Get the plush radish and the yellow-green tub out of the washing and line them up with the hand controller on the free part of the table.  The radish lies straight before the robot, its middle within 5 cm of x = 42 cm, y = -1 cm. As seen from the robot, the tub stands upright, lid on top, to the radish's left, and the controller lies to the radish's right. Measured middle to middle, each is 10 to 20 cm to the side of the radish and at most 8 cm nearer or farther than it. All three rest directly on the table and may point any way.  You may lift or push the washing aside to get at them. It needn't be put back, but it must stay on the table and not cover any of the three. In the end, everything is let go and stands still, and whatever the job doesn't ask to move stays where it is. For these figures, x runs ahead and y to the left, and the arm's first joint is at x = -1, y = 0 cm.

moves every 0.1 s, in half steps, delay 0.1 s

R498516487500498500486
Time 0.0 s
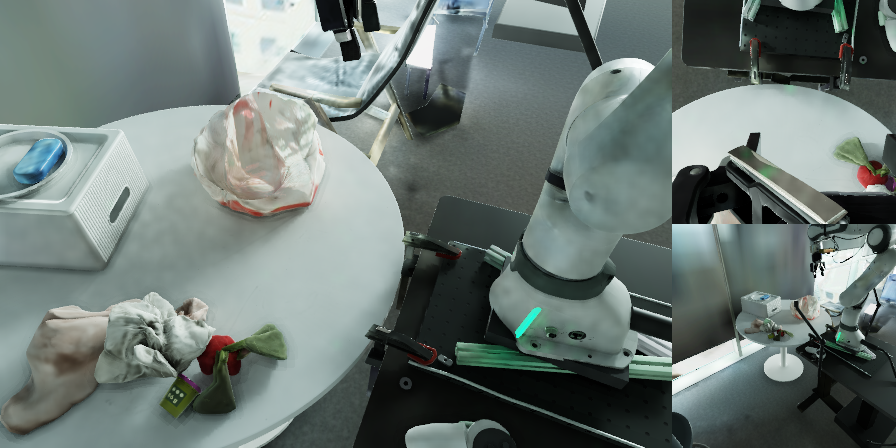C546 R509571393528595487469496405088e598500354

R498532476500498500486
R493574443500494500489
R487608417502492501500
R486636394502492501500
R490650382503492502500
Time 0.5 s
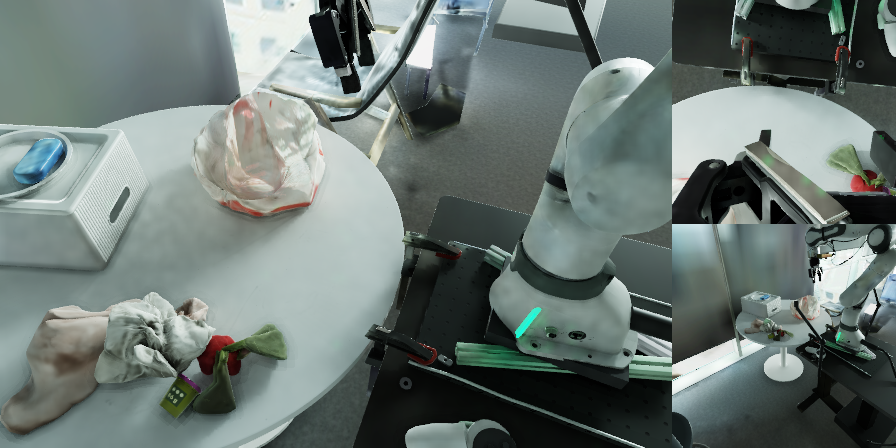C546 R507581386530595488473496404074e598500353

R495654378503494502500
R499654378503494504500
R507652378501494503500
R514650377502494501500
R524646376502494501500
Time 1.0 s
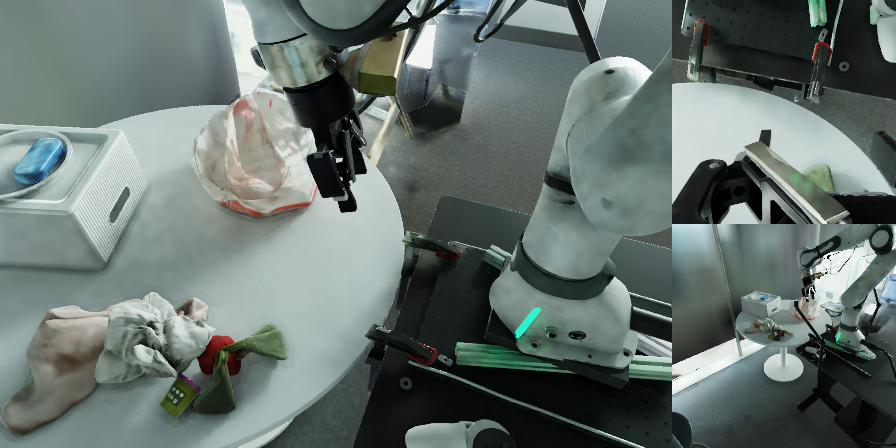C546 R507609363531595491481497402074e596499353

R532644373502492501500
R544638373502492501500
R553632372502492501500
R567624372502492501500
R576618373502492501500
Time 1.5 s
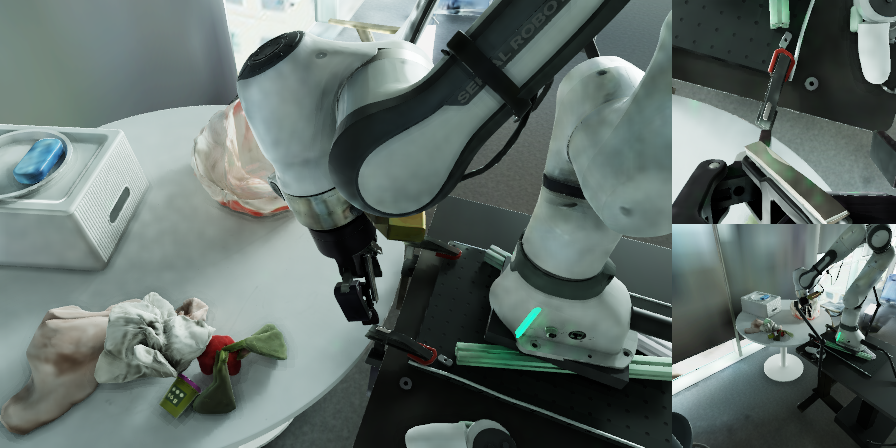C546 R513632341532595493488497401074e589498353

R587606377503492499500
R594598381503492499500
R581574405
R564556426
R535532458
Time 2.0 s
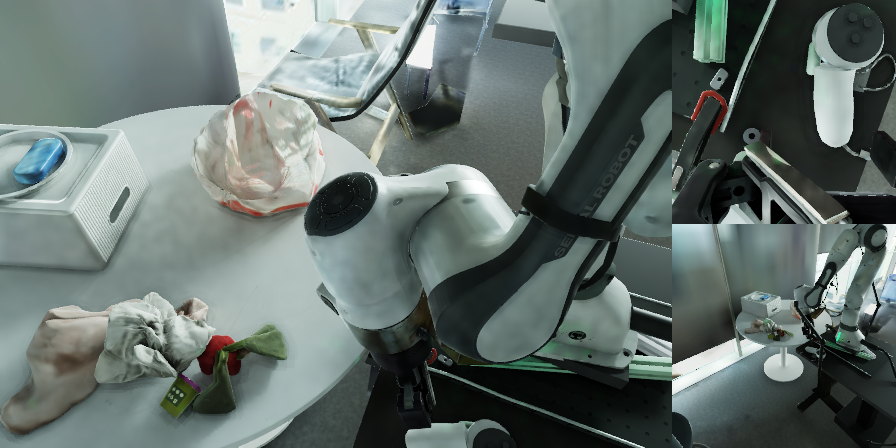C546 R531653317533594497497498400074e578498350

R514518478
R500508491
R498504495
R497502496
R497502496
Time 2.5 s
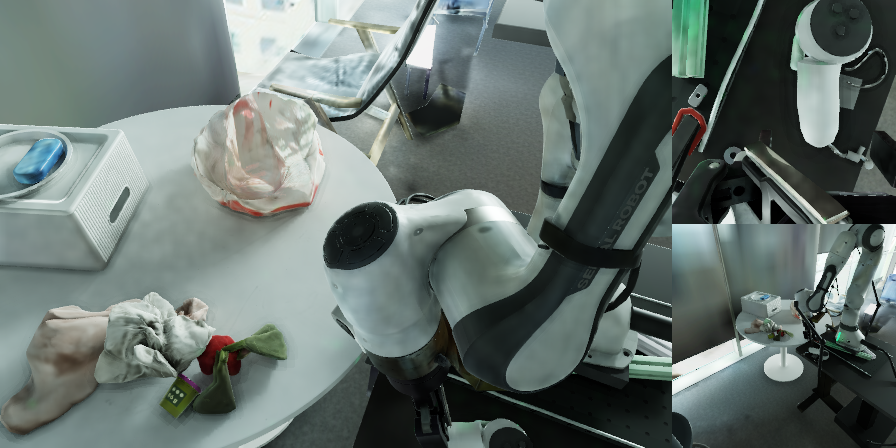C546 R534656314533594497497498400074e574498349

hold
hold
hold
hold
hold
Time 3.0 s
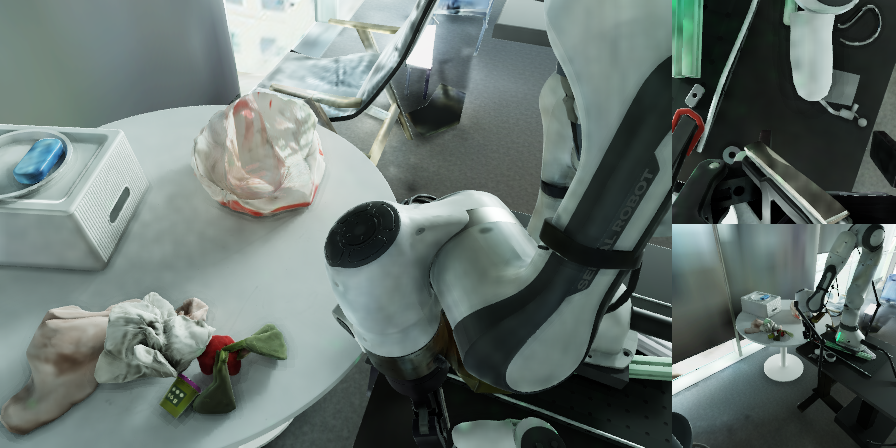C546 R534656313532595497495498400074e574498349

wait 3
R514500496504498500500
R526504494509496500500
R558510487523494499500
R585514483534494501500
R592530487537492500500
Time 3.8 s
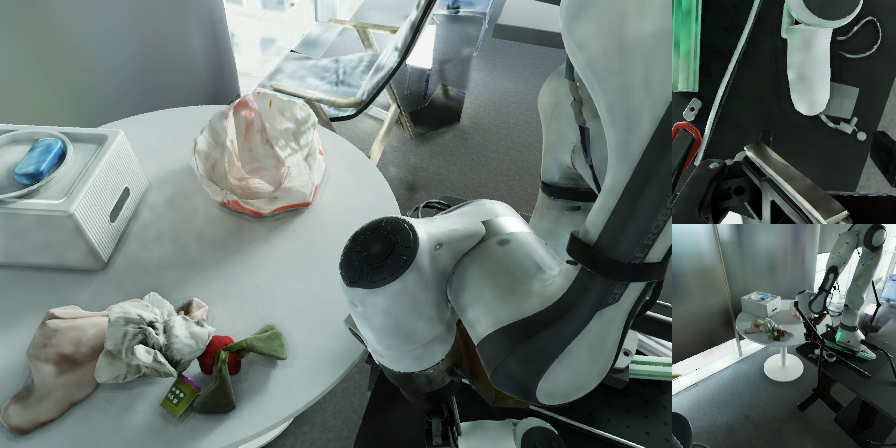C546 R539657311533595502496504400074e575499348

R590544495534492501500
R567562508523496499500
R547576515513498498500
R533578514503500495500
R530574512499502493500
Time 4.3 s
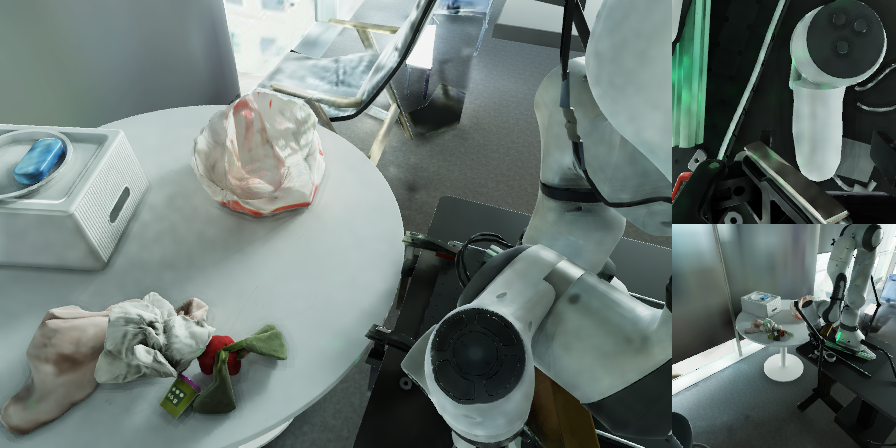C546 R552664311529594519499521402074e570500344

R520558509499502493500
R515542506499502493500
R508524502
R500512500
R492506498
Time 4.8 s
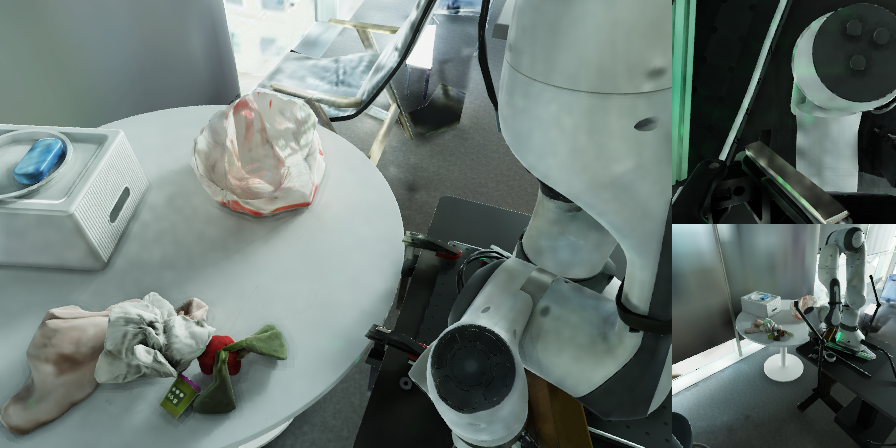C546 R557674313533593518498520402074e552505341

R489502499
R488502500
R488502500
R491502500
R496502500
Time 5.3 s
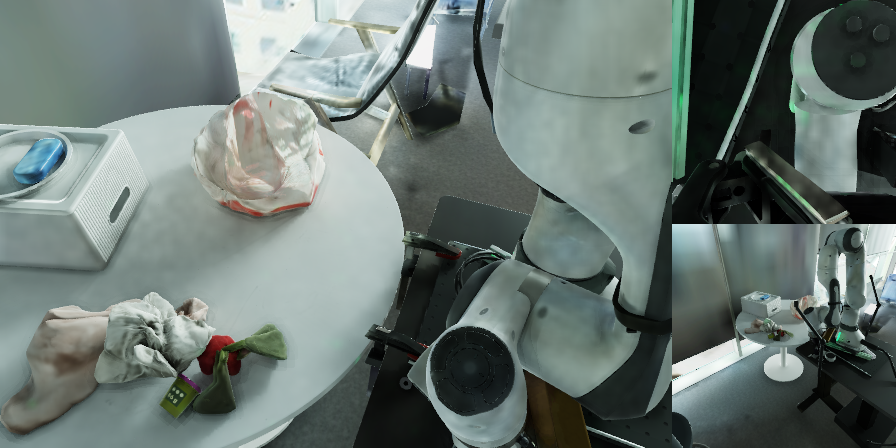C546 R556674313532593518498520402074e551506341

hold
hold
hold
hold
hold
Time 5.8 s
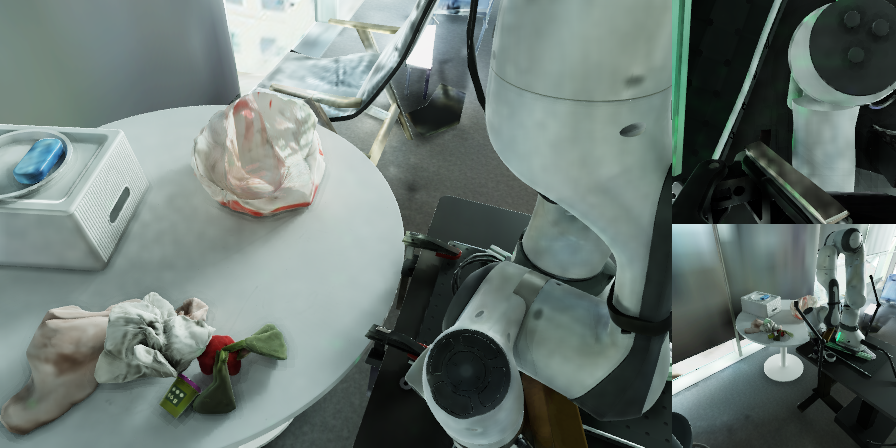C546 R556674312532593518499520402074e550506341

R501498503
R501498503
hold
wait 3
R499498502500500500460
R499498502500500500460
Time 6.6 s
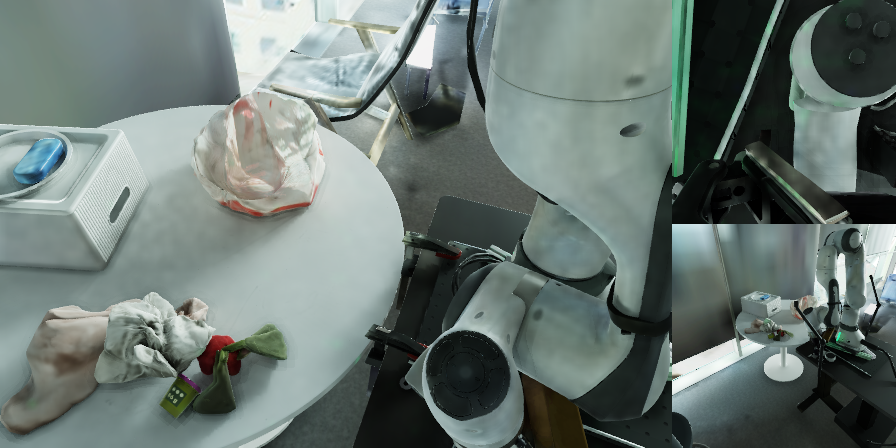C546 R556674313533593519499520402072e550506341

R497498501500500500460
R497498501500500500460
R497498501500500500460
R499498502500500500460
R499498502500500500460
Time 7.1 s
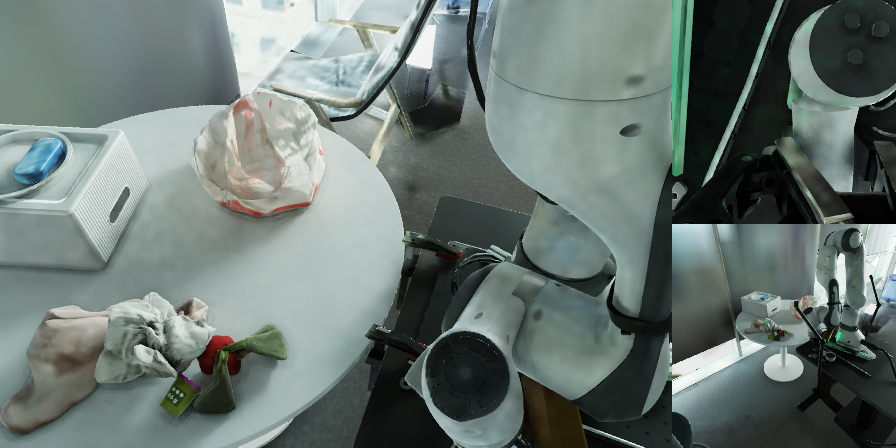C546 R556674313533593519499521402044e550506341

R499498502500500500460
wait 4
R497486501
R496472503
R484436507
R469404515
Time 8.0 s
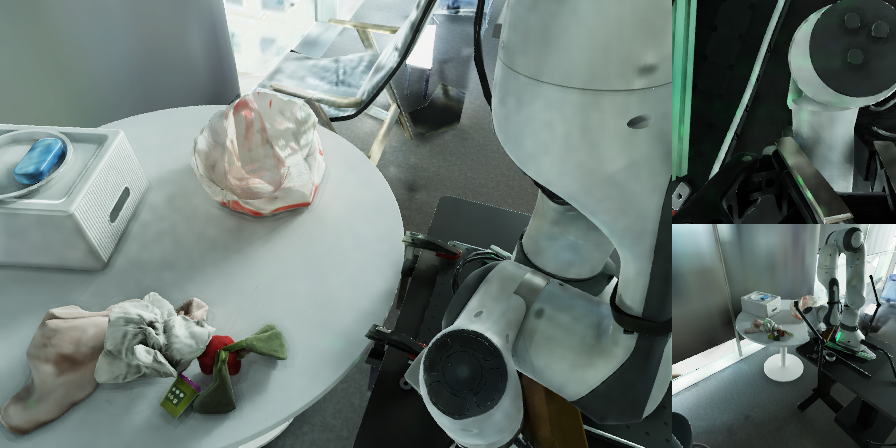C546 R556672312534592519497521402044e554505342

R437388531499494506490
R407382544500494509490
R370406560499496511490
R347430568498498508490
R335458577496500503490
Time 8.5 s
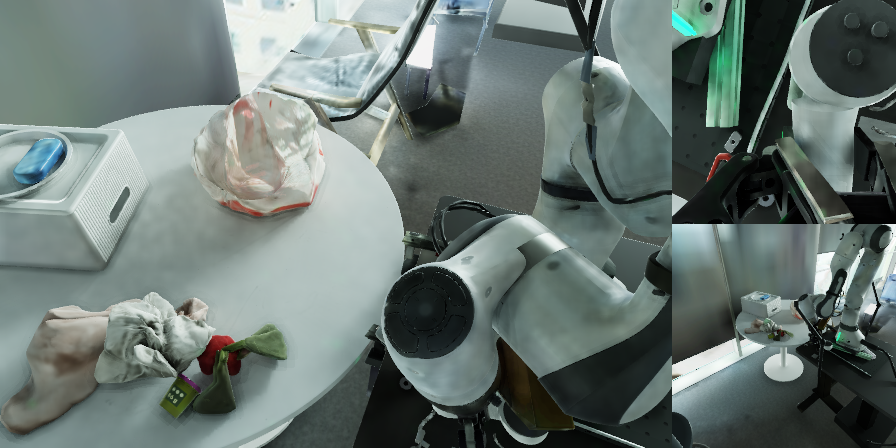C546 R544655318533592520497522402044e579499346

R334478584497502498490
R343494593495504493490
R353504599495504493490
R375512613493502492490
R390516626493502492490
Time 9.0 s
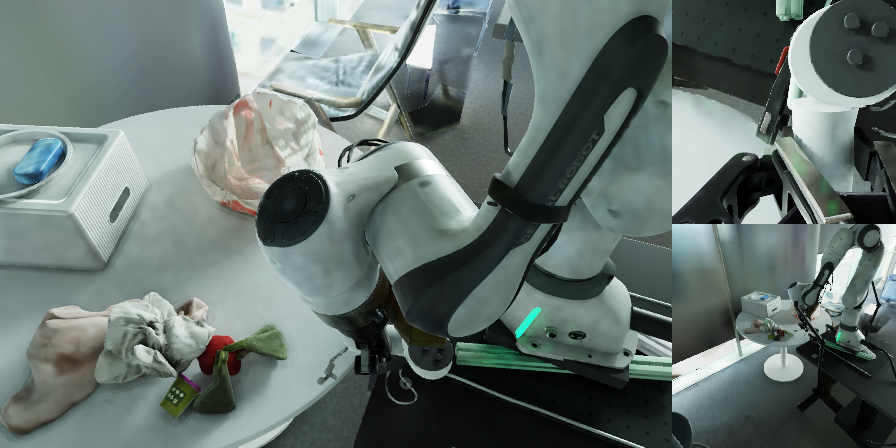C546 R517649335530593520494523403044e574498349

R416518641495500493490
R435520654495500493490
R461524664496500495490
R478526671496500495490
R492528674
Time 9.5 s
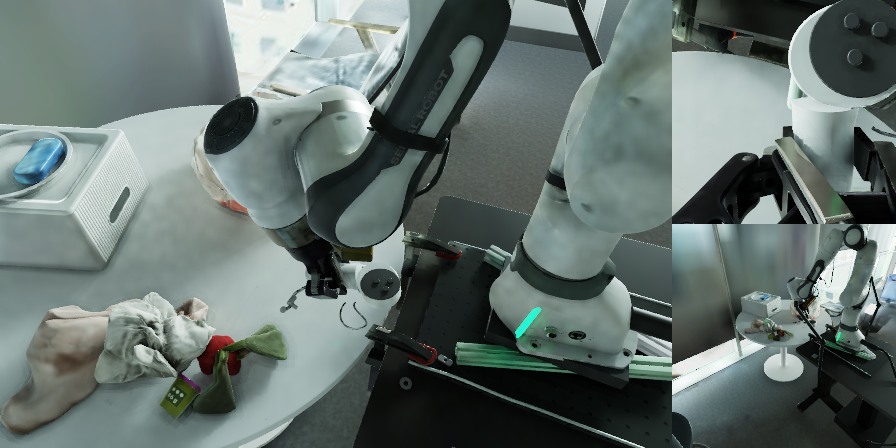C546 R502649367533593518490522403044e561500359

R499530674
R499534674495498502490
R501536675
R500540676496498503490
R501544679
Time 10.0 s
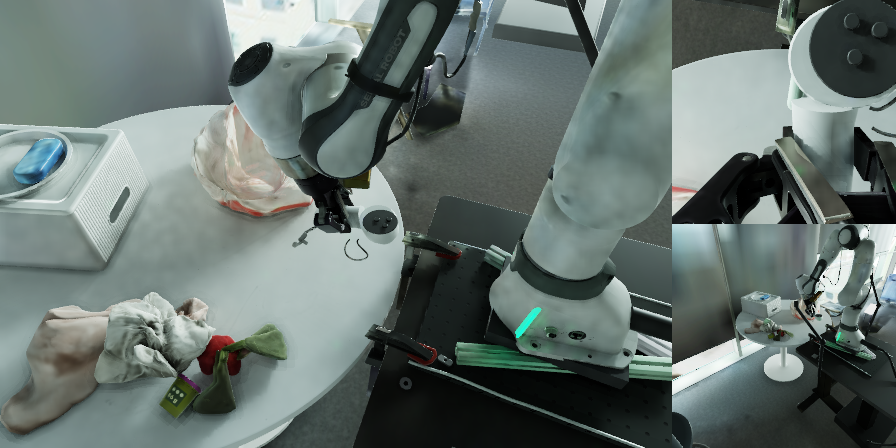C546 R505651400535592517487522403044e558501368

R499564669496498503490
R498582659
R495608632496496503490
R493628611495494502490
R491646582496494500490
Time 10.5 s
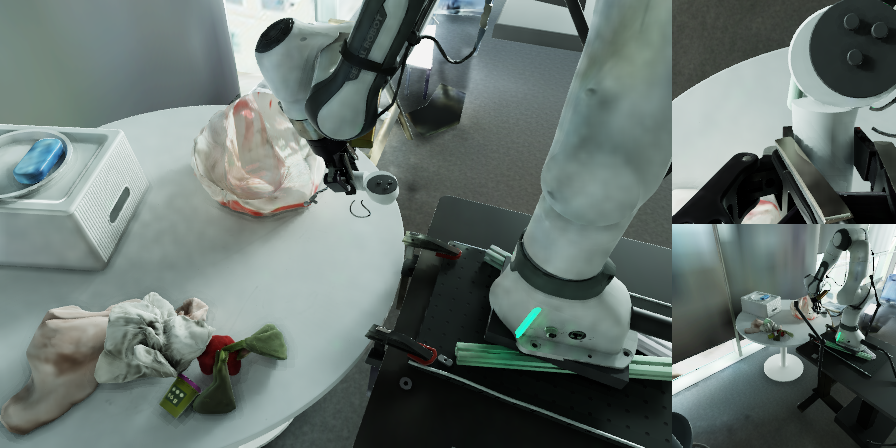C546 R508658430535592516484522404044e551506382

R492654564496492500490
R491648545497494501490
R490638534
R490614522
R489592515
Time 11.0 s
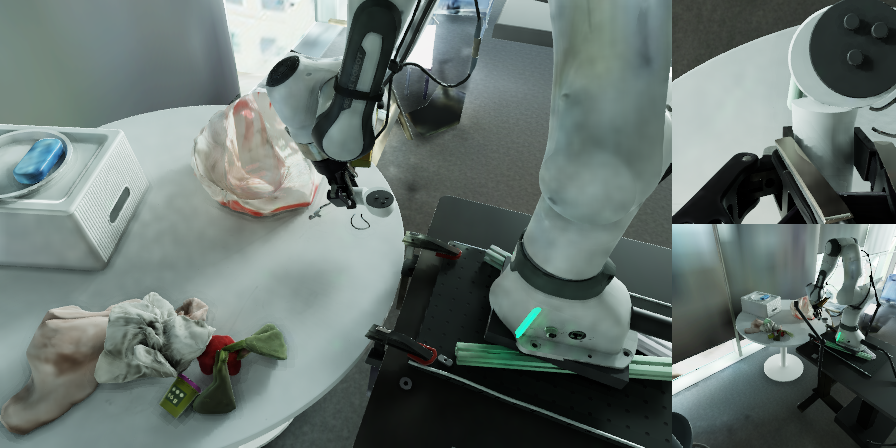C546 R509679439536592514486520403044e538518396

R488568509
R490552506503496504490
R491538504503496504490
R494530503503496504490
R496526503
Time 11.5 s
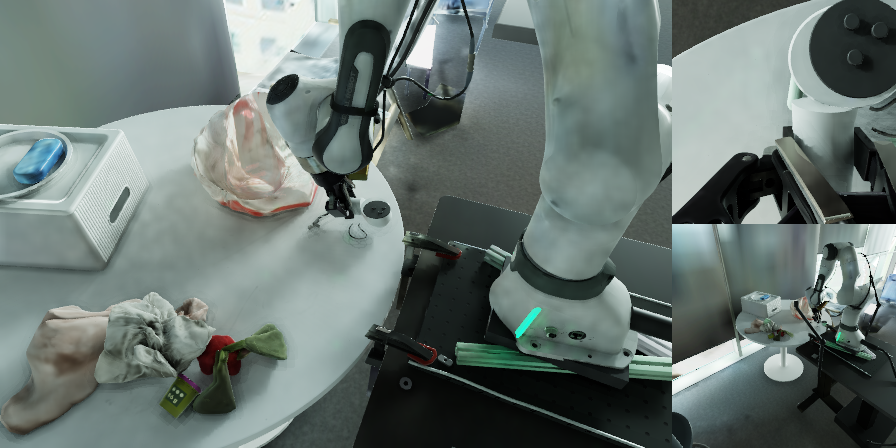C546 R508686441536592513486519403044e534524400

R496526503
R497526501
R500524500
R501518498
R500510500
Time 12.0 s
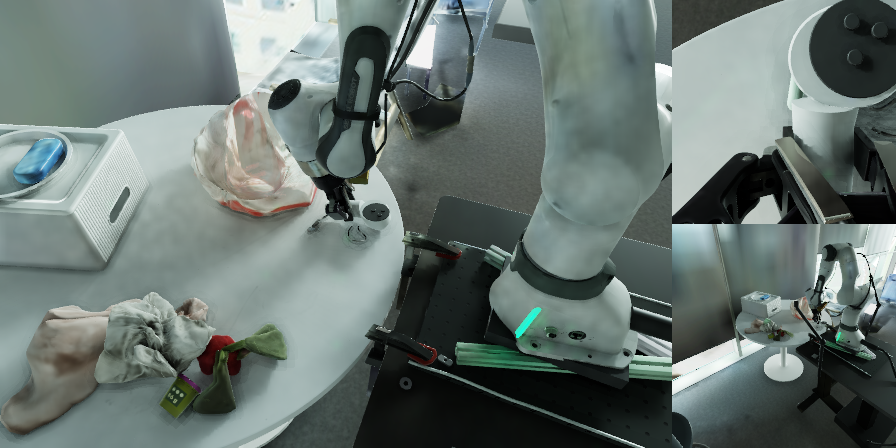C546 R508689441535593515487520403044e532526400

hold
R498496503
R499494502
R500494500
R501496498
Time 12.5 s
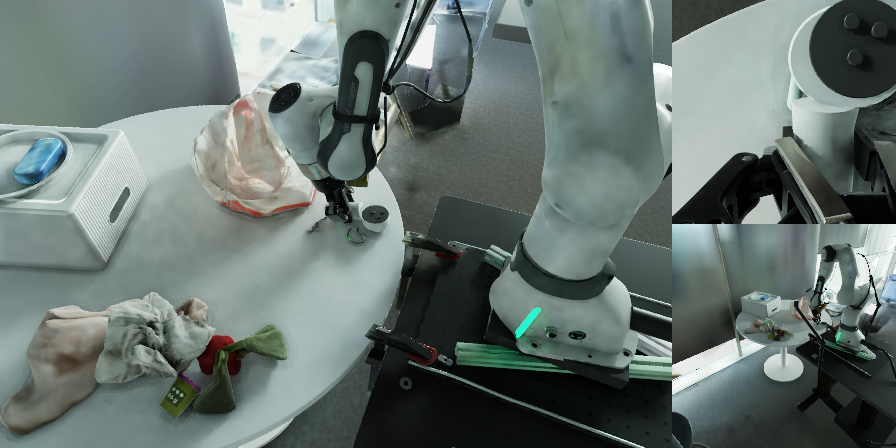C546 R507690441534593515487520403044e531527401

R503496499
R503496499
R503496499
R503496499
R503496499
R503496499
R503496499
R504496497
R504496497
R504496497
R504498497
R504498497
R504498497
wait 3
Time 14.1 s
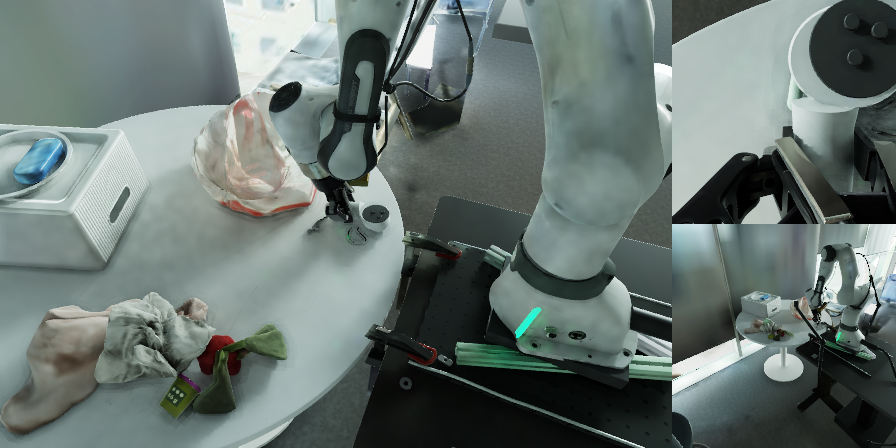C546 R507689441534593515487520403044e532527400

hold
R500500500500500500540
R500500500500500500540
R500500500500500500540
R500500500500500500536
R497490496500500500527
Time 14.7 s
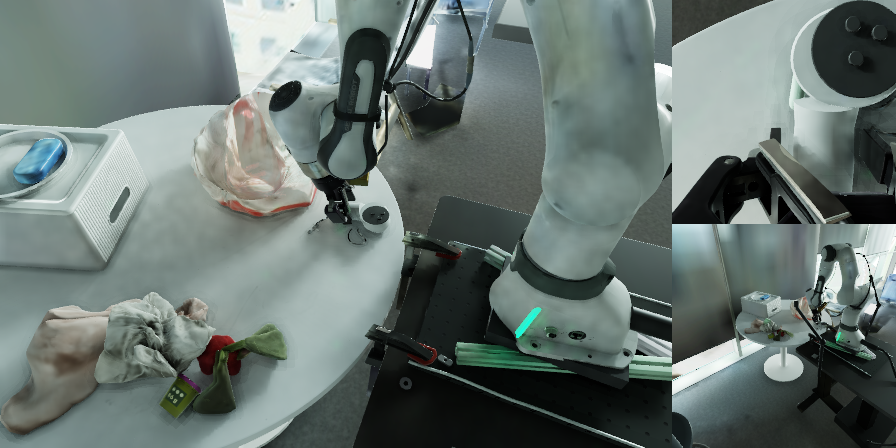C546 R507689441534593515487521403065e532526400

R492480493500500500519
R479448488500500500510
R469420482
R458396472
R454384463
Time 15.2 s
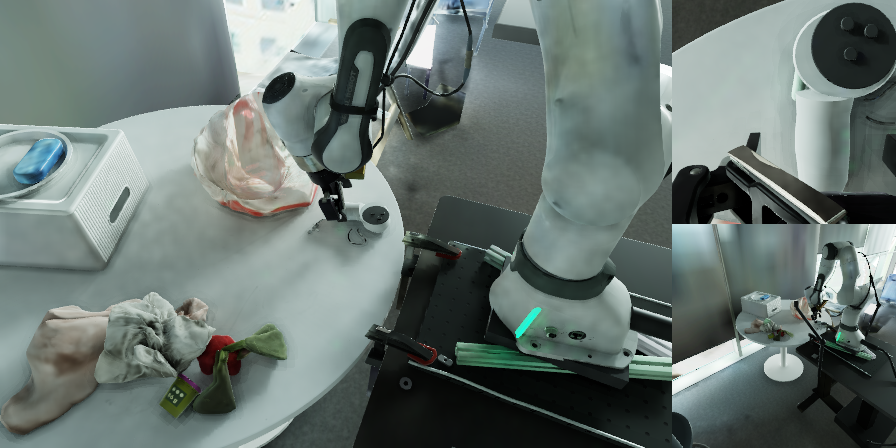C546 R505682441535592516487522403088e534522397

R455400441495518502500
R458422424493536505500
R462460403492558507500
R462488392492572509500
R463510381492582509500
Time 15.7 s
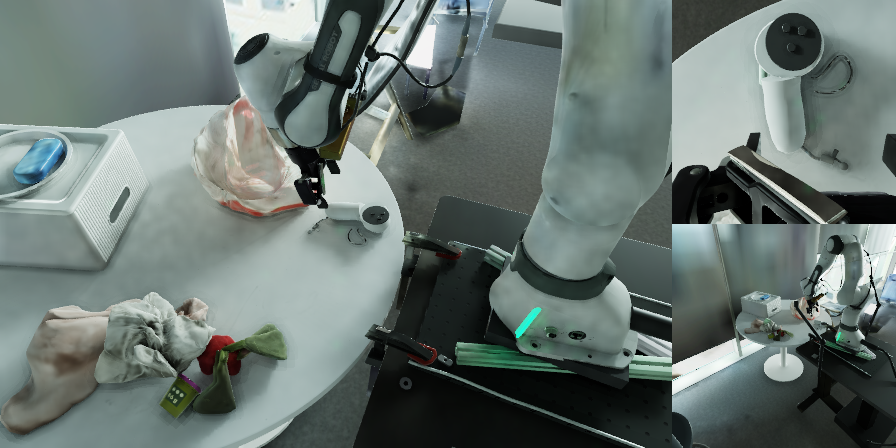C546 R497666432535593510474520406088e541513389

R462520376492586509500
R460520375493590508500
R458520378495590509500
R455520381496590511500
R452520381498590512500
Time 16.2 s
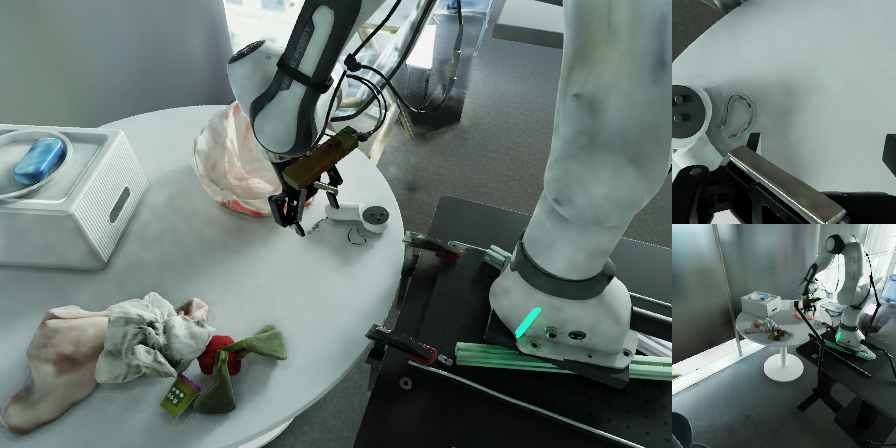C546 R491668408529595486425514435088e540513386

R454520382498592512500
R454518382498592512500
R454518385499592511500
R455516388499592511500
R457516389499592511500
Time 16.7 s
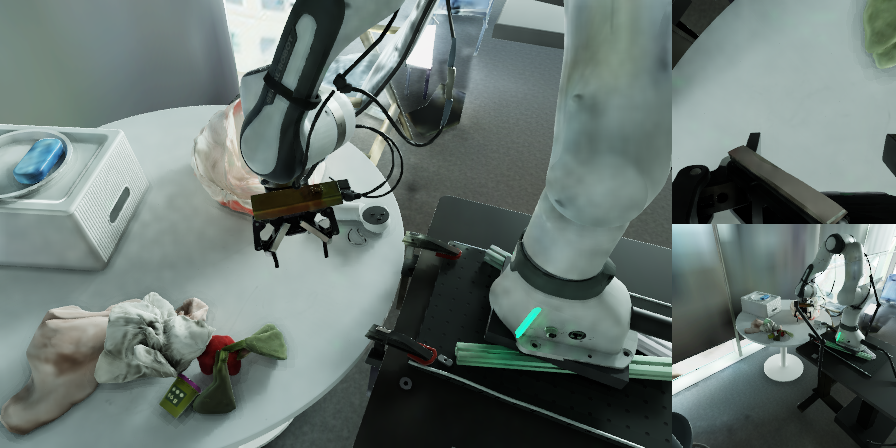C546 R483671385511595471402507484088e539512383

R459516392500592509500
R462516396500590509500
R462518403501586507500
R470518426500570504500
R476520448498556503500
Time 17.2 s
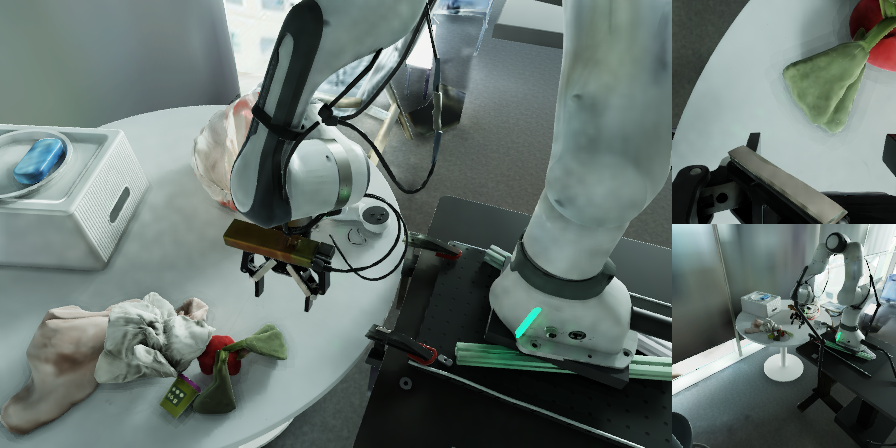C546 R476672363489594469407500536088e537512379

R483520477497538501500
R487520495497524501500
R487518507498514499500
R485514506500510500500
R484512505500508500500
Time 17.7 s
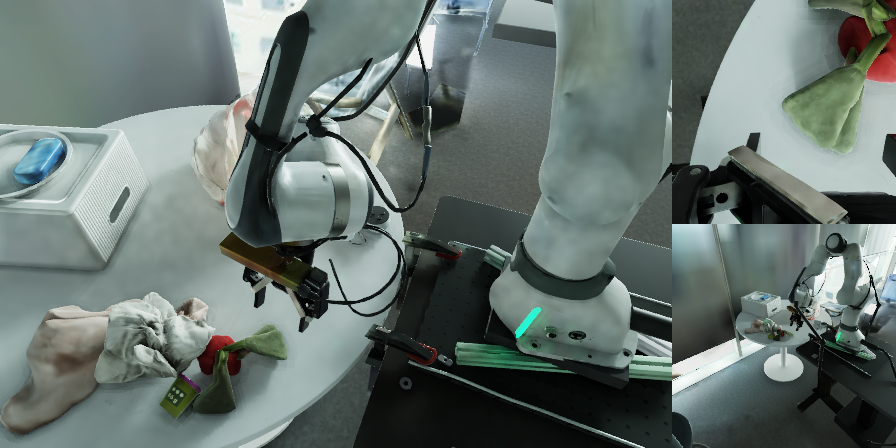C546 R476673358483594470414500550088e535514381

R485512503502508501500
R487512502500508500500
R491510500
R495506497
R497502498
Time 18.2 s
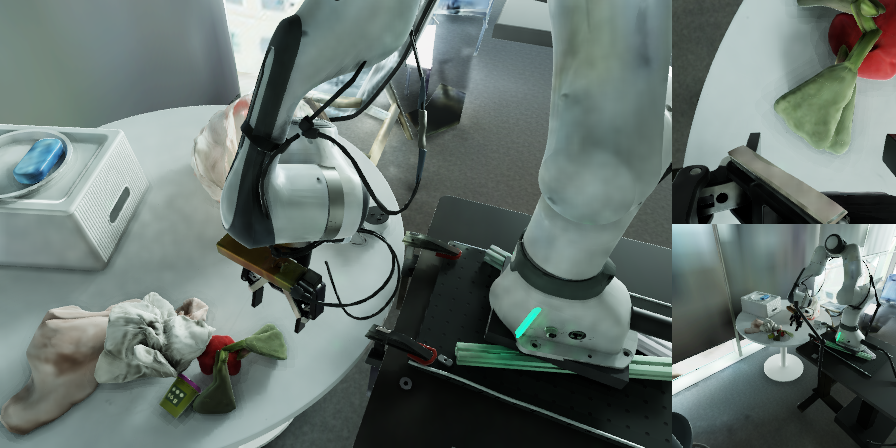C546 R474674359482594471416500554088e533516383

hold
hold
hold
R503498502
R503498504
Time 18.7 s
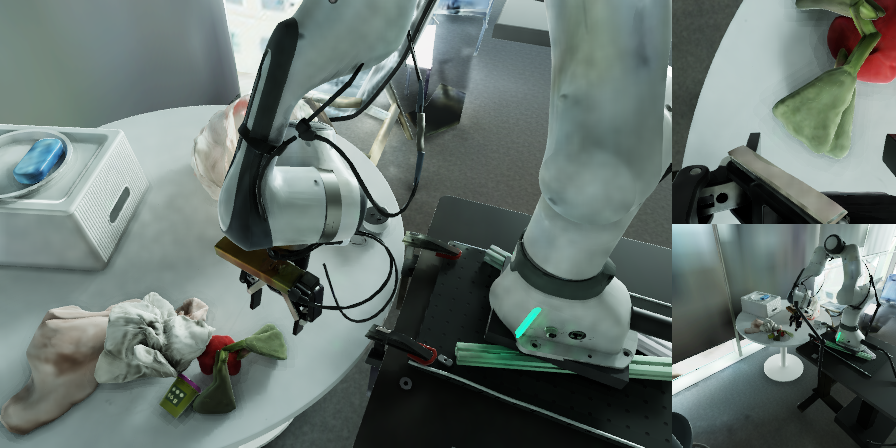C546 R473675358482594471416500554088e533517383

R503498504
R503498504
R503496502
R502496501
R502496501
R502496501
hold
R503498499
R505500498
R505500498
R505500498
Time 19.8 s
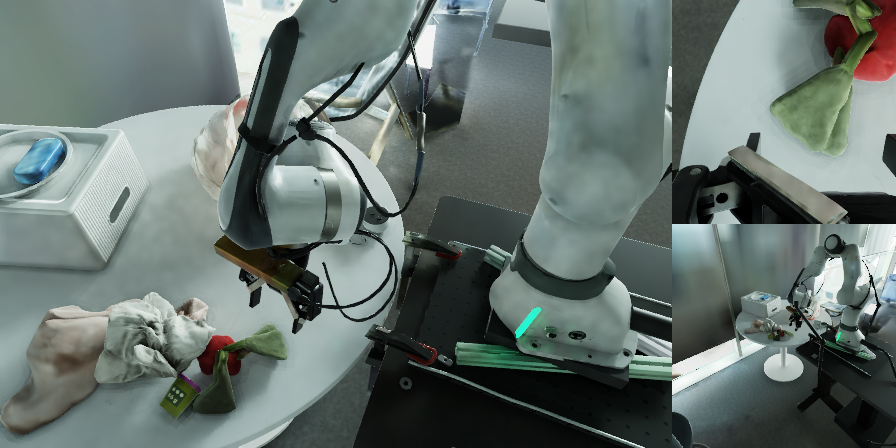C546 R473675359482594472416500554088e533516383

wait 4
R495508493
R492516489
R484536480
R477556471
R471576470
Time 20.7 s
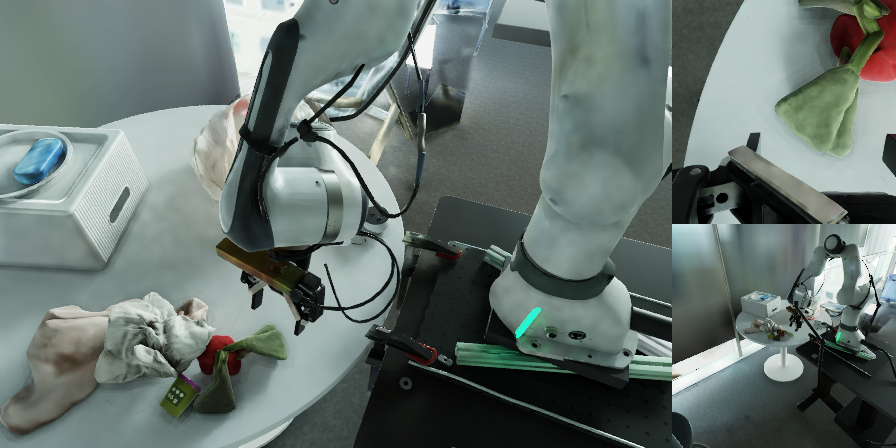C546 R474675358482594471416500554088e533516383

R466590470
R469592473
R470586476
R473570483
R475552488
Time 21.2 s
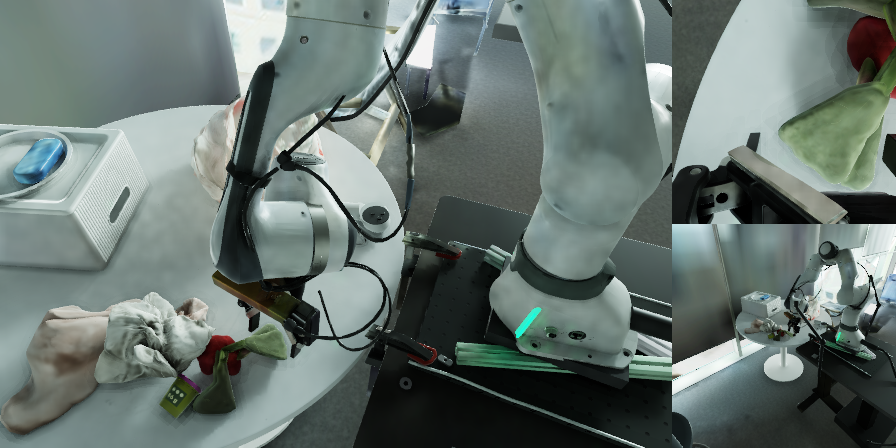C546 R472687353483594471416502554088e523529390

R476534494
R479522497
R479516500
R484512500
R484512500
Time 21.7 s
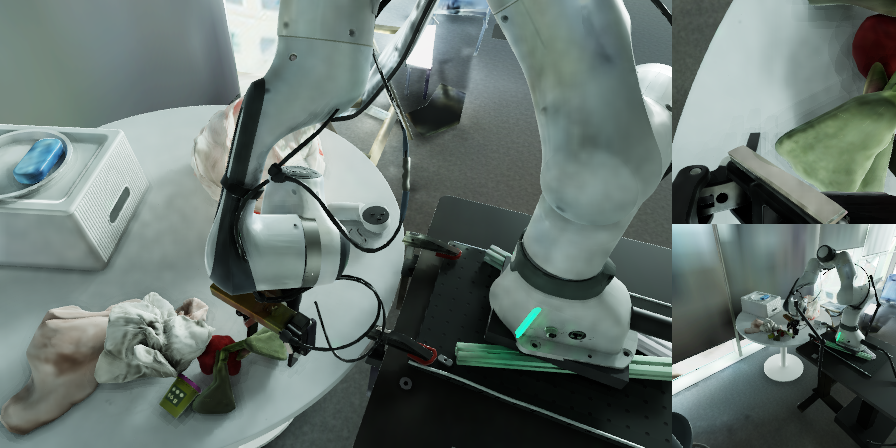C546 R471690352483594471416502554088e520535393

R487512499
R488512500
R493512501
R496508500
hold
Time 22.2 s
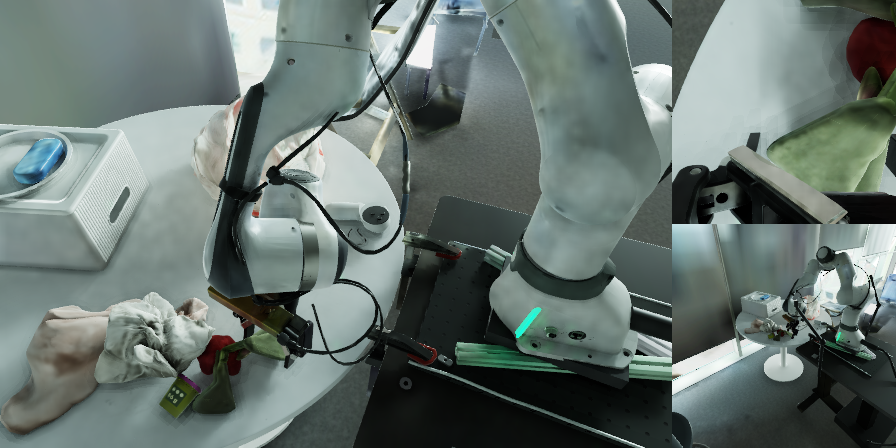C546 R469692352482594471416500554088e519537394

hold
R500496500
R502494501
R502496501
R503496502
R503496502
R503496502
R503496502
R503496502
R503496502
R503496502
R504498500
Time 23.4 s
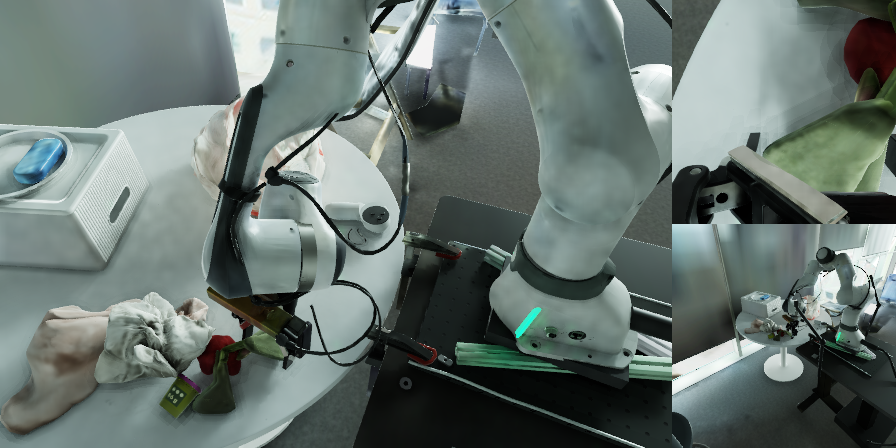C546 R469692352482594471416500554088e518538395

R504498500
hold
hold
hold
hold
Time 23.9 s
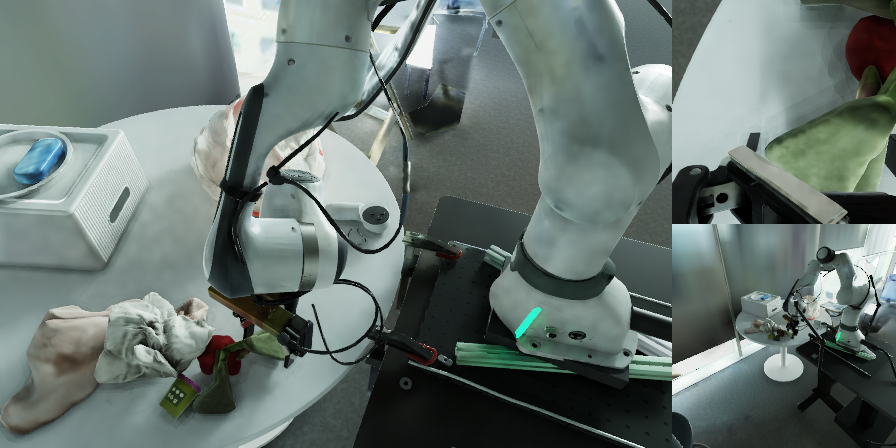C546 R469692352482594471416500554088e519537395

hold
R499500497500500500460
R499500497500500500460
R499500497500500500460
R499500497500500500460
R499502497500500500460
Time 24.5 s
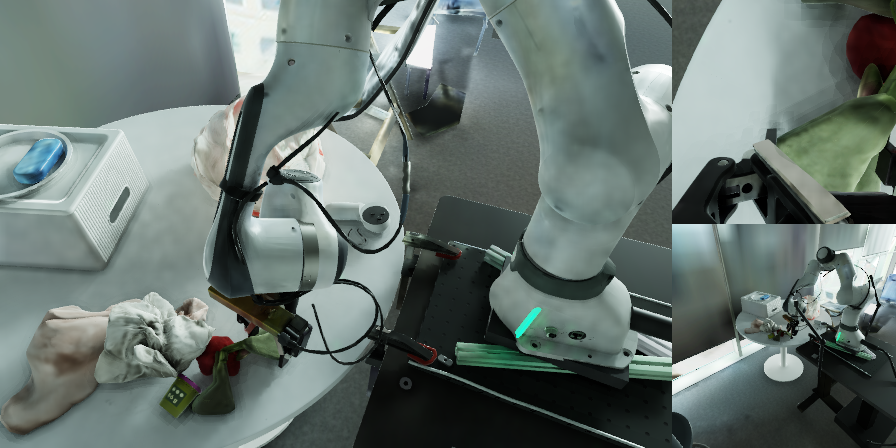C546 R469692352482594471416500554066e519537395

R499502497500500500460
R498502499500500500460
R498502499
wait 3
R510498506
R522494510
R550480537500504500490
R574468564500510500490
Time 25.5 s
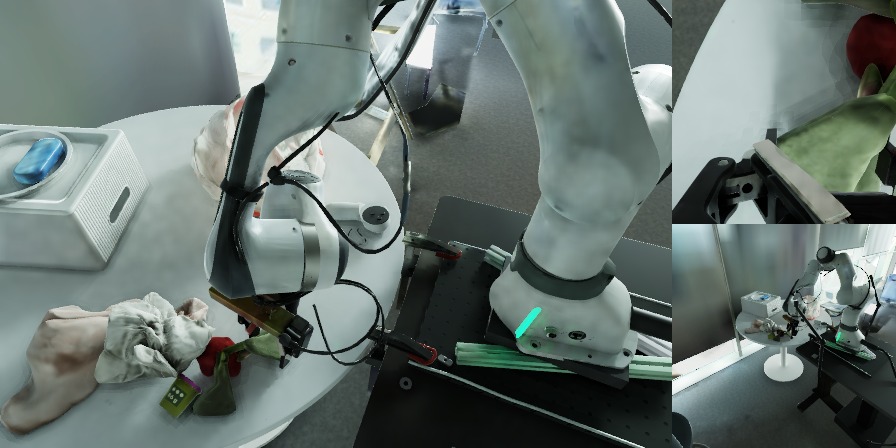C546 R470692352482594471416500553066e520537397

R588462609499516502490
R594460644499522502490
R591466665499524502490
R587470672501524503490
R581474667499522502490
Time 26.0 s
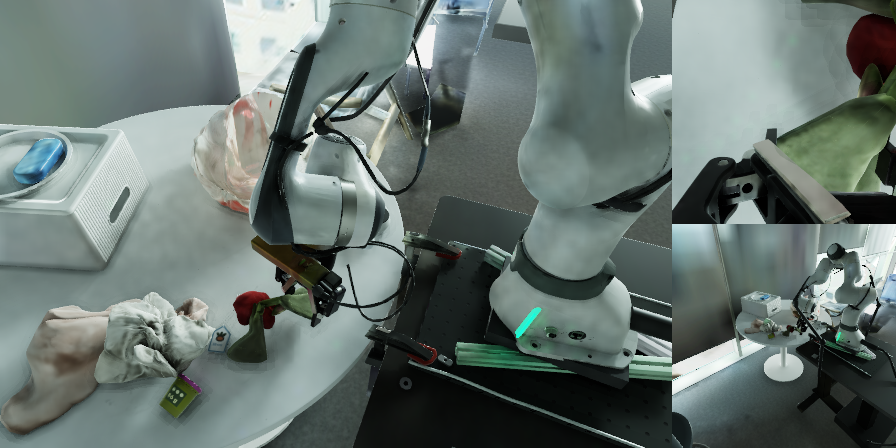C546 R485688374479594475424501565066e536533412

R576476659498522503490
R563490634498516503490
R551506606499510502490
R535522565
R516532537
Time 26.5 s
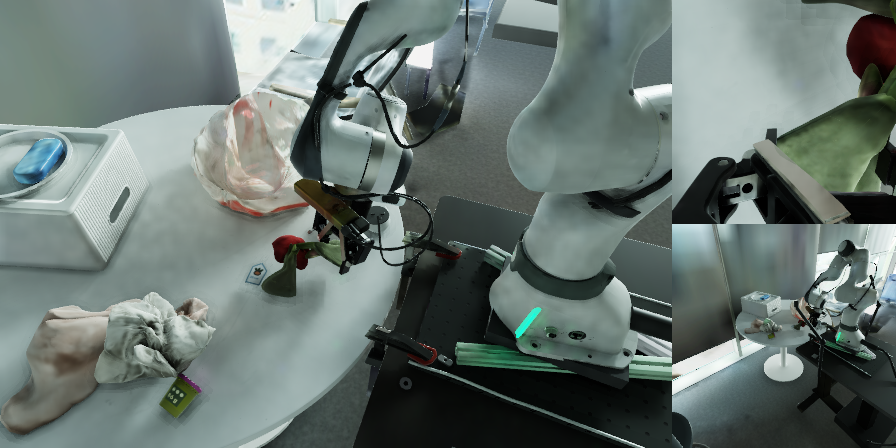C546 R498687402475595478435500576066e553528419

R499528518498496503490
R492528509497496505490
R490522506497496505490
R492518507500496504490
R493514508500496504490
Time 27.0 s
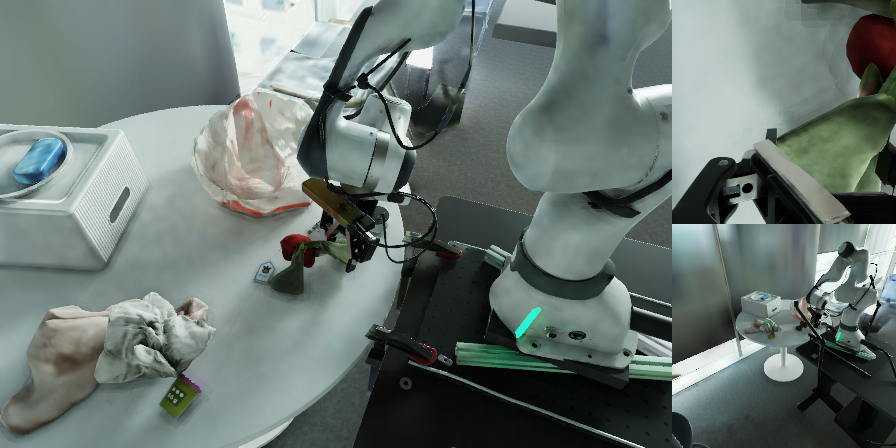C546 R500690405476594478435501576066e554530421

R492510509500496504490
R494510510
R494508510
R495508509
R497506505
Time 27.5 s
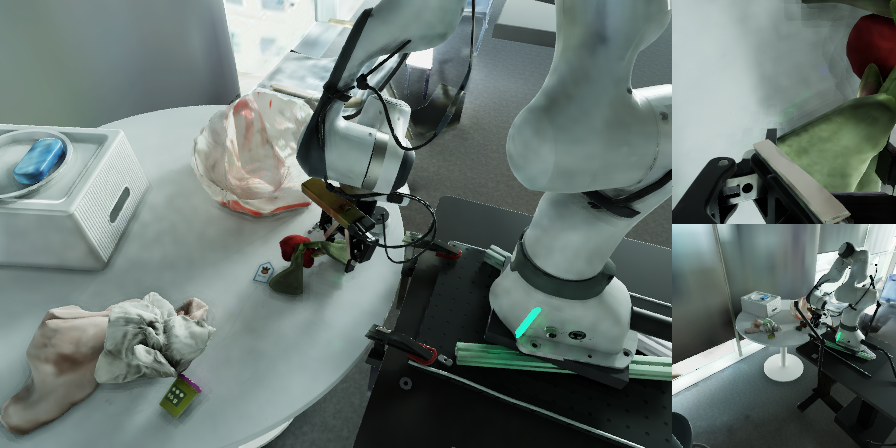C546 R500691405475594477434501575066e555531422

R497504501
R498502499
hold
hold
hold
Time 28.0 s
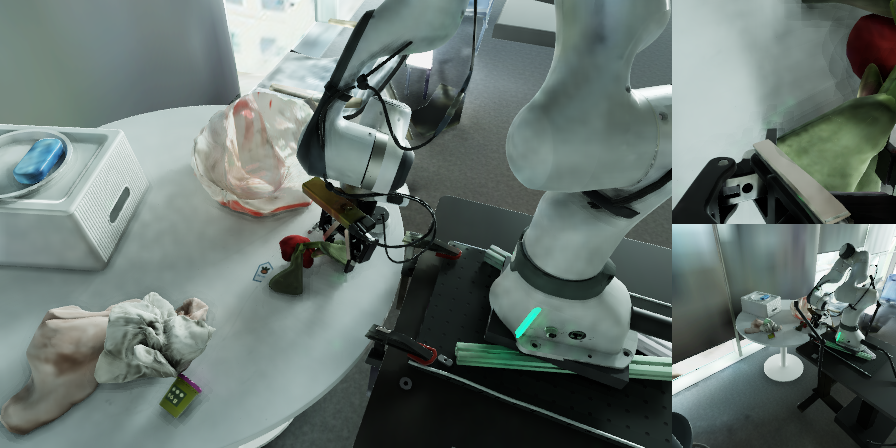C546 R499692406474594477434500575066e556533423

hold
R500498500503500499522
R501498498501500498522
R501498498501500498522
R502498497500500500515
R502498497500500500506
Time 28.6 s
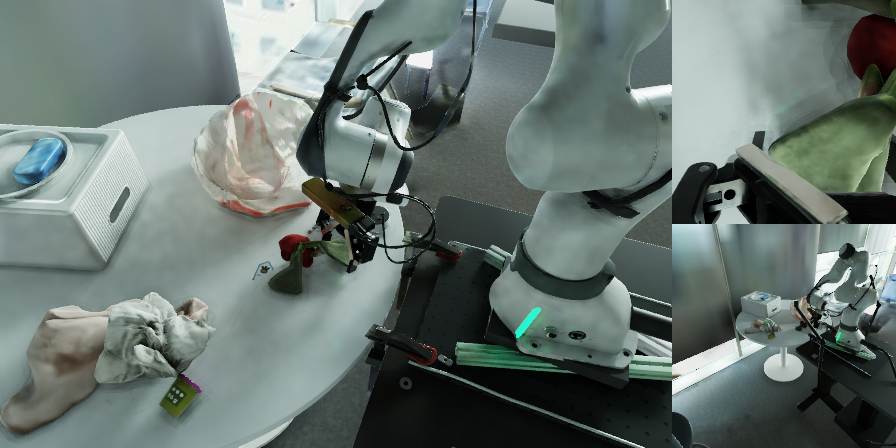C546 R499692406474594477434500575082e555533423

hold
hold
hold
hold
hold
hold
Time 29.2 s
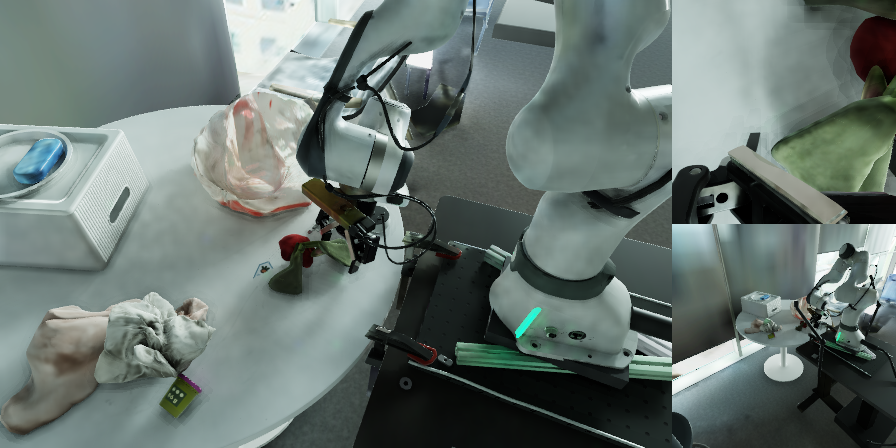C546 R499692405474594477433500575088e555533423

hold
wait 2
R504488505
R508474507
R517440514
R525406521
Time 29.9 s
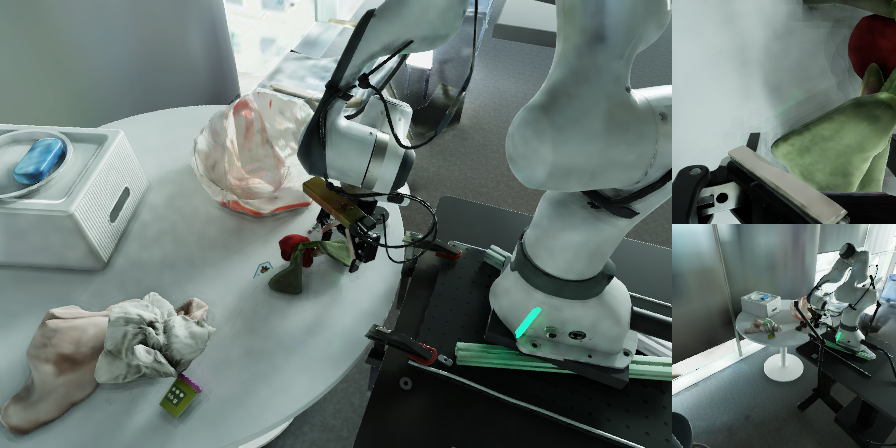C546 R500691406474594478434499575088e557531422

R518382501496498500500
R509370480495496502500
R478394424490492506500
R452426377486486508500
R431460345482484513500
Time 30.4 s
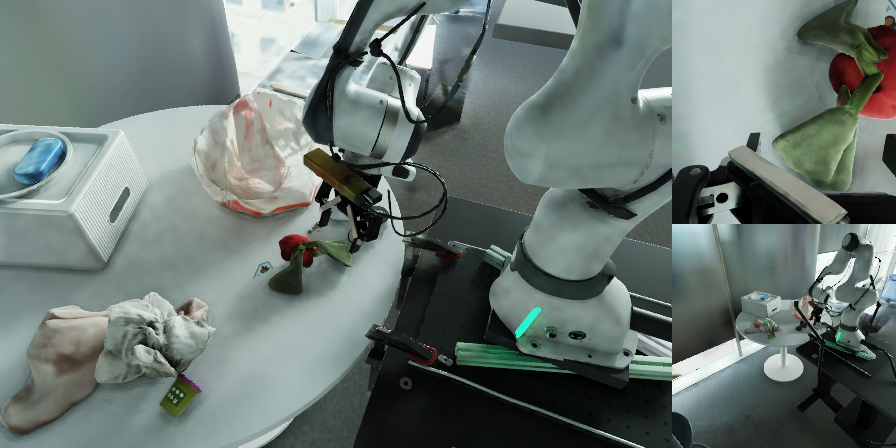C546 R498675403471592474432499573088e560516409

R416480334478482515500
R408492336477484517500e470566570
R401498341478484520500
R393502339477484521500
R386504335475486520500
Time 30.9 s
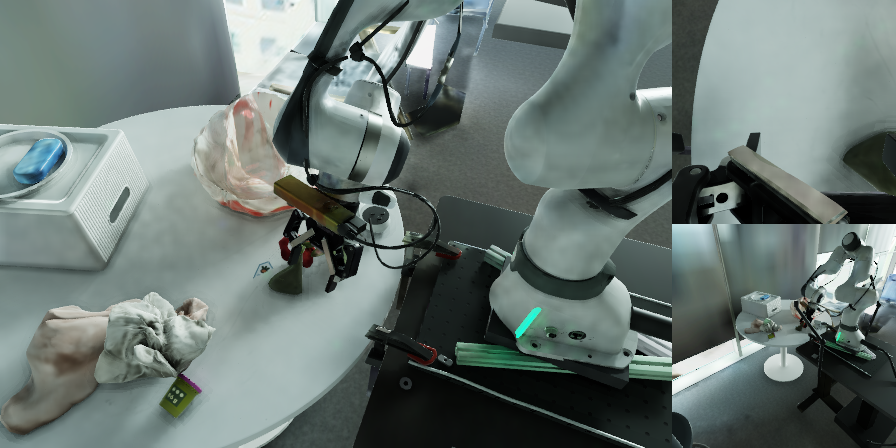C546 R485669373468587461423501564088e556520411

R386512335472486521500
R386518335471486518500
R397550353478490515500
R406576369482494511500e403726547
R418610392488498505500
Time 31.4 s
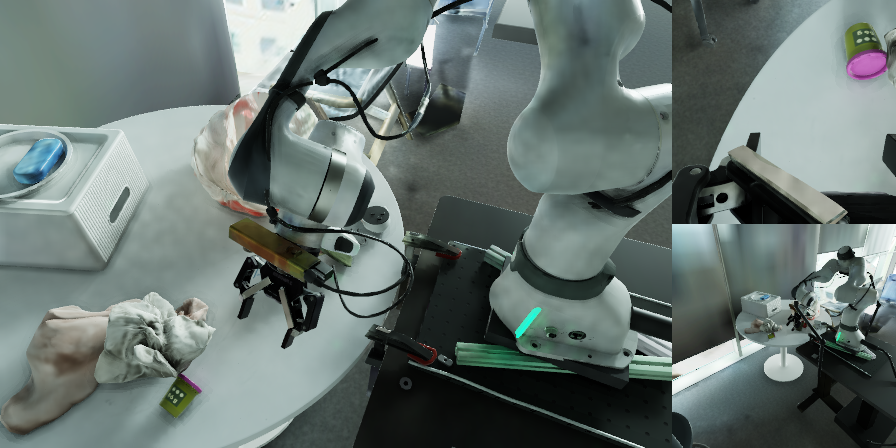C546 R468670346464577448417499556088e545545425

R427634409490500501500
R419622452494504499500
R408598488
R398564527e429484439
R392536550e432428425
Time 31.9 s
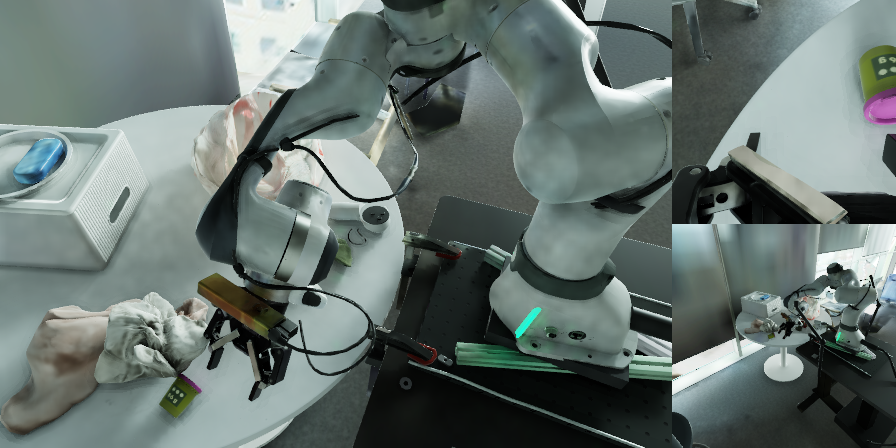C546 R455686334462574445417500556088e531570425

R392518561
R395504565
R394496567
R392492566503498495500
R445472538499498497500
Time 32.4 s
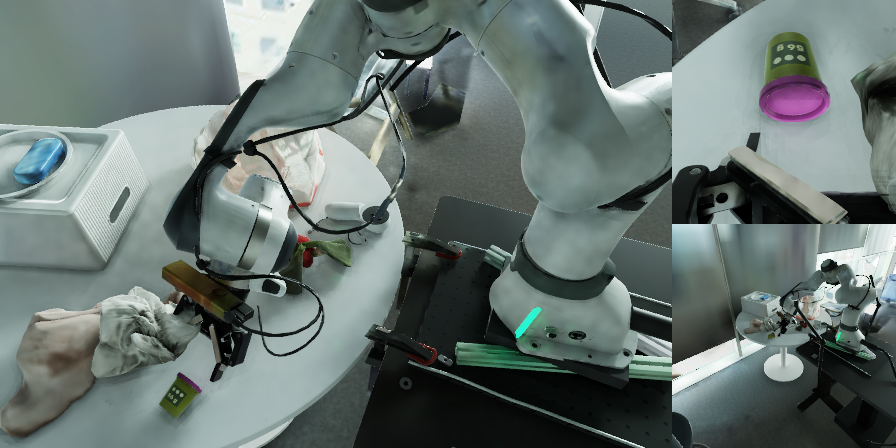C546 R436690345461573444417499556088e523562417

R497452510493498501500
R552440481487498502500
R588436469484498505500
R590446475485498506500
R577458481490498506500
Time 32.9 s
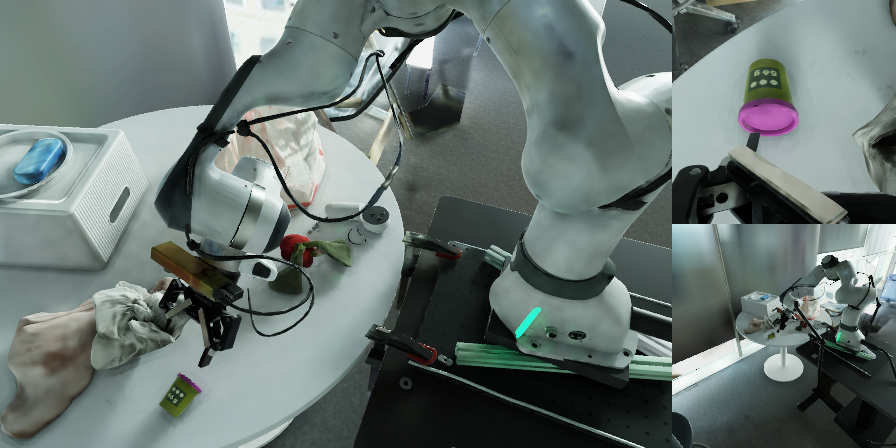C546 R436682346460570441417500556088e525554415

R550478484494498503500
R528494486
R512504486
R505506487
R503506490
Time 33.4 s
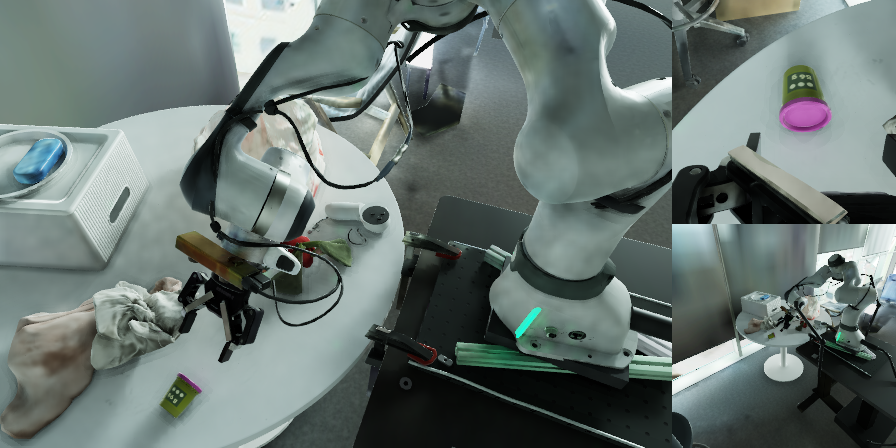C546 R443677345458567439417500556088e533554423

R502508492
R501508494
R500506496
R498504499
R496504503
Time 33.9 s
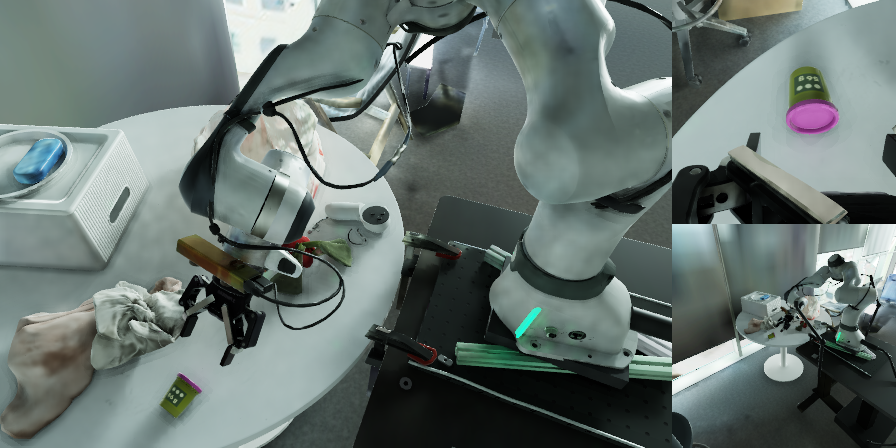C546 R444677344459567438417500555088e533555423

R495502504
R495502504
R496502503
hold
hold
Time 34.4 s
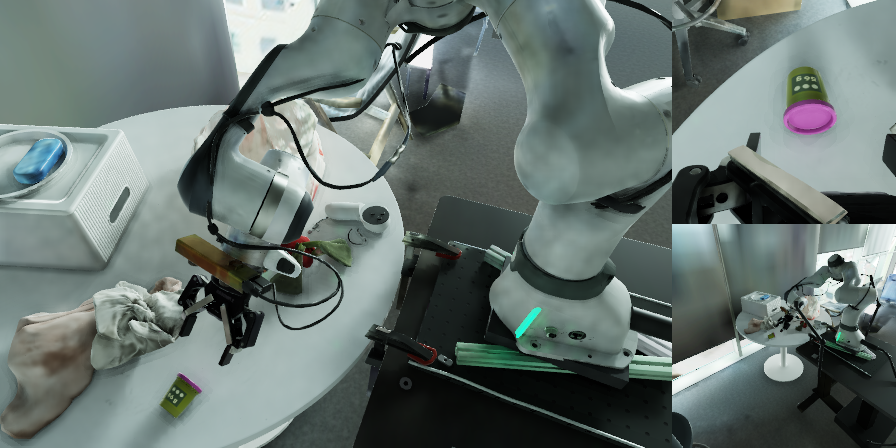C546 R444677344459567439417500556088e533555423

hold
hold
hold
hold
R495508493500498500482
R490514485500496500482
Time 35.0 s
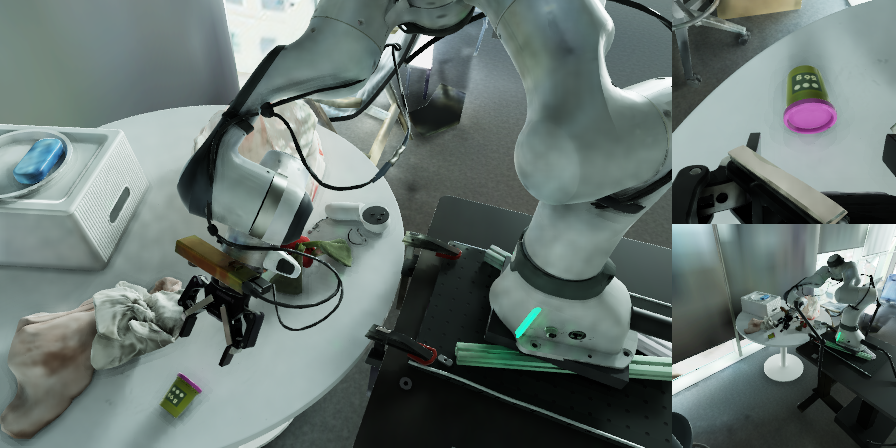C546 R444678344459567439417500556086e532555422

R479532468498496499485
R469546453497496501495
R466552446
R465554448
R471546466
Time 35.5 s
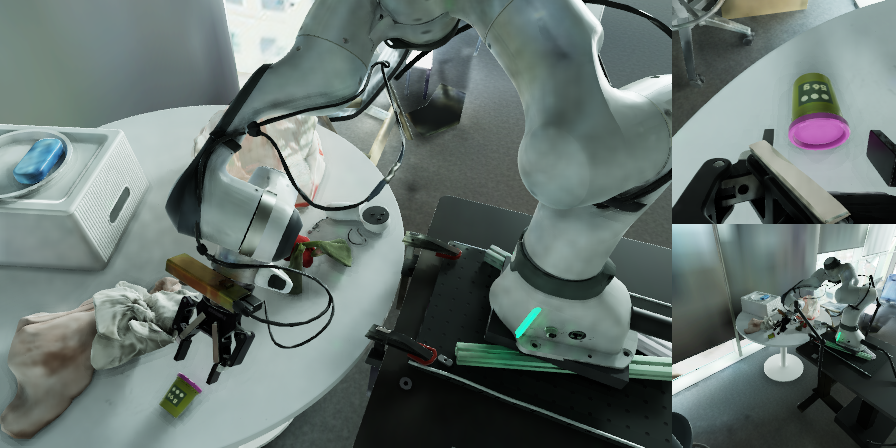C546 R441683338461567437416501554070e527560419

R476534477
R482520492
R486508501
R491502504
R494500506
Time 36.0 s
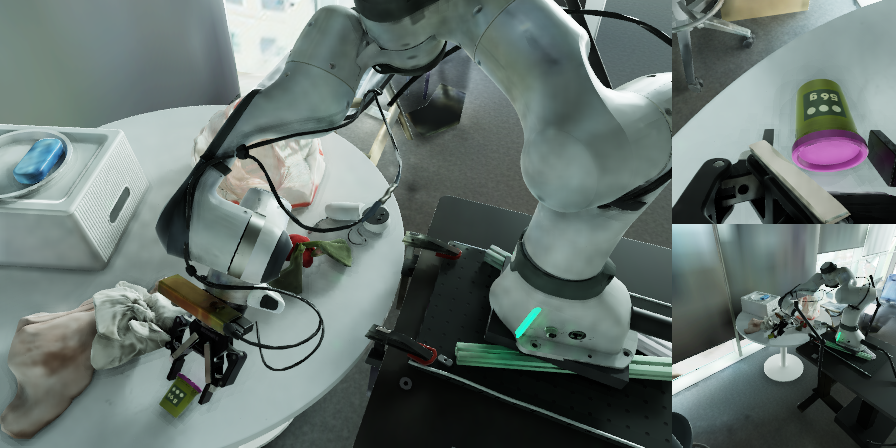C546 R438689333460567437416502554070e523568418

R496500503
hold
hold
hold
hold
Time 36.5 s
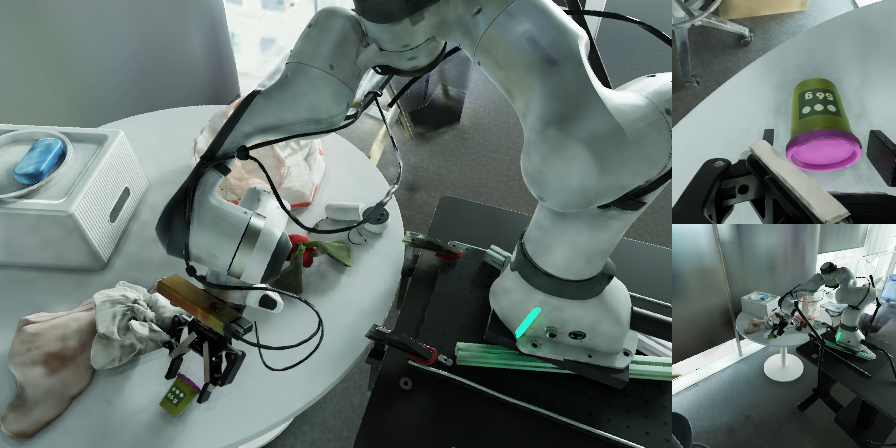C546 R437689334460567437415500553070e523568418

hold
R502496501
R502496501
R502496501
R502496501
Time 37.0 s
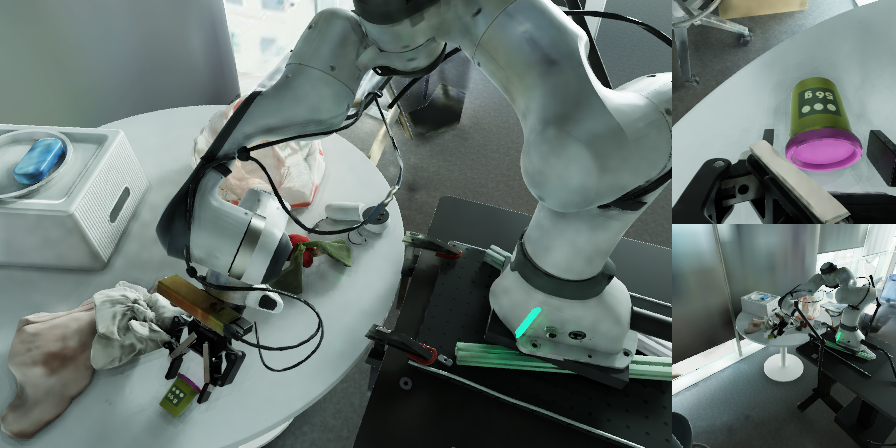C546 R437689334460567437416500554070e523569418

R503496499
R503496499
R502496497
R502496497
R501498498
R503498499
hold
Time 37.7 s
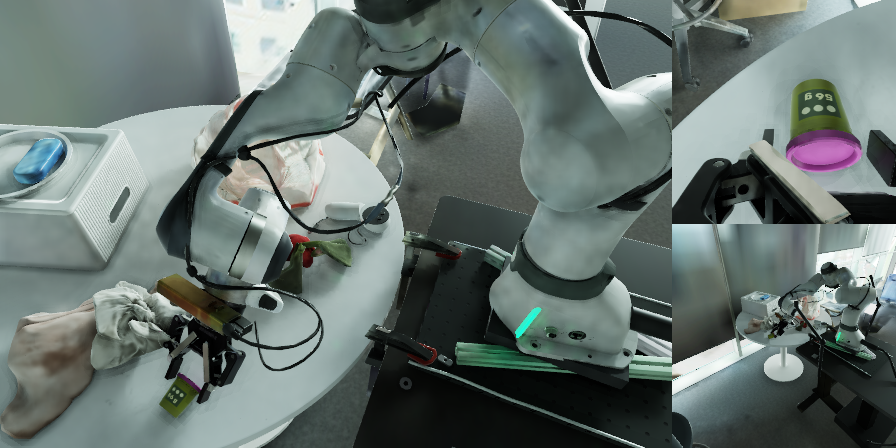C546 R437689334460567437416500554070e523569418

hold
hold
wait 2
R500500500502500501460
R499500502502500501460
R500500500500500500460e497496496
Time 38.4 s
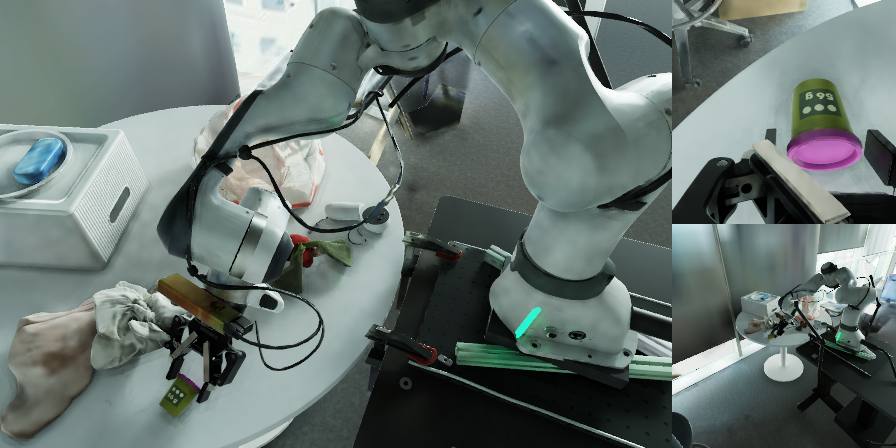C546 R437689334460567437416500554062e523569418

R500502500500500500460
R500502500500500500460
R500502500500498500460
R497502501500498500460
hold
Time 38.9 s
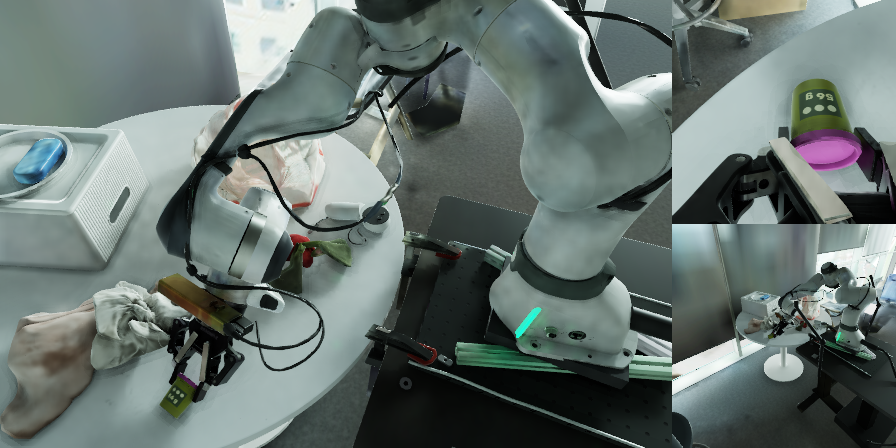C546 R438688334460567437416500554050e523568418

Re497496496
Re497496496
hold
R503498506
R508492514
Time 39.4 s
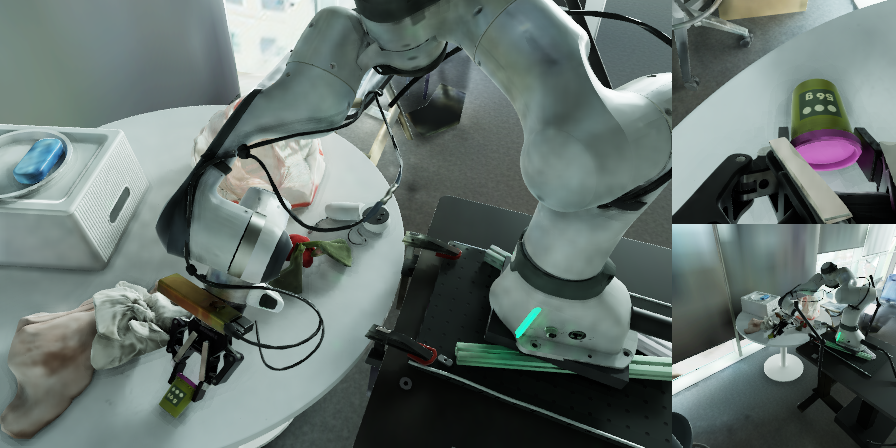C546 R437688334460567437416500554050e523568418

R521482532
R534470546
R547464556517490498490
R558460560536480497490
R563460556555468496490
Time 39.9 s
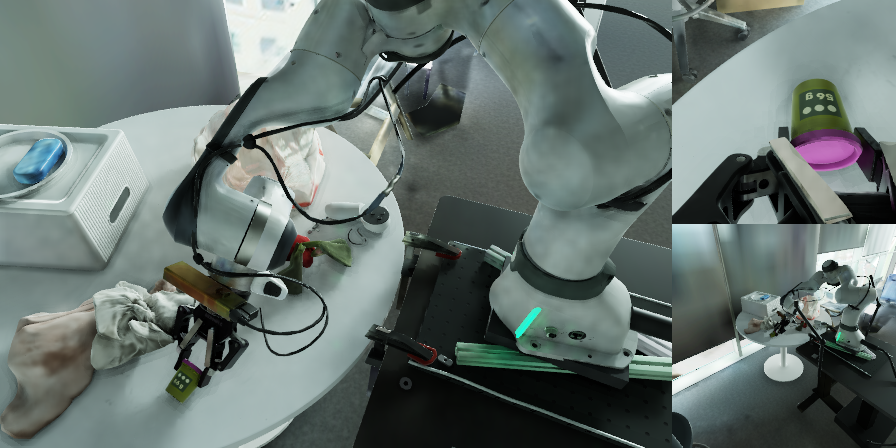C546 R439687341460569440415498553050e524561416

R565460548568460492490
R565460543576458492490
R564458545580456492490
R563456547580458492490
R568462547573460493490
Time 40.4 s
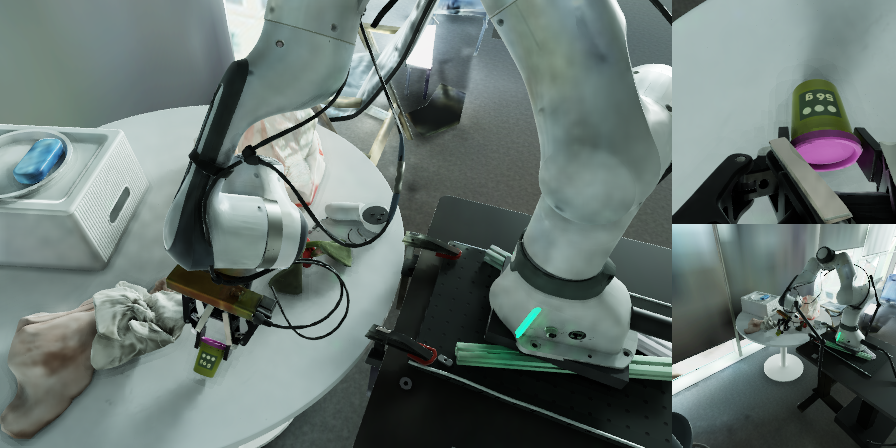C546 R446685350472588461406484531050e519537395

R560470536554470494490
R565484536550474493490
R560496531538480494490
R564508541542478491490
R559512533537480491490
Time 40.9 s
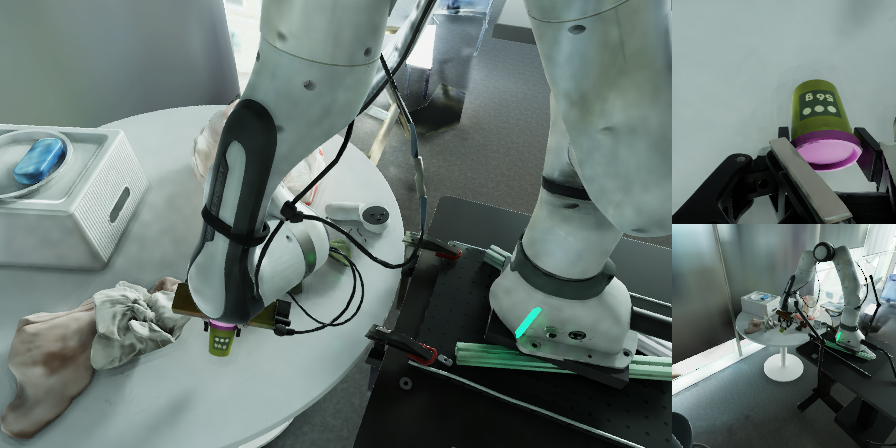C546 R452677357478597494402478503050e523521357

R562512537542476491490
R555512529537478491490
R560512536544474490490
R551516536539478492490
R557516550551472492490
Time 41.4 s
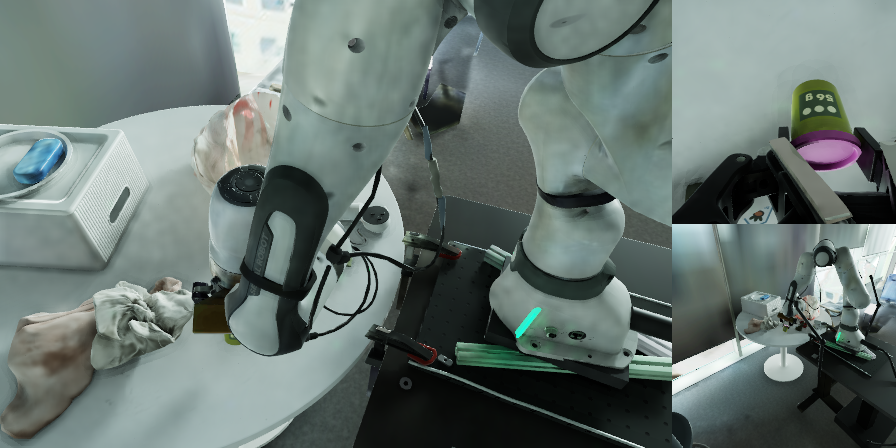C546 R457674361479597514403481487050e529521335

R559516563562466491490
R558520572574460491490
R552526570580458492490
R539538565565468495490
R526546565548478497490
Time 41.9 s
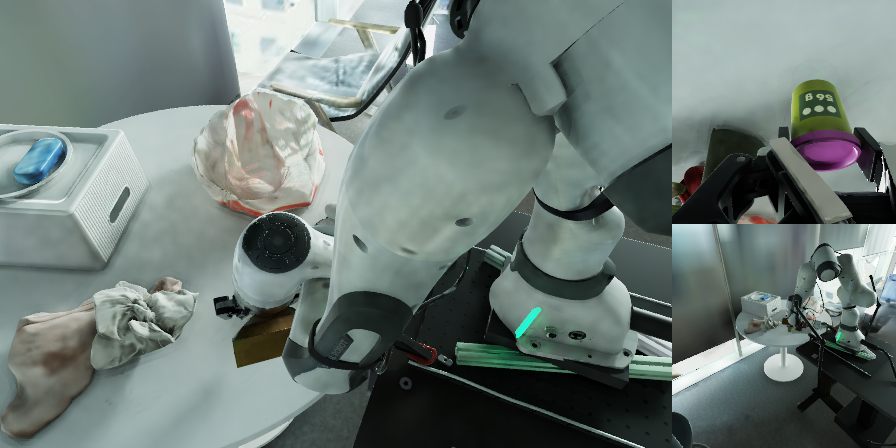C546 R466674364478590539407492464050e540529311

R510552563531488499490
R499550559519492499490
R495546545512494500490
R497542535508494498490
R500534530507494499490
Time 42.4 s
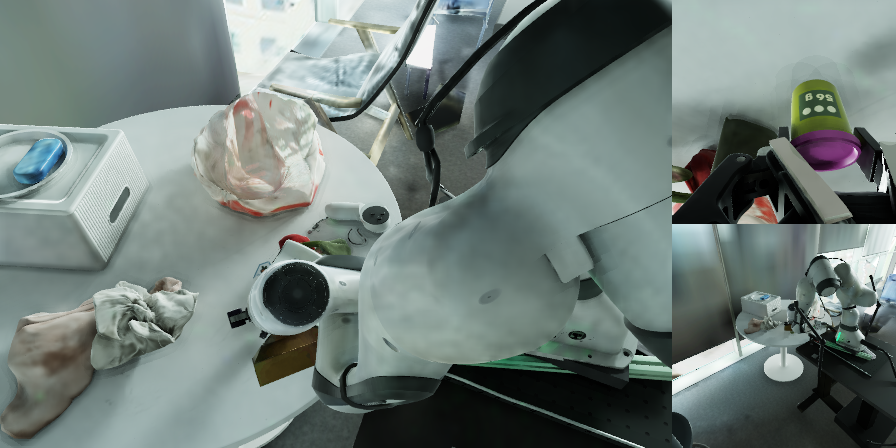C546 R468679369476584549409498460050e542541299

R503528527507494499490
R506526526507494499490
R508524527508494498490
R507524529508494498490
R507522529508494498490
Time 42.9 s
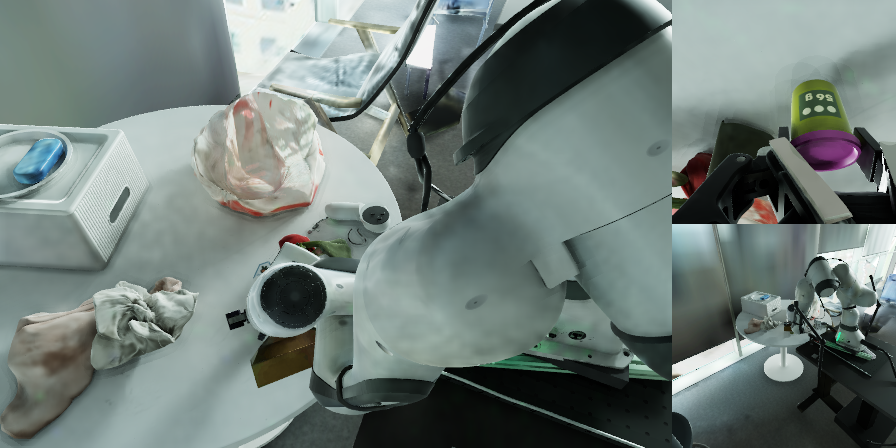C546 R467680369476584549409498460050e541543299

R506520526505494498490
R503514520505494498490
R499508511
hold
R500502496
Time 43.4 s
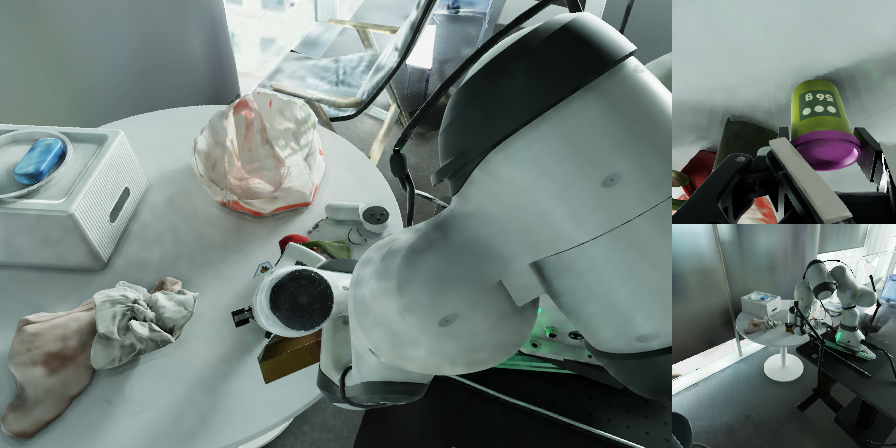C546 R468683373475582552409499458050e538546299

R500502496
R500502496
R500502496499498497538
R500500496499500497538
R500500496499500497538
R502500497498500499530
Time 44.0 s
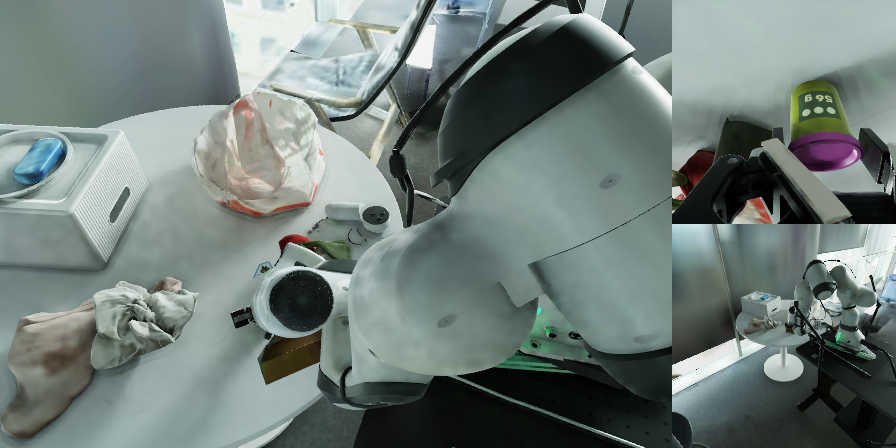C546 R468683373475582552410499457062e538546299

R504500497499500497521
R505500498499500497512
R504498500
R504498500
R504498500
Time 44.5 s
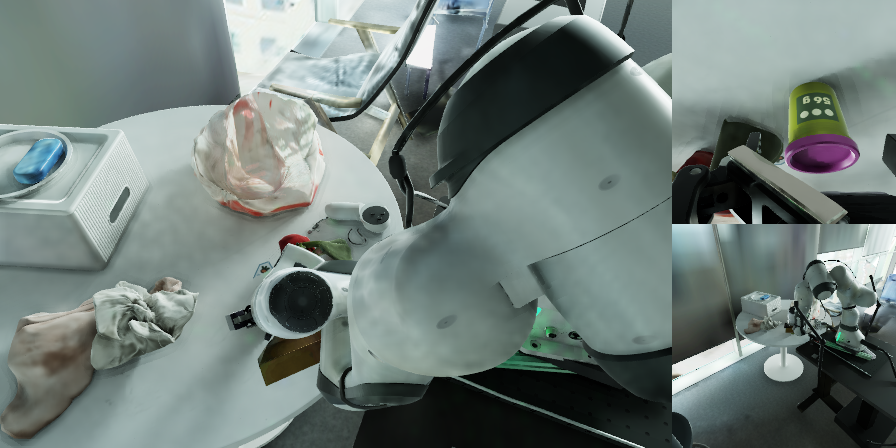C546 R468684373475582552410500456088e538547299

R503498499
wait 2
R501496498
R501496498
R501496498
R501496498
R504488493496502503500
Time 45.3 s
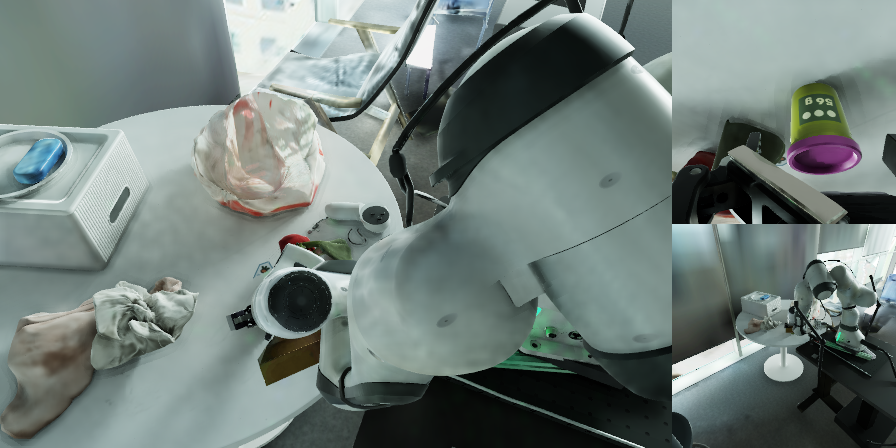C546 R468684373475582552410500457088e538546299

R506480490495502504500
R514452476489504508500
R521426466482506511500
R526390462477508517500
R529366461471510518500
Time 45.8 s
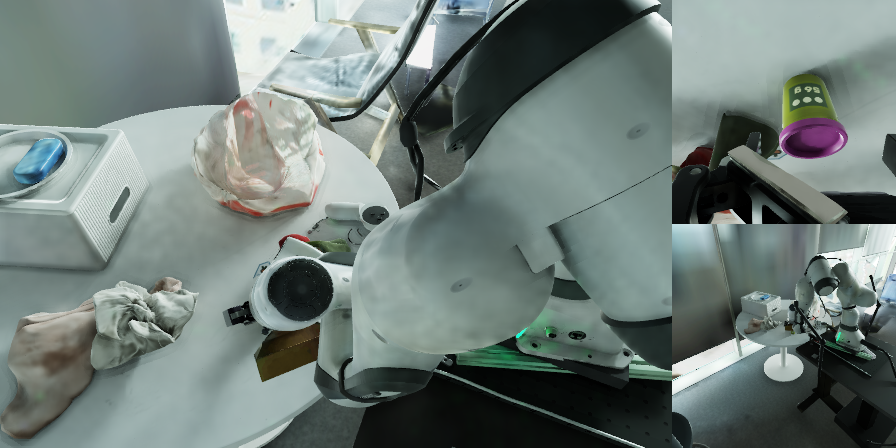C546 R467678370474583548409496459088e541539301

R530376466472508517500
R533400470474508513500
R531442478480506507500
R522472485489504503500
R514488492
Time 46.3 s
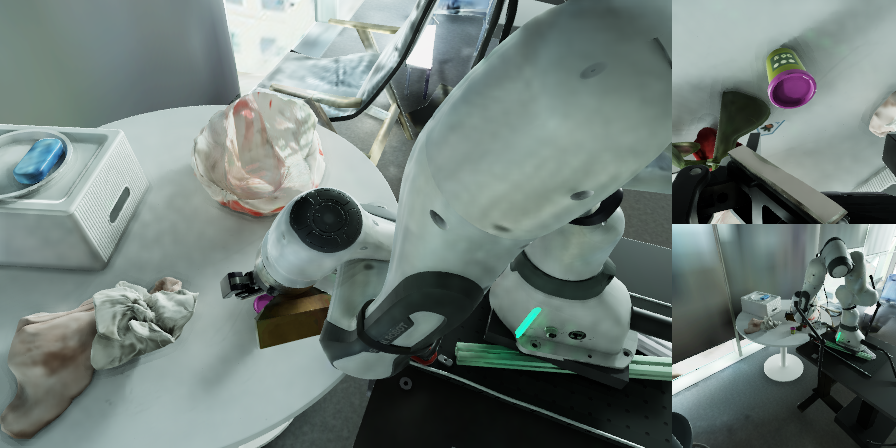C546 R470660366469587539408483464088e552521310

R505494496
R501494498
R498494499
R497494501
R496494503
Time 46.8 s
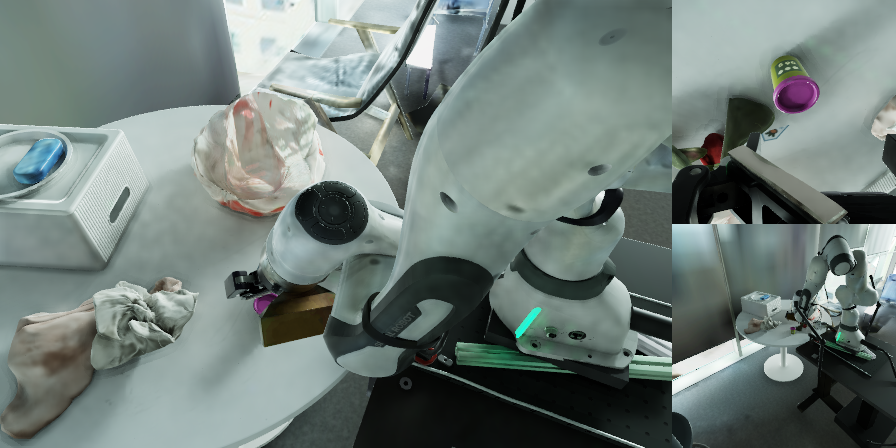C546 R472659365469588537408482465088e554519312

R495496504
R497496505
R497498505
R497498505
R496500503
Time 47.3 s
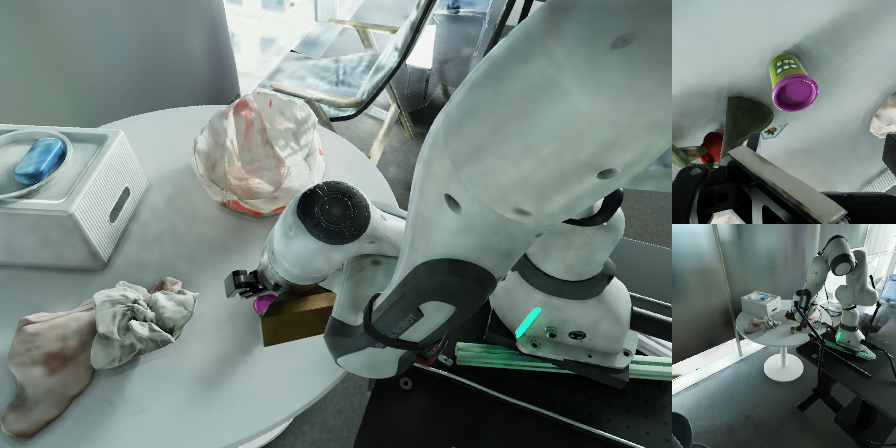C546 R472658365469588537408482465088e555519312

hold
hold
R497498498
R497498498
R497500498
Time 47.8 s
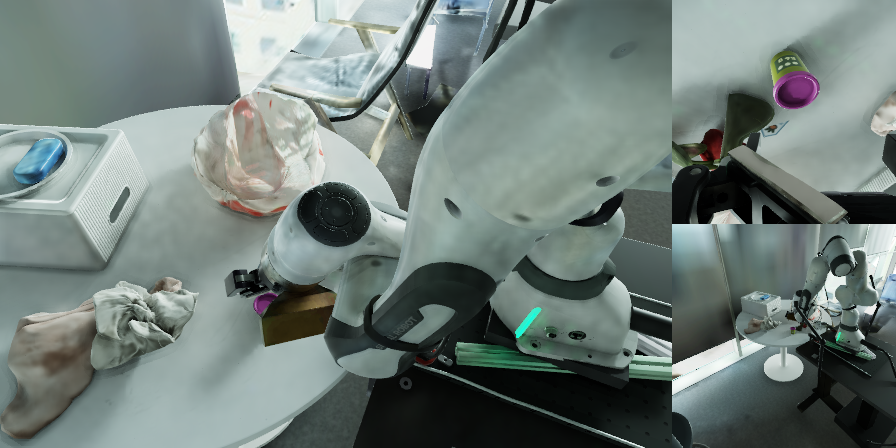C546 R472658365469587538408482465088e555519311

hold
hold
hold
hold
hold
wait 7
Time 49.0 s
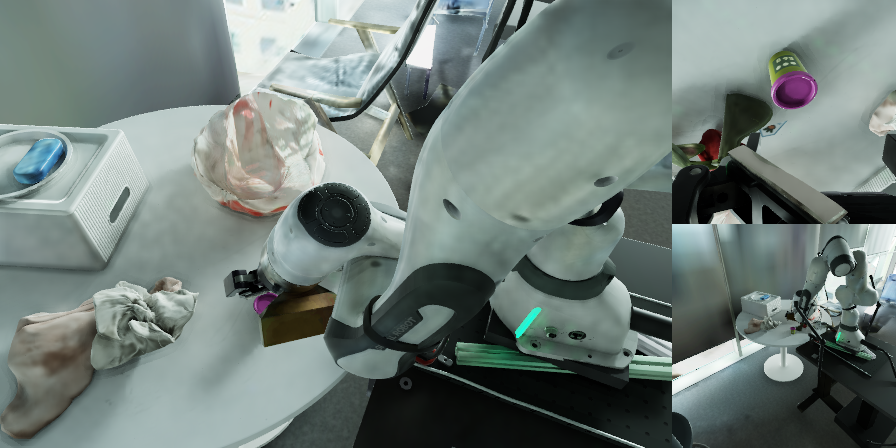C546 R471658365468587538408482465088e555519311

hold
hold
hold
hold
hold
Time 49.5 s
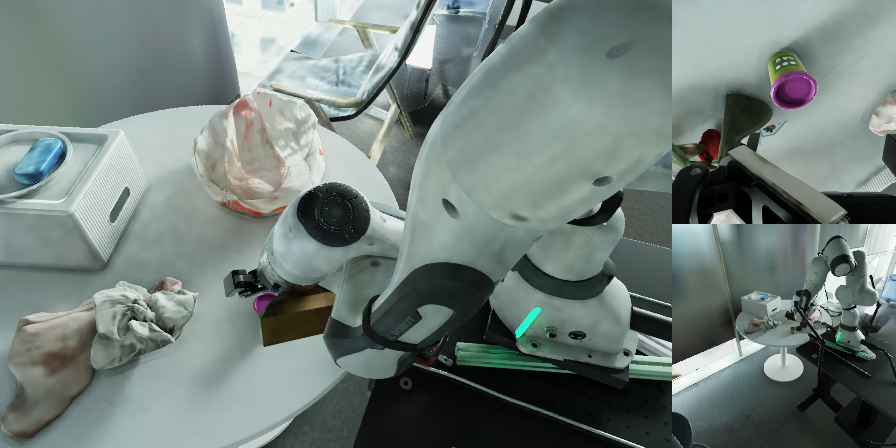C546 R471658365468587538408482465088e555519311

done
